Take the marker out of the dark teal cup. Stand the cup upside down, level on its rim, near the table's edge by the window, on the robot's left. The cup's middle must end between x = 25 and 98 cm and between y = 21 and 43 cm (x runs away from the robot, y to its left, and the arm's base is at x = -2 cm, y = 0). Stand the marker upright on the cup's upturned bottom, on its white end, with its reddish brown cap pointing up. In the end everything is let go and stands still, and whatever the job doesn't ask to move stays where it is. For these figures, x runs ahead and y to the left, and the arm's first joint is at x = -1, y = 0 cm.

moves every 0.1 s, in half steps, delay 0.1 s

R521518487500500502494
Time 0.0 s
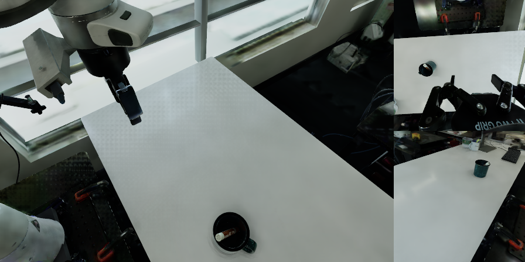C554 R462594326502600498447503584087e363516257

R542534472500500504494
R560550459498500506500
R556544465
R562548463498500504494
R566548464498500502494
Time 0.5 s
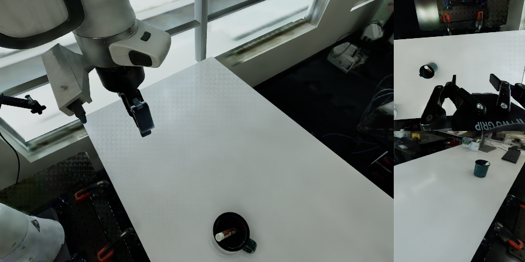C554 R469601321498600498448501585080e368514259

R572552456498498502495
R560540463
R562540463498498502495
R568542462496498502495
R576546458496498504500
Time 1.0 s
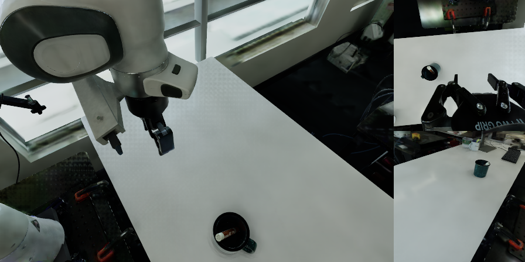C554 R477609315496600497448500586072e375512263

R566536466
R570538464496498504494
R574542462496498502494
R580548456496498502495
R566538464
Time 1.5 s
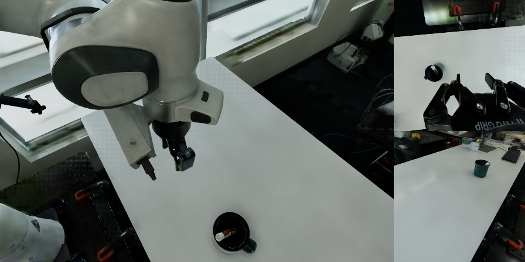C554 R487617308493600496449500586064e385511268

R568540462496498504494
R572542462496498504494
R578548458496498504495
R566540468
R568544466498500502494
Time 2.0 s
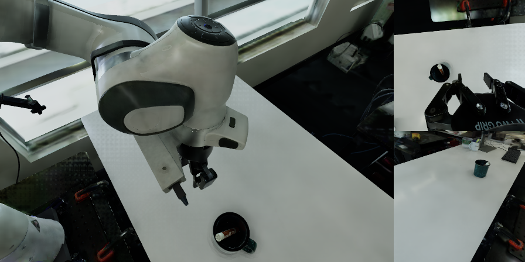C554 R496626301491599494449500586058e396511273

R570546466498500504494
R576552462
R566542471
R568546470502500504495
R570548470500500504495
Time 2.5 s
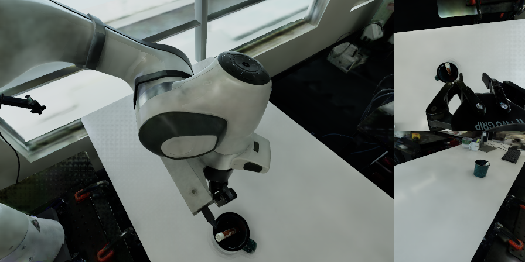C554 R506635294488599492450501586051e409514279

R578554464500500504495
R566542471
R568548470500500504495
R568552470500500504495
R572556468
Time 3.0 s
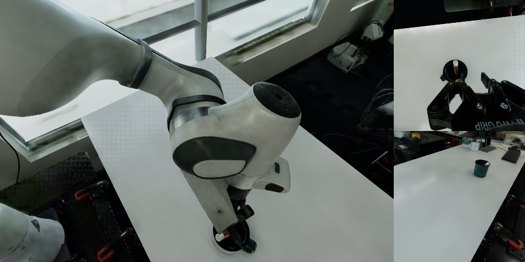C554 R515643288485598490450501587043e420519283

R564548471
R549550477502500502493
R537546484502500502493
R529542490502500502495
R524536493
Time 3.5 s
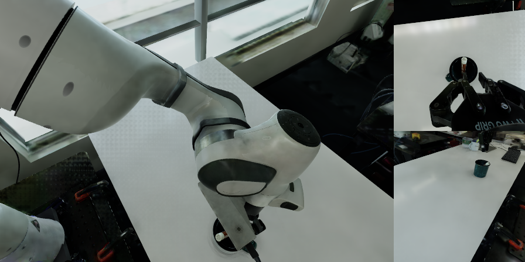C554 R521652283482598489451501587034e430524286

R522530495
R520524495
R520522495
R518520495
R518520497
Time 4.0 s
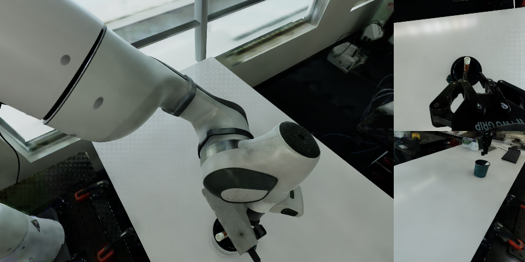C554 R523658282482598488451501587034e434527287

R518518497502498500500
R516512499
R516508501
R516504503
R514500503
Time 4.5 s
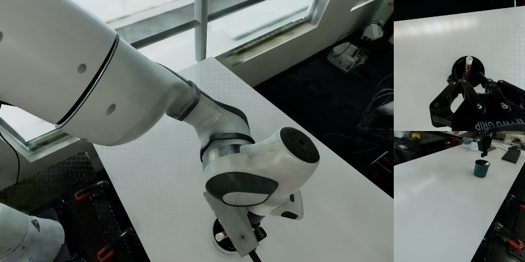C554 R523660281481597488451501587034e435529287

R512498503
R512498503
R510500503
R506502502
R502502502
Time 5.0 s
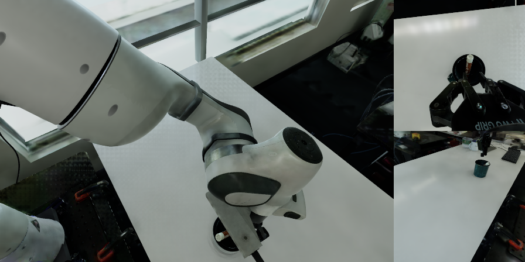C554 R525660281482598489450501587034e436529287

hold
hold
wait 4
R492522496500502500500
R484546491
R481564489
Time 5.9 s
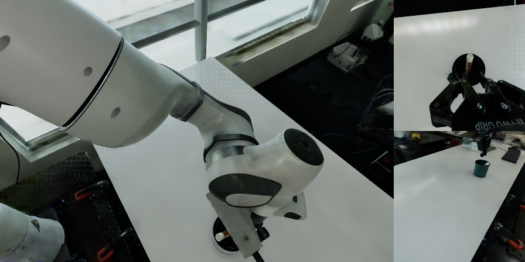C554 R525661281481598489450500587034e437530287

R479572489500502498500
R480566491
R486544495
R488532495
R490524497
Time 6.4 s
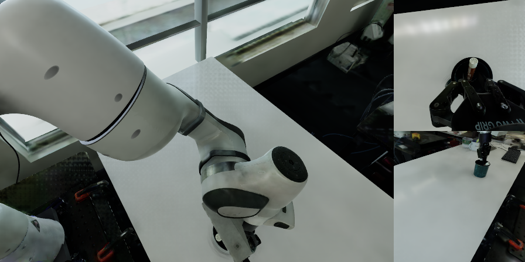C554 R523672279481598489452500587034e440533288

R490522497
R488522497
R488524497
R488524497
R490524497
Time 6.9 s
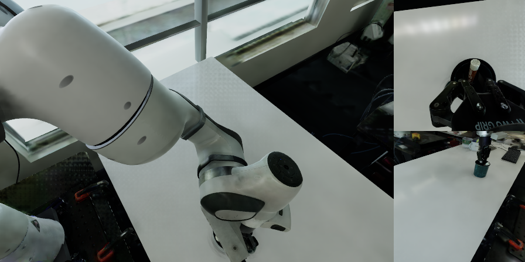C554 R522676279481598489452500588034e442535288

R490518497
R492512498
R492506498
R494504500
R494502500
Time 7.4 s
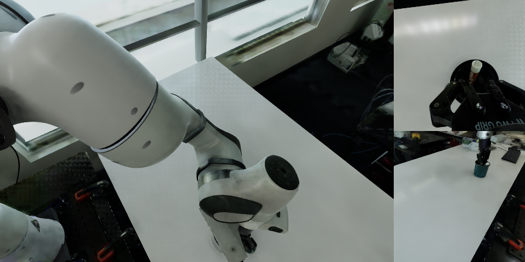C554 R521678279481598489452500588034e443536289

R494502500
R492502500
R494500500
R494498500
R498496502
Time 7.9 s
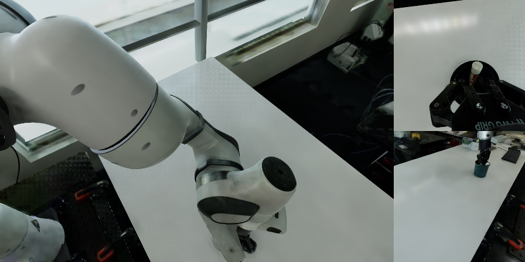C554 R521679279482598489451500587034e443536289

R498494502
R498494502
R498494502
R498494500
hold
hold
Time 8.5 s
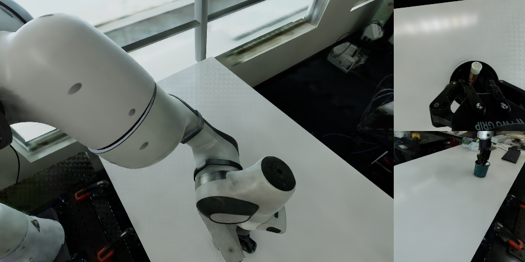C554 R521679279482598490451500587034e442535288

hold
hold
hold
R500502500500500502465
R500502500500500502465
R500502500500500502468
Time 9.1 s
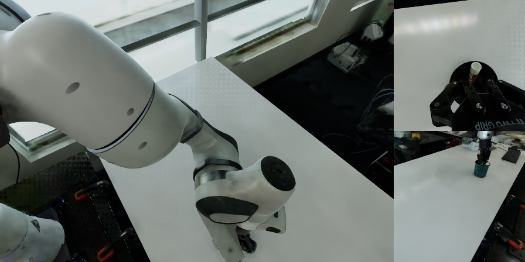C554 R521679279482598490451500587022e442535288

R500502500500500502477
R500502500500500502482
R500502500500500502482
R500502500500500502482
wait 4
R496456496
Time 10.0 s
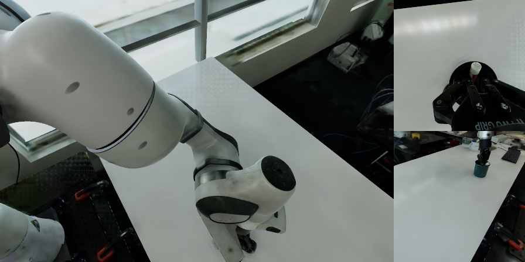C554 R520678279482598490451500587018e442534288

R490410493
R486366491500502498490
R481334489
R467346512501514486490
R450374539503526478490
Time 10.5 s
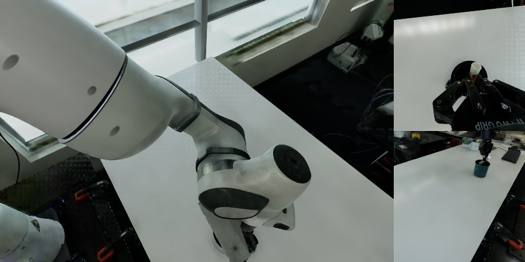C554 R521660279481598493453498588012e433527285

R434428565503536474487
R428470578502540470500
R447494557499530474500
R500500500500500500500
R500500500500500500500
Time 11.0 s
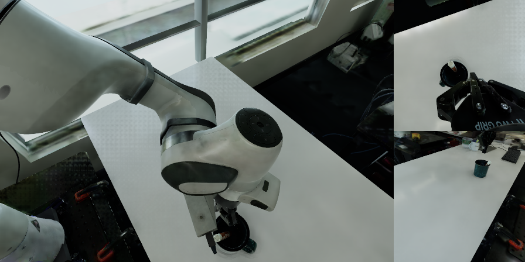C554 R513651290490600498468499595000e420519283

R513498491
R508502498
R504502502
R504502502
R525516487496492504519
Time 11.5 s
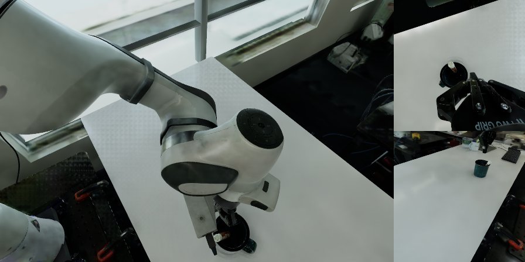C554 R513651290489599498468498595000e421519283

R544528472491484510519
R558538461489478515522
R563542455487476517513
R558540457487476515500
R544528466491482512500
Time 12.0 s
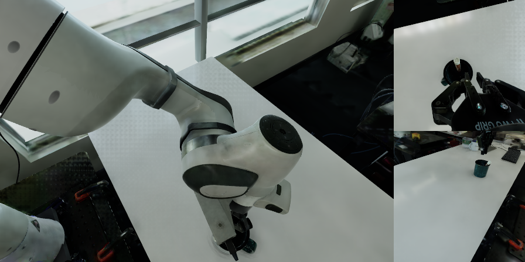C554 R519656286483598493459499591024e428524286

R530526472491486510506
R517522475492488508506
R511522477492488506505
R509520478494488506500
R507518478494488506500
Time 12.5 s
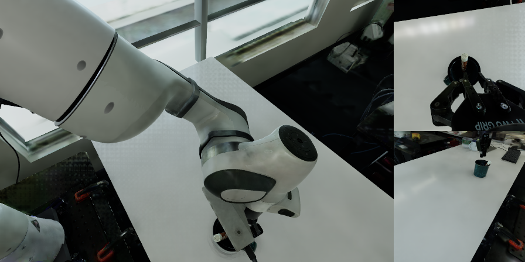C554 R522661284480597490454500589030e435529288

R507516478494490506500
R507514478494490506500
R507514480494490506500
R507508482494492504500
R507504484496494504500
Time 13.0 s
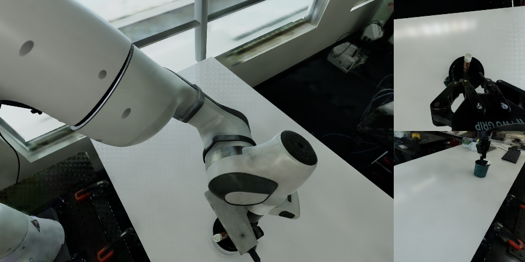C554 R523665282478597488450500587030e438531289

R505500486496494502500
R505496486496494502500
R505496488496496502500
R505496488
R503496490
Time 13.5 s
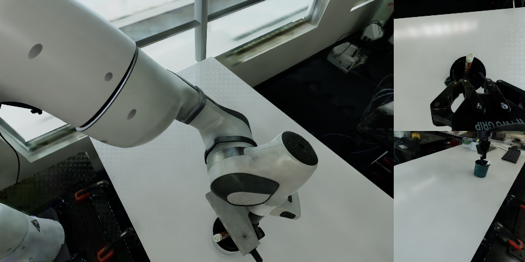C554 R523665281478596486449500586030e439532289

R502498494
hold
hold
hold
hold
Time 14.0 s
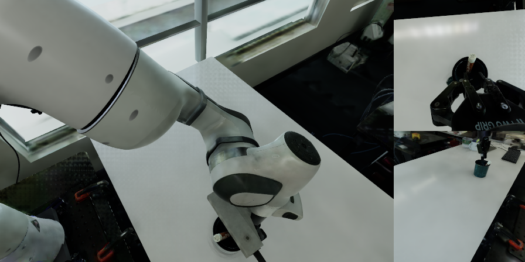C554 R523665280477596485448501585030e439532288

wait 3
R492524496
R488544493
R488544493
R488552493
R490550495
R492546496502500494500
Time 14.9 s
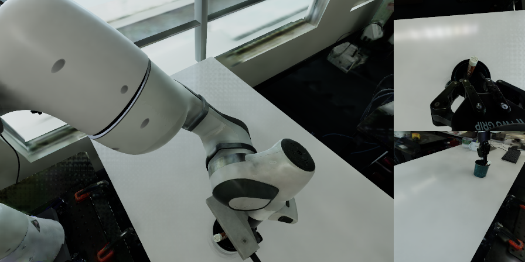C554 R521670279475595484448501585030e441534289

R494534500502500494500
R494530500504500494500
R496526502504500494500
R494524500504500494500
R494524500504500494500
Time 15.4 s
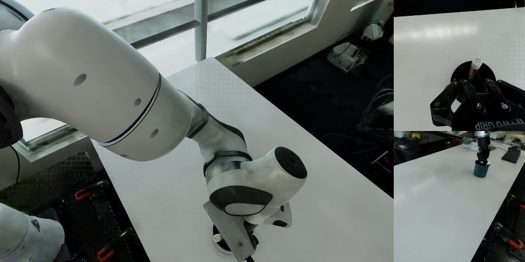C554 R520676278475595483448501585030e443537289

R494526500504500494500
R494526502504500494500
R496522502504500494500
R498516504504500494500
R498510504504500492500
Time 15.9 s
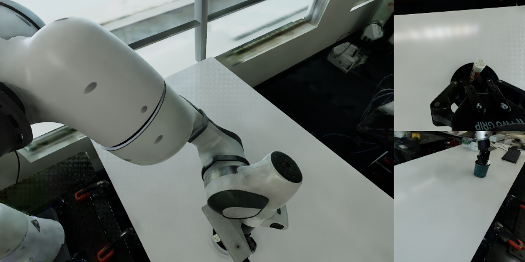C554 R519679278475595483448501585030e445538290

R500506504504500492500
R498506504504502494500
R496502504504502496500
R496500504
R498496502
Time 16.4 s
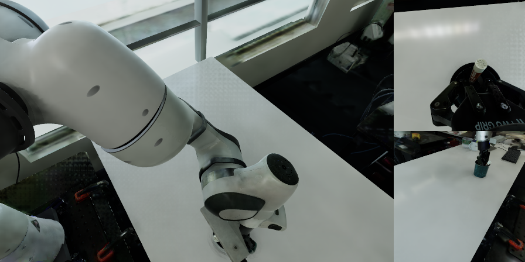C554 R520681278477596484448501585030e445538290

R498494502
R496494502
R498494500
R498496500
hold
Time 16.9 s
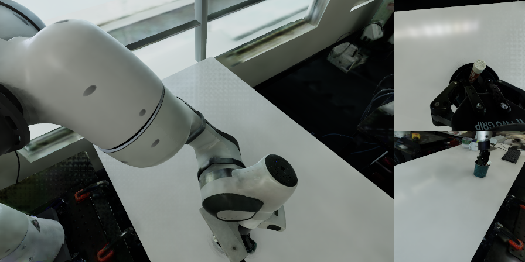C554 R519680278477596485448501586030e444537289

hold
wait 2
R498502498500500500491
R494502498500500500491
R496502498500500500471
R498500498500500500478
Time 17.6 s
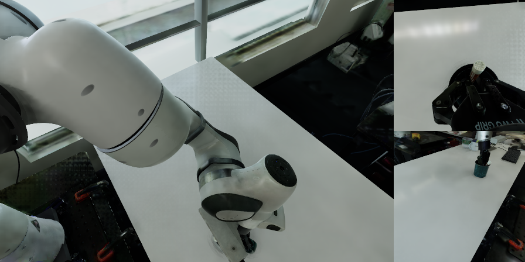C554 R519681278477596485448501586019e444537289

R500498498500500498481
R500498498500500498482
R500498498500500500482
R500498498500500500482
hold
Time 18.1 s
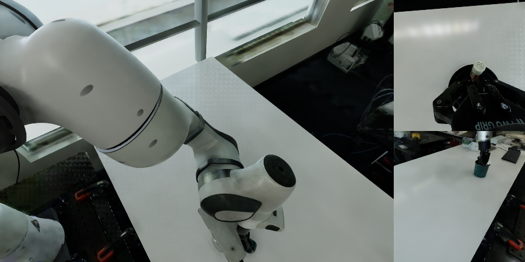C554 R519680278477596486448501585018e443536289

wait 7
R498454500
R498408500
R494364500500502498490
R488336499500504498490
R473350521502512492490
R458376542505522484490
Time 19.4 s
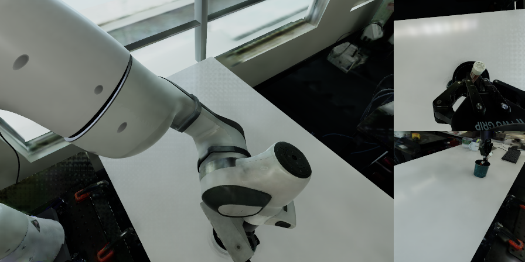C554 R521664278480597488450500586018e436529286

R447426563505532478490
R440466575505538474490
R446502581504542468490
R450522581504542466490
R452538578500542464490
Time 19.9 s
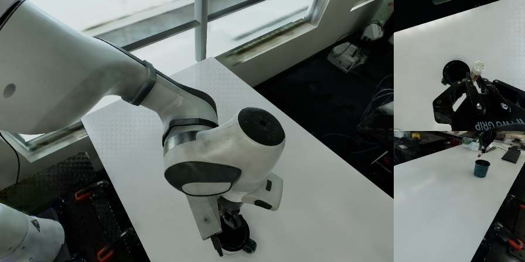C554 R514652290493600496467502594018e420519283

R456544574496542464490
R458546572494542462490
R462548572494542462490
R466546568494540464490
R477532551495530474490
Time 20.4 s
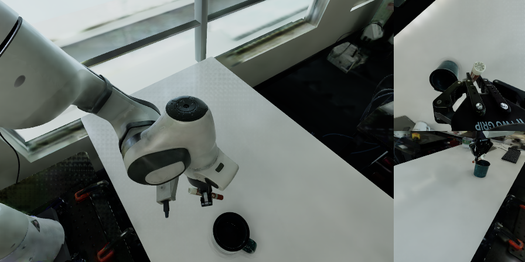C554 R506660303515599492493509599018e415517285

R484532545497528474490
R498526532497522480490
R496534536495524478490
R500532532497520482490
R496538542495524478490
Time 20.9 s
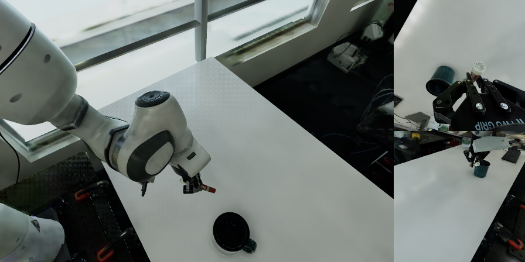C554 R501665311527596487510511599018e414518290

R502532532495520480490
R500540542493524474490
R501546554492530468490
R500552566490536463490
R500558572488538459490
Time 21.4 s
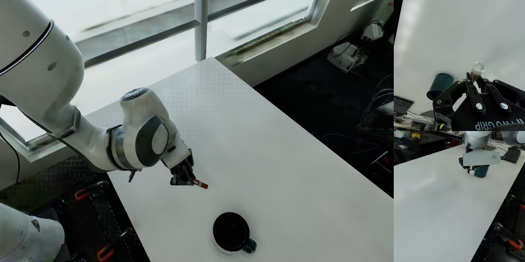C554 R495671318535592481527509596018e414521300

R504558572484538457490
R508556571485538453490
R513552565484534455490
R513548559486532459490
R515544551490528465490
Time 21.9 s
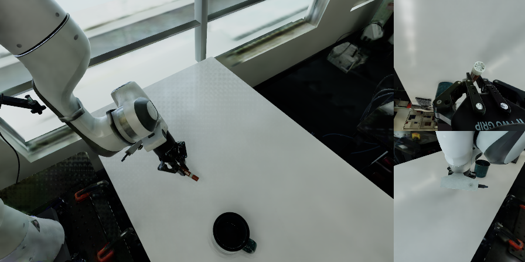C554 R489681330547582467550506586018e408530320

R518532539491520473490
R523532527493512480490
R523530519495508484490
R521528515495506486490
R517526515495506488490
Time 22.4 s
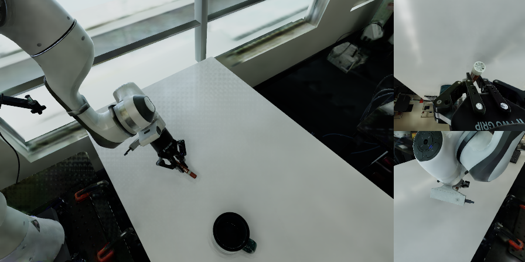C554 R488687335552575459559502580018e405538330

R515524517495504490490
R515524517495504490490
R515524517497504490490
R513522517497504490490
R513518515496502492490
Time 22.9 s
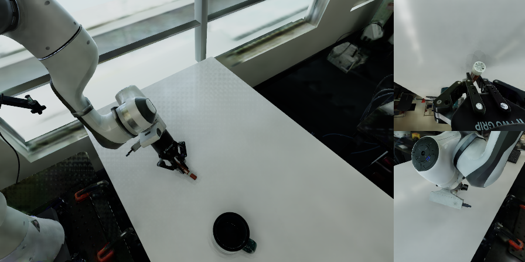C554 R488691336552574458561502579018e405542334

R513512515496502492490
R513508513496502492490
R513506513496502492490
R513504513496500492490
R511504513496500494490
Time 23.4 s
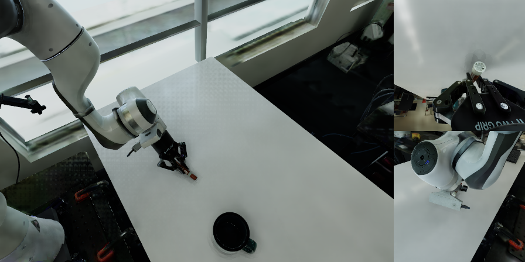C554 R489692336553573457562501578018e405544335

R511504511496500494490
R508504506
R506502502
hold
hold
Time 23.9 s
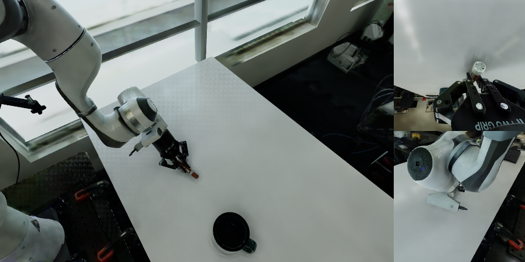C554 R490693338555571456562500578018e405545337

hold
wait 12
R496500498
R496500498
hold
hold
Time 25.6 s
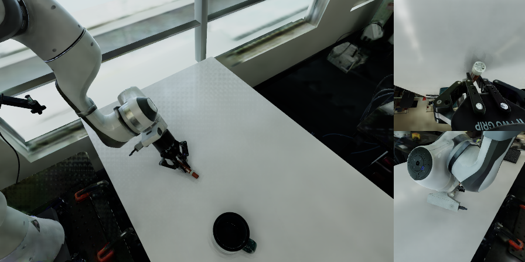C554 R490692338555571456562500578018e405545337

hold
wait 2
R500502500500500500519
R500502500500500500519
R500502500500500500519
R500502500500500500512
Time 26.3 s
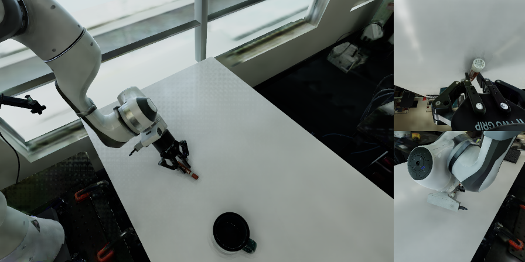C554 R490692337555571456562500578034e405545337

hold
hold
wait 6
R506456494502498504500
R511412489504498506500
R526376465509498513500
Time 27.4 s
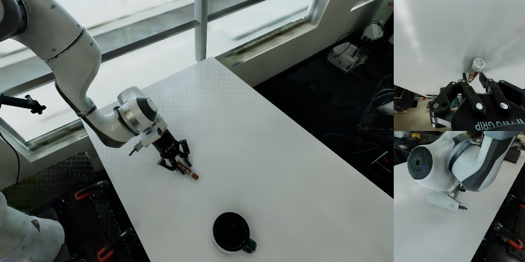C554 R490691337555571456562501578037e406543334

R537356444515496521500
R548362418521496527500
R555378401524494533500
R553412405526492531506
R547440414525492527506
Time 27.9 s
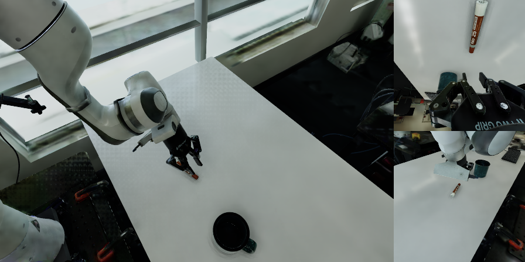C554 R501670326546580462561503579037e410527315

R540462426523494525505
R524482457517494517500
R530492460515494517500
R534500458515494517500
R545502446515494519500
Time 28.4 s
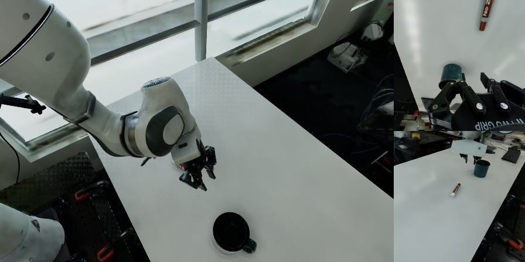C554 R509663311535590472559502581043e415520299

R542500456513494513500
R551498453513494511500
R557498453513494513500
R563500445513494515500
R556500457509496511500
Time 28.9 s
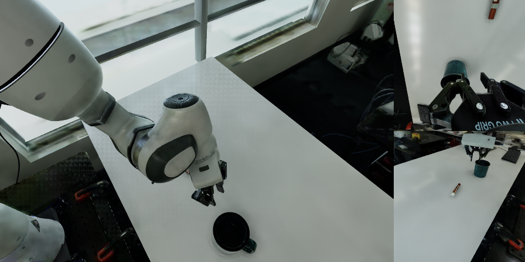C554 R515663300525595481557502582043e420521293

R559504449509496513506
R559510447509496517506
R565514439509496519500
R557514451507498514500
R559518449507498516500
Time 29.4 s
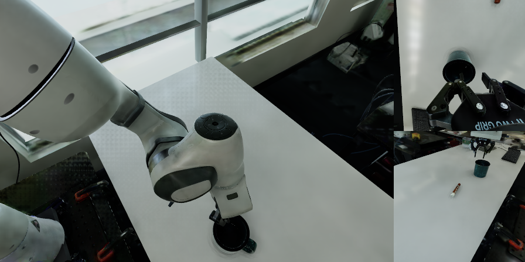C554 R524661289518598489555500584049e425522287

R559522449509496519500
R563522445511496521500
R559522453509498517500
R554530459507498514500
R546538470505498512500
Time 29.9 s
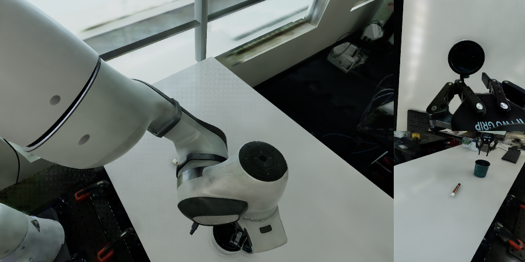C554 R532662277509599494553500585049e433526283

R539542478505498512500
R535540482505498510500
R533536486506500508500
R529532488504500508500
R527528489504500508500
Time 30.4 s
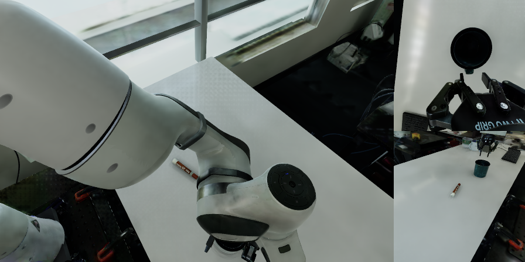C554 R537666272504600497552501586049e439530281

R525526491504500506500
R525526491504500506500
R523526491504502506500
R518524495504502506500
R516520499504502504500
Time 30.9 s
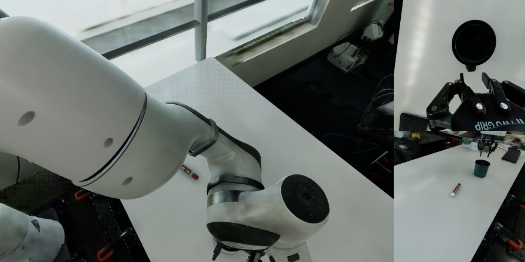C554 R539668270502600498551501586049e442533280

R512518503
R510516505
R510516505
R510516505
R508514502
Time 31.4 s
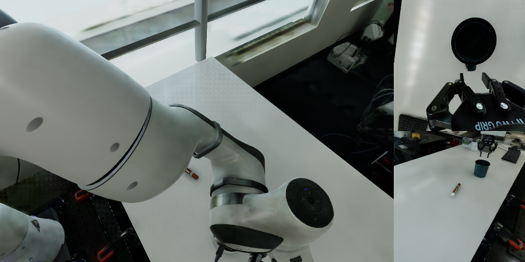C554 R540668270501600499552500586049e443534279

R506512500
R504506500
hold
hold
R498496500
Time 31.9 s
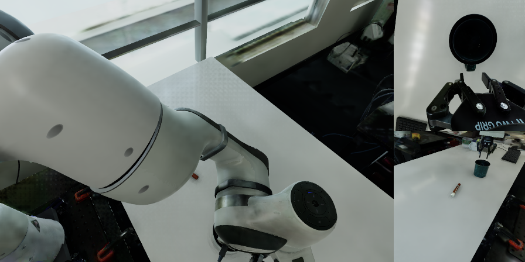C554 R542671270500600500552500585049e445536279

R498496500
R496496500
R496496500
R496496500
R496496500
R496498500
R496498500
R496496500
R496498500
R496498500
R496498500
R496498500
R496500500
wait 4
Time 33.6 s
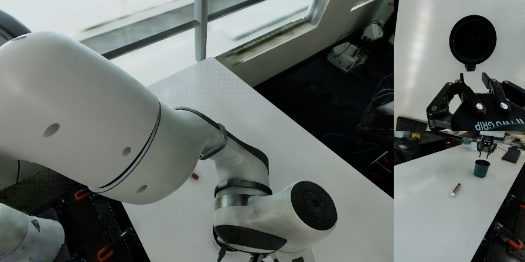C554 R541670270500600500552500585049e445536279

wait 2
R500526502504496506500
R498548504505492512500
R500550504505494512500
R510562503505494510500
R516564503504496508500
R518562505504496506500
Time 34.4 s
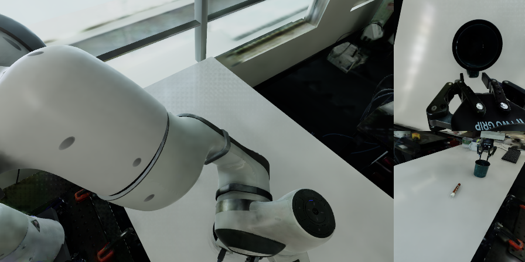C554 R538675270494600502549501587049e447538278

R520550503
R520544503
R522538501
R520536501
R520536501
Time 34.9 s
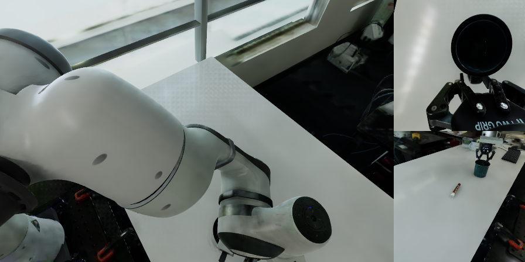C554 R538682271492600503547501588049e450542278

R520536501
R522538501
R522536501
R524530499
R526526499
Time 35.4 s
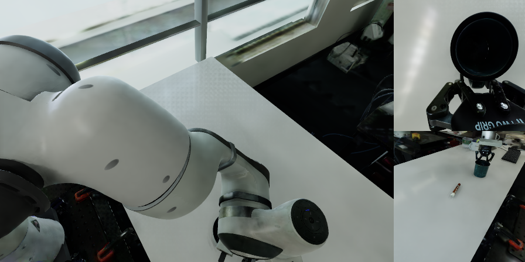C554 R537685271490599503547502588049e452544278

R526520499
R526518499
R526518499
R524518499
R520518499
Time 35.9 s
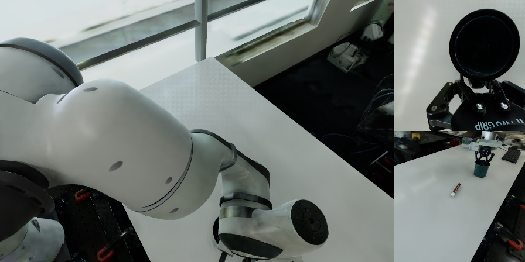C554 R538686271491600503547501588049e452545278

R514514499
R508508498
R504502500
hold
R498496502
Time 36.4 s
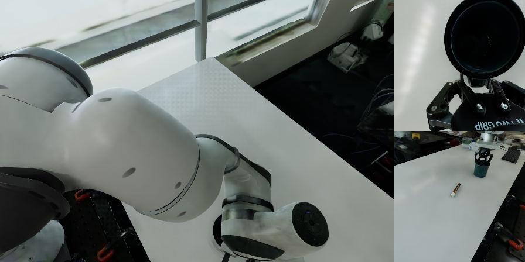C554 R540688271492600503548501588049e454547278

R498496502
R496496500
R496496500
R496496500
R496496500
R496496500
R496496500
R496496500
R496496500
R496496500
R496496500
R496498500
R494500500
R494500500
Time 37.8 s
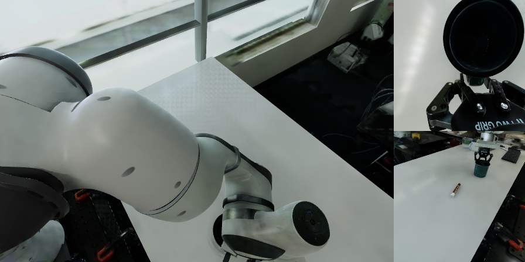C554 R541688271492600503548501588049e454547278

R494500500
hold
hold
hold
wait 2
R500500500500500500460
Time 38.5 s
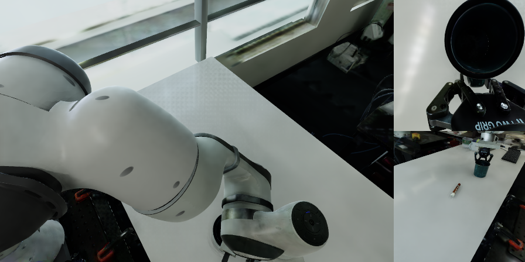C554 R540688271492600503548501588049e454547278

R500500500500500500460
R500500500500500500460
R500500500500500500463
R500500500500500500472
R500500500500500500474
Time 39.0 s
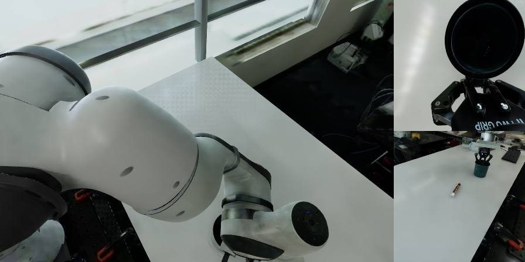C554 R540688271492600503548501588026e453546278

R500500500500500500474
R500500500500500500474
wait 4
R492472506
R483442509
R469416520502500504490
R458396530504500508490
R446388543505500512490
R439390551507502516490
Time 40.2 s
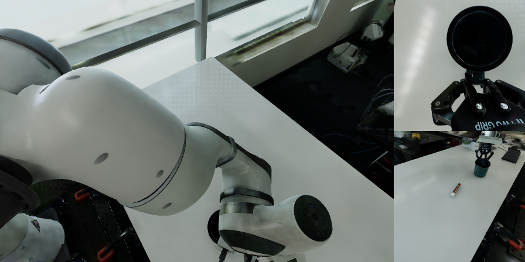C554 R536678274489599506547500588026e449540278

R442408565509502521490
R450426575511502525490
R460442578511502527490
R471454585512502529490
R483460589512500529490
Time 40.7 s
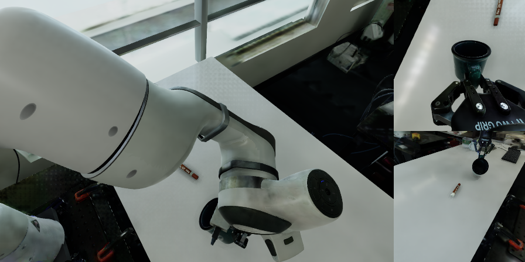C554 R524665287474596513545500589026e443534280

R491462594512500531490
R497466596512500533490
R499472596510500533490
R501476594510502533490
R501478594510502535490
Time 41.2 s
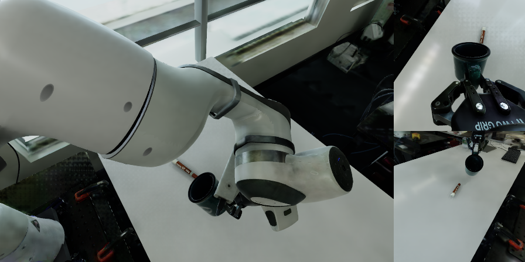C554 R518658305456587521542499591026e446537282

R501478596510500535490
R501476596510500535490
R508484569505502524490
R510488569501502518490
R506488572499502512490
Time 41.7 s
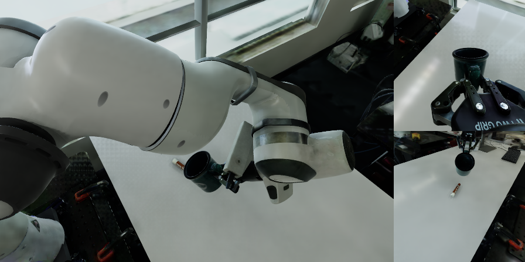C554 R515655320441577526539498592026e451544284

R499484588499502510490
R500484574498502508490
R498488578494502500490
R500492580489502489490
R499494588487502481490
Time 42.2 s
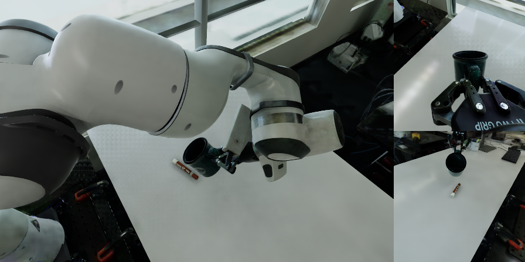C554 R513653333440575526537497593026e451546288

R499496596482502469490
R493496596478502459490
R491494564480502467490
R487492557480502463490
R491494556478504459490
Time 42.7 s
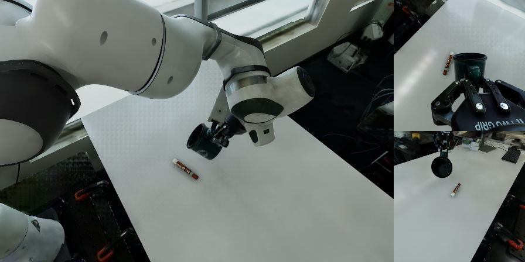C554 R512654353454587519534497594026e444540297

R498496534482504465490
R494494546480504461490
R495494556480502457490
R502494540484504465490
R499492554482504461490
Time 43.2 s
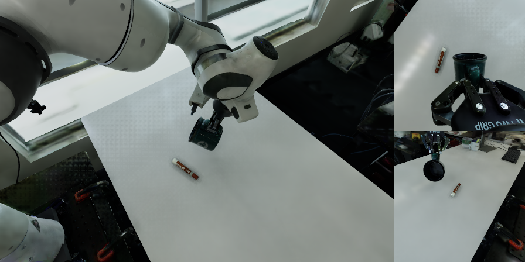C554 R510656363472595512533498595026e437535302

R503492560480504455490
R510490543484504461490
R505490556484502459490
R507488564484502455490
R513488547488502461490
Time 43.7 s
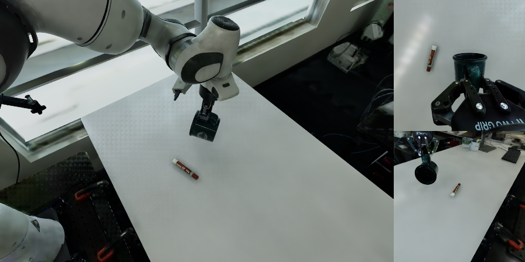C554 R508657374493600502531500595026e430533308

R509488563488502457490
R510488571487500453490
R515486555490502461490
R512492571490500459490
R514498581488500455490
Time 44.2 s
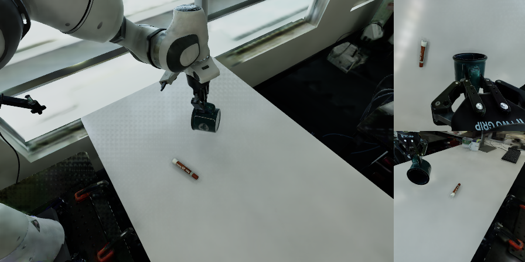C554 R505657385514599493530502595026e423533315

R522500567490500459490
R522504583492500458490
R525504589492498458490
R529502590494498458490
R529504586494498462490
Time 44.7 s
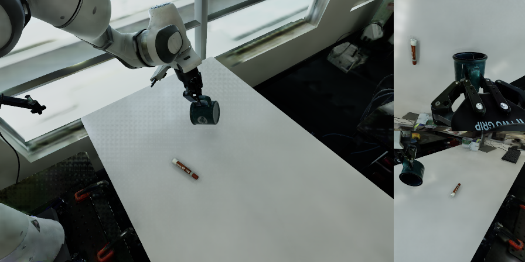C554 R503658394534593486529503596026e418536323

R528502578496498466490
R530500566496498470490
R531496556495500474490
R531492550497500476490
R530488544497500478490
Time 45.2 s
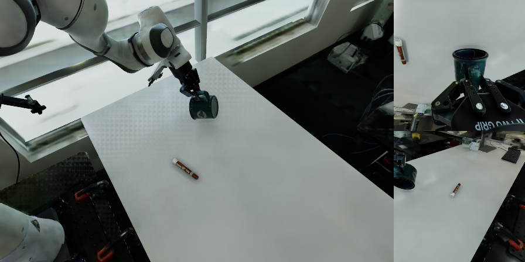C554 R502661404546588485528502596026e414542331

R528486542497500478490
R524486539495500478490
R522486541495500478490
R520486535497500482490
R522486531497500484490
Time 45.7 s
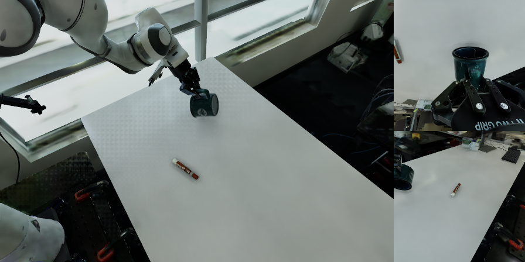C554 R503662407551585484528502596026e413545334

R523484525499500486490
R525482521499500486490
R523480521499500486490
R523480521499500488490
R517484519499500490490
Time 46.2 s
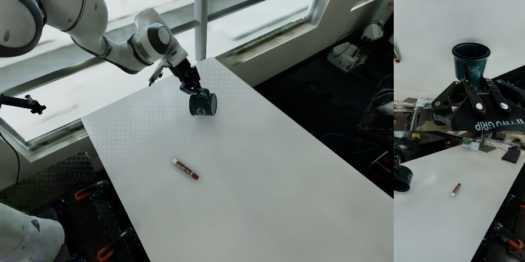C554 R504661409554583483528501596026e413547335

R511492515498500494490
R506498508
hold
hold
R500500496
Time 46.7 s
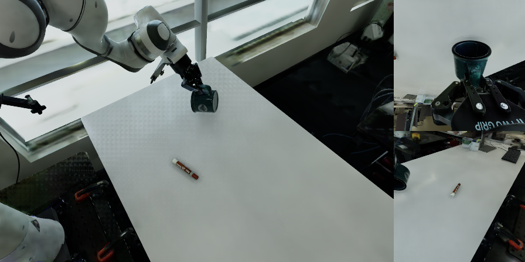C554 R506661411556581483528501596026e412548336

R498498496
R498498496
R498498498
R496498498
R486504501498500492490
R476510503495500484490
R466514506493500478490
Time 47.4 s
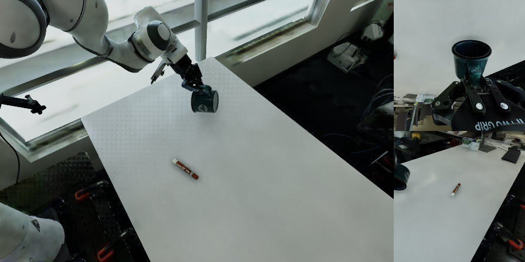C554 R506660411558580482528501596026e411549337

R456520508491500473490
R445522509490500467490
R437522511488500461490
R429522512490500465490
R425520516493500474490
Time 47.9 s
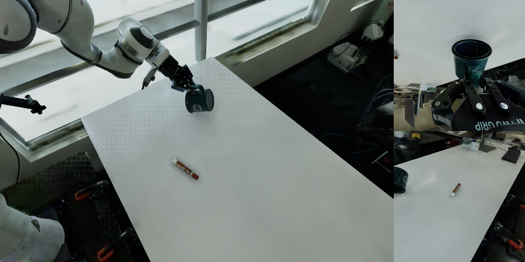C554 R497663414572566478528501596026e402552342

R425518516495500480490
R431516514495500484490
R431522516497500490490
R429528518496500494490
R427546520500500502490
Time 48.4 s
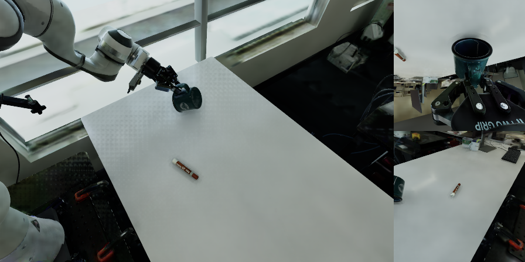C554 R482664418579556477528500596026e392556346

R423566520501500512490
R433570514503502516490
R433590512505502522490
R433604510505502524490
R437610509505502526490
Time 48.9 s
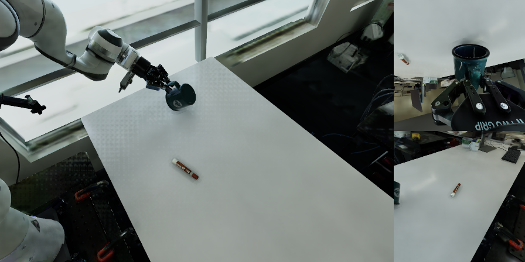C554 R472666422579557478527500596026e388557347

R444618505505504526490
R456618500505504526490
R468614496505504526490
R478604495505502524490
R484592495505502522490
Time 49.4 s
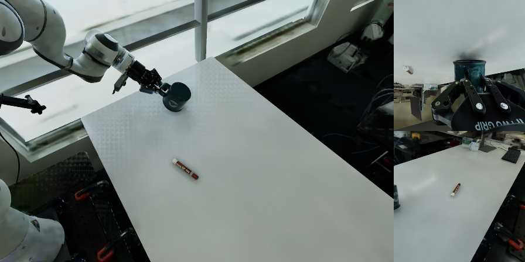C554 R464675424575563479527500596026e388560348

R486580497505502522490
R484572497505504522490
R482568499507502522490
R482566499505502524490
R482562497505502522490
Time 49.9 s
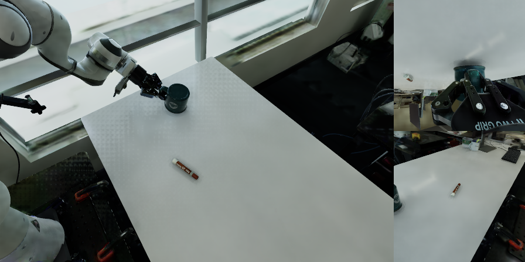C554 R463681424571567480528500596026e390562349

R484556497503500520490
R486550495501500518490
R488546495501500516490
R488544495501500514490
R488544495501500514490
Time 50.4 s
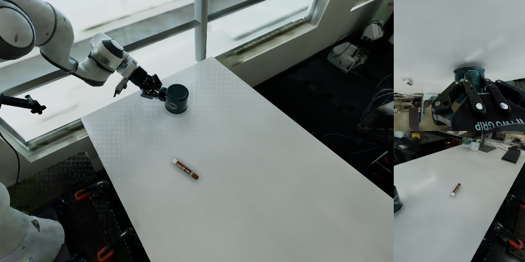C554 R462684424569570480528499596026e391562349

R490538495499500512490
R494526496500500508490
R496512498
hold
hold
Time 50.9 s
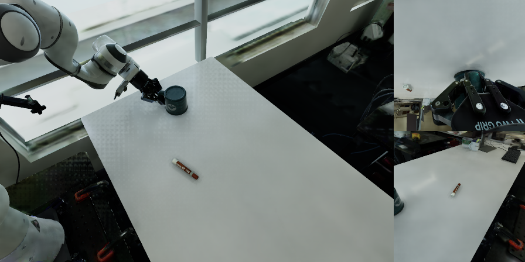C554 R461689424564574481528501596026e393564349

hold
R498498500500500500522
R498498500500500500522
R498498500500500500522
R498498500500500500515
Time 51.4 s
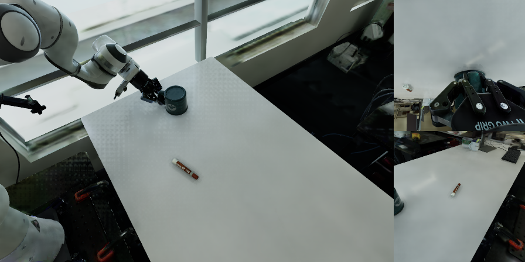C554 R461689424564574480528501596037e393564349

R500498500500500500506
hold
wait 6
R496450502
R492404504500500504500
R490362491501504510500
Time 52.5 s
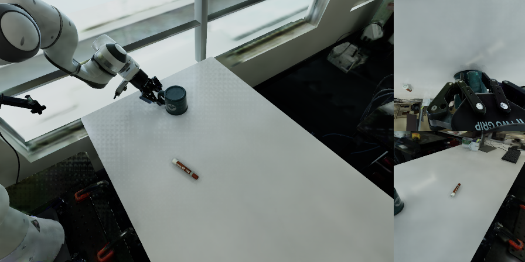C554 R461688425564574481528500596048e393562348

R492338472503506514500
R500364434505510524500
R507402404506512530500
R510440390506512532500
R512474384508510534500
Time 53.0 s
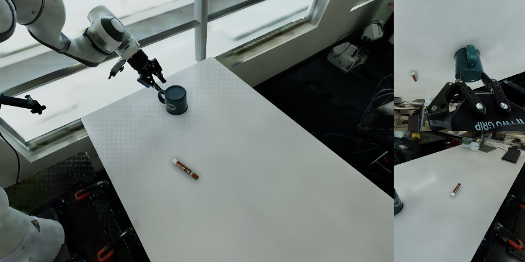C554 R464665422555581482532500595048e396546339

R512494386512510535500
R510504388514510535500
R510506390516510535500
R510506390516510533500
R510506394516510533500
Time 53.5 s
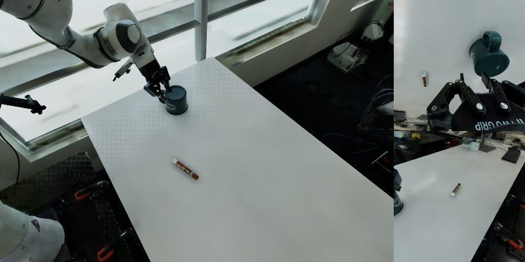C554 R471664403534593485539500592048e405534326

R510506394518510531500
R510508396518510531500
R510508396518508531500
R510510396518510531500
R511510398518510531500
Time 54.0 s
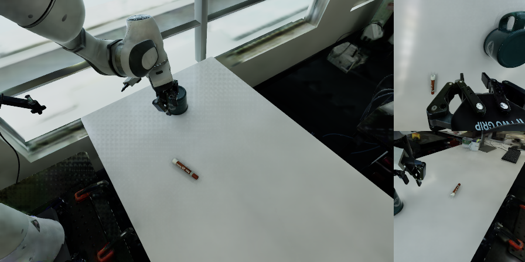C554 R476666388516599493545499590048e412529317

R511508402518510529500
R513508403518510529500
R515508405518510529500
R515510407519510527500
R515510407516510529500
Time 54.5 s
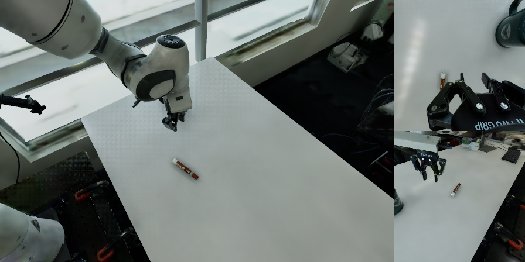C554 R482668371496600505551498586048e419526307

R511510404516510531500
R509510406514510533500
R509512408514510533500
R511514410516510533500
R512518421514510533500
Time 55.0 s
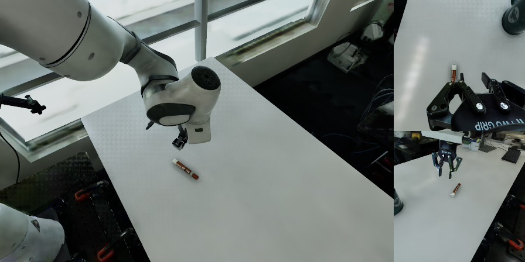C554 R489670351478596518557497582048e426526299

R509516446511508527500
R508522460509506523495
R506526472507506520495
R501528474507504518500
R503528474505504516500
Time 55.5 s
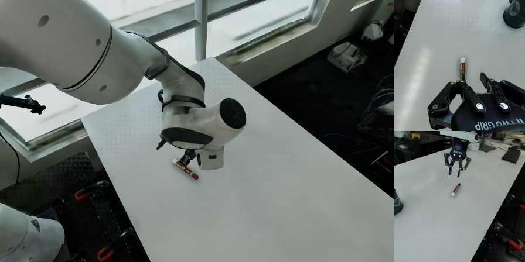C554 R492672342469592525560498580043e432528295

R503526476505504514500
R501520480503504514500
R499518484503504514500
R499516486501504512500
R499516486501504512500
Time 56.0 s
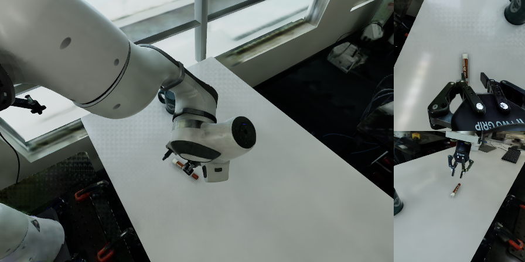C554 R493675337465589529561498579043e436531293

R497516486501504512500
R495512488501504512500
R494510492499504510500
R494508496500502508500
R492506498500502508500
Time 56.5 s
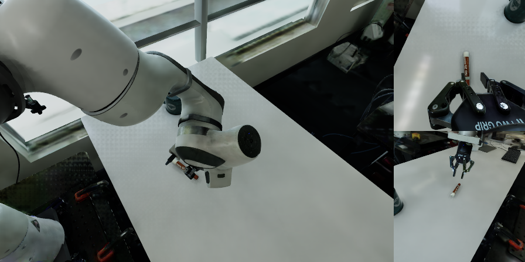C554 R494677336463588531562498579043e438533292

R490506497500502508500
R490506497498502508500
R494506496498502506500
R496504496
R500502496
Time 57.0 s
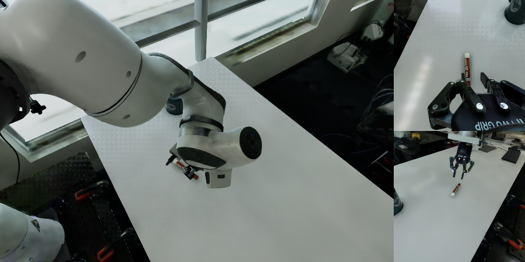C554 R493677336461587531561499579043e439533292

hold
hold
hold
hold
hold
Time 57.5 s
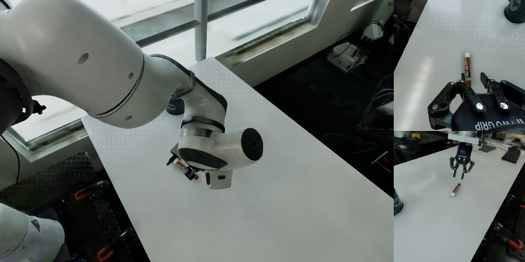C554 R494677335460586531563501578043e440534293

hold
R488524507
R477544513
R477546513
R479554513
R485554513
R487550513502500494500
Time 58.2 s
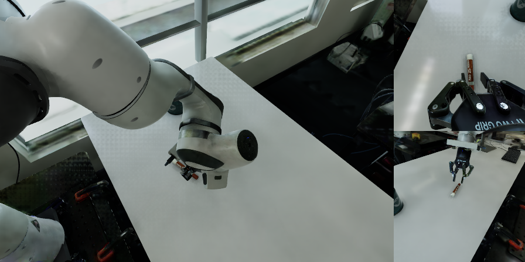C554 R490683337458586530562503579043e441536294

R489540513502498494500
R493536512502498494493
R497530510504498492493
R499528510504498492495
R500528508504500492500
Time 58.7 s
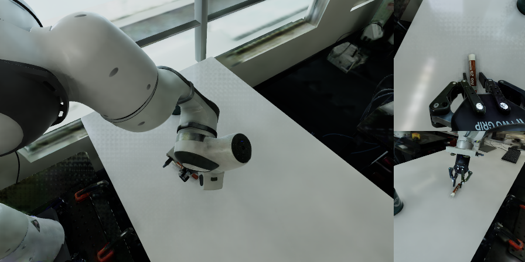C554 R488689338458586529562504579036e444539296

R500528508504500494500
R500528508504500494500
R502524508504498494500
R504518508504498492500
R505512510504498492500
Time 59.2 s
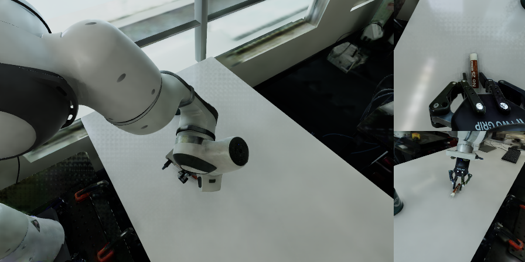C554 R487692338458586529562504579036e445541297

R507510510504498492500
R508508508504500492500
R508508508504500492500
R504506504
R498504502
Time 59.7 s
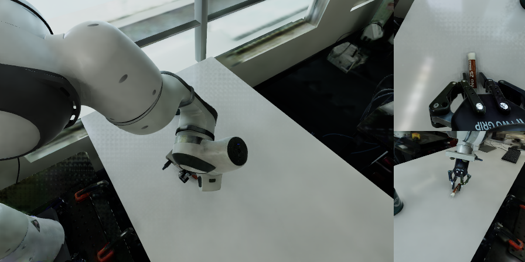C554 R488693339460586530562501579036e445541297

R496502498
R496500496
R496498496
R496498496
R496498496
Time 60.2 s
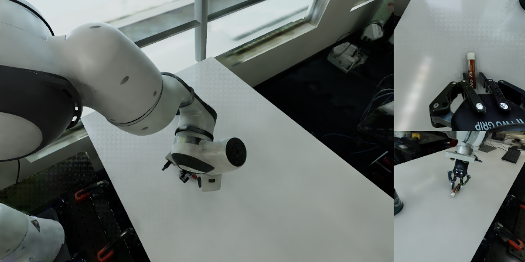C554 R488694340461587531562500579036e445541297

R496498496
R496498496
R496498496
R496498496
hold
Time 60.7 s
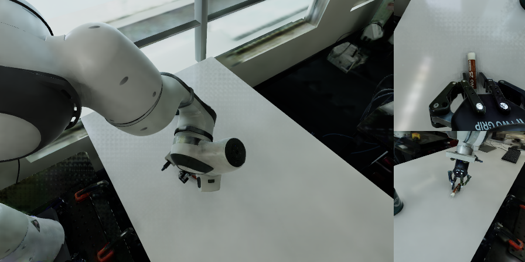C554 R488694339461587531562500579036e445541297

hold
hold
hold
hold
R502498500498498500463
R502498500498498500463
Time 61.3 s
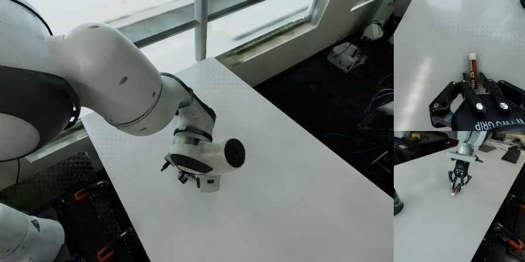C554 R487694339461587531562500579035e445541297

R502500500498498500466
R502500500498498502475
R500502500498498502483
R500502500498498502483
R500500500500500502483
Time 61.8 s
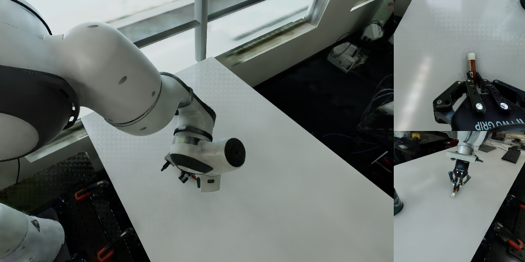C554 R488693339461587531562500579017e445541297

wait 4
R499462514492496492490
R498426528485494479490
R495398548478490467490
R489380559472488456490
R481382563471488452490
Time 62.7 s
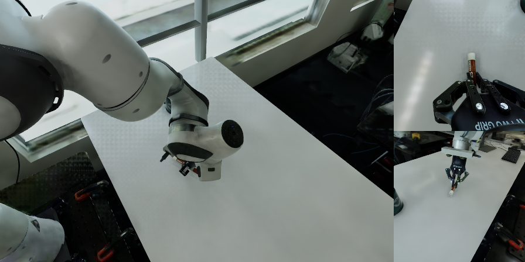C554 R489686343466591522558502582017e439536299

R477388561473488450490
R477404561475490451490
R479416561477490449490
R482430565481490451490
R482440573483490451490
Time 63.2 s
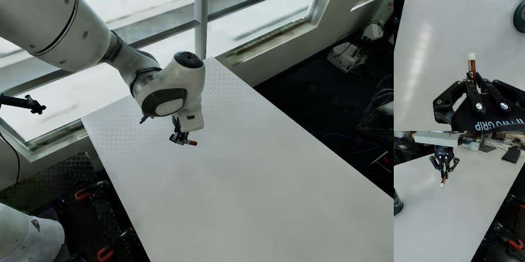C554 R486668357494600500550503587017e420525304

R485456557490492463490
R487464563492492466490
R488468567492492466490
R495474560494492470490
R490472576494490468490
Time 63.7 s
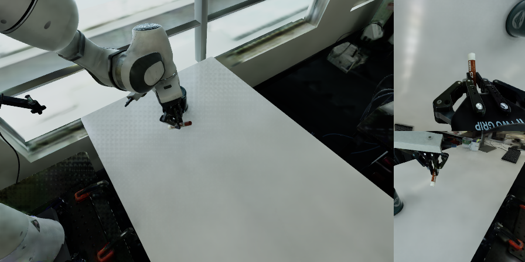C554 R483661368519598489545501589017e410522307

R491472584490490465490
R494478574492492472490
R492480582488492469490
R493482588486490465490
R498486576488492469490
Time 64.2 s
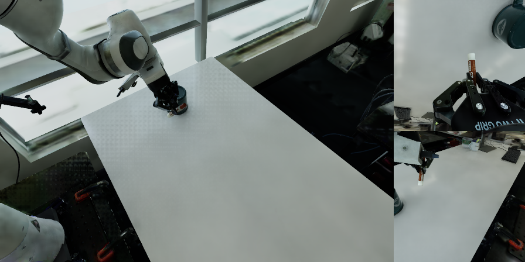C554 R481655381539591485539498592017e405523312

R493488584486492467490
R493486590484490465490
R496490578486492471490
R491492588486490469490
R491492594486488465490
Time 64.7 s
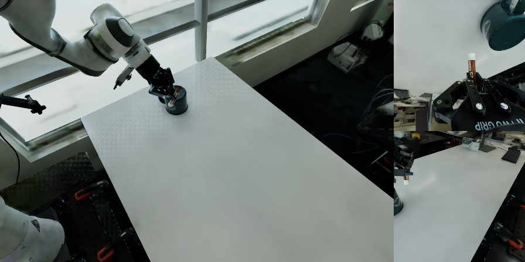C554 R479650394558579480534499594017e400528321

R496496580488490469490
R491504584488490469490
R492510582488490469490
R492514580488490471490
R493516562491494479490
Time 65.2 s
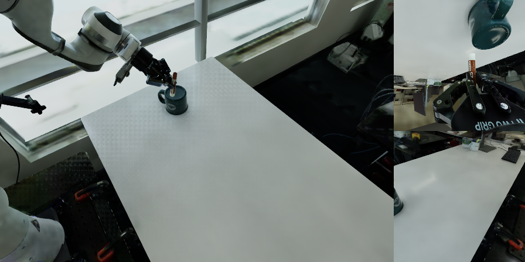C554 R478648408576562479528499596017e395536331

R493526550493494484490
R498530542495496488490
R498532536495496490490
R496532532494496492490
R494532530494496492490
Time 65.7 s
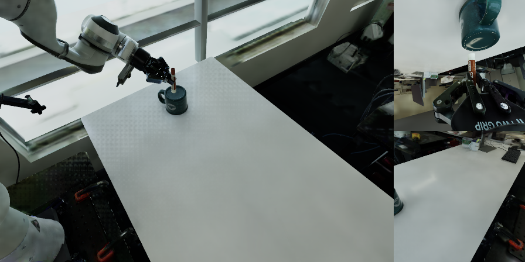C554 R477650414581554479526499597017e392543337

R492530528494496494490
R491528526494496494490
R491528526496496494490
R491526524496496496490
R491524518
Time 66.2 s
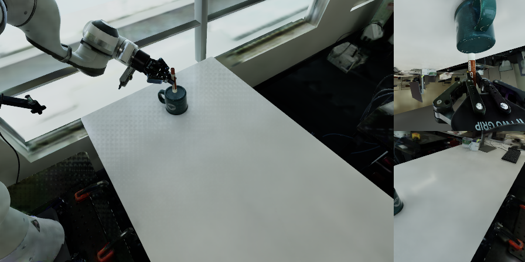C554 R477653417585549479525499597017e391548341

R493520512
R494516508
R494514508
R492514506
R492514506
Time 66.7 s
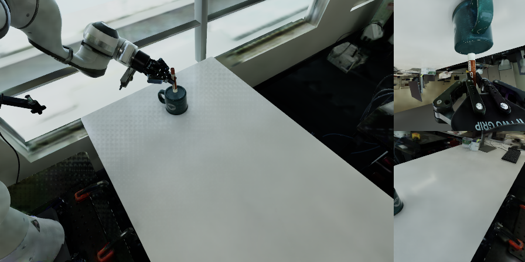C554 R477654419585548479524499597017e390550342

R494512504
R496510502
R496506502
hold
hold
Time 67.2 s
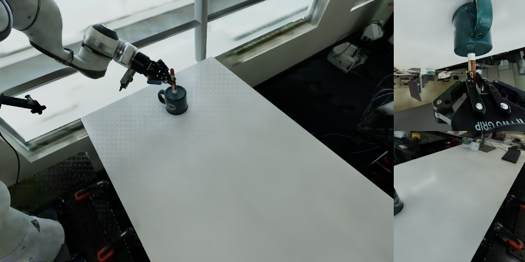C554 R476655419586547480523500597017e390551343

hold
hold
hold
R500500496
hold
hold
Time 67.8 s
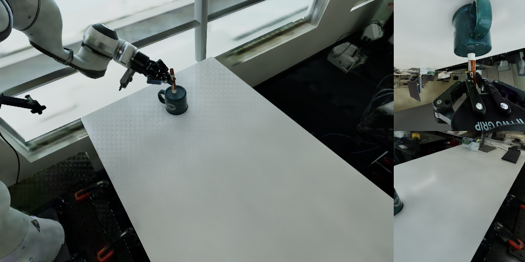C554 R476655420585548480523501597017e390551343

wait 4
R498502498
R498506498
R500510498
R500514498
R500516498
R500518498
R502520498
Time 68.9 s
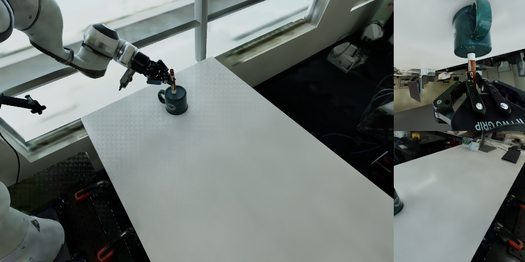C554 R476656420585549479523501597017e390551343

R502522498
R502524498
R502524500
R502526500
R500500500
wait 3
R500500500500500500526
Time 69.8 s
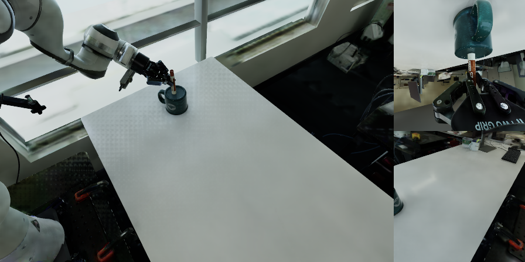C554 R476657419585549479523501597017e390551343

R500500500500500500526
R500500500500500500526
R500500500500500500519
R500500500500500500510
hold
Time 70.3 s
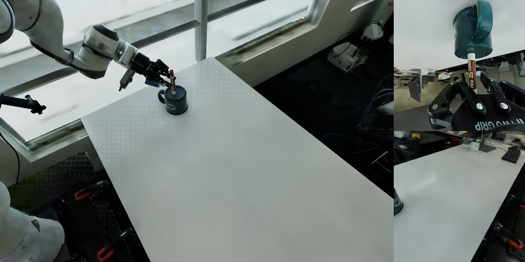C554 R476657419585549479523501597043e390551343

hold
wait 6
R486476503500500500509
R472454506500500500509
R457432510500500500515
R450416507498500500508
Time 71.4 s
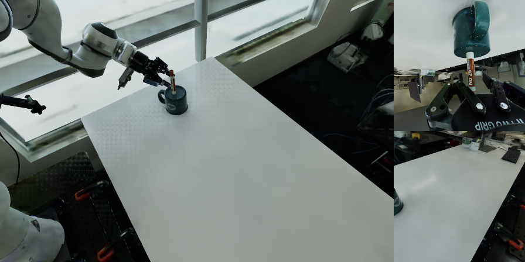C554 R474654420585549480523500597054e390550342

R446414505498500500515
R446416501498502500509
R462444494498502500507
R477470487
R491492483
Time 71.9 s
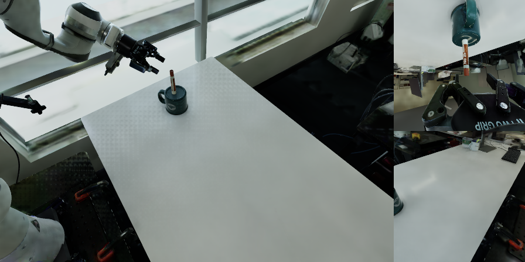C554 R466640424585549480523500597070e386544338

R497502482
R497504484
R497502486
R497500490
R498498494
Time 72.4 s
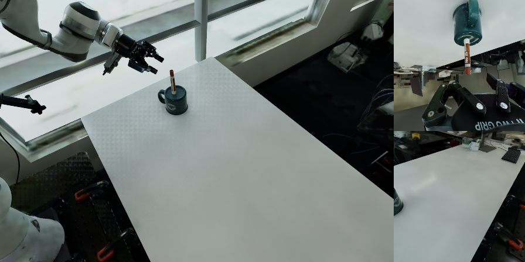C554 R465639423585549479523501597070e386543338

R500498496
hold
hold
hold
hold
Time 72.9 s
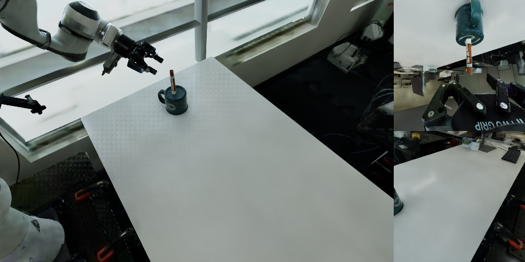C554 R465639422584549479524501597070e386542337

hold
hold
hold
hold
hold
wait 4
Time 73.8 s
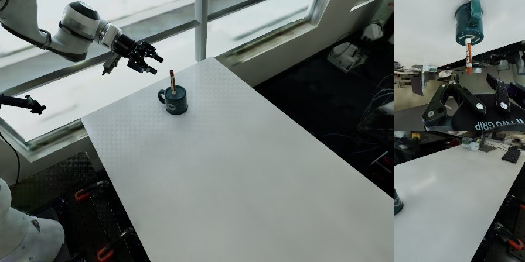C554 R465639422585549479524501597070e386542337

hold
hold
hold
hold
hold
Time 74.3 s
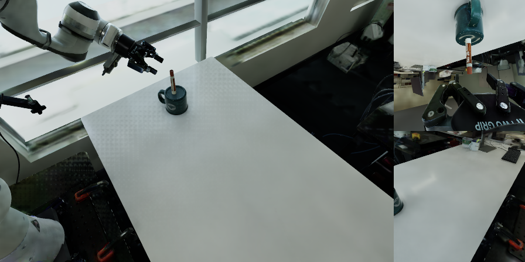C554 R465639422585549479524501597070e386542337

hold
hold
hold
hold
hold
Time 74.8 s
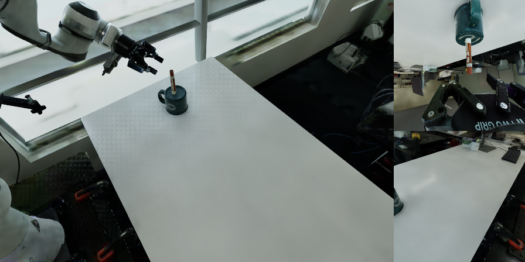C554 R465639422585549479524501597070e386542337

done
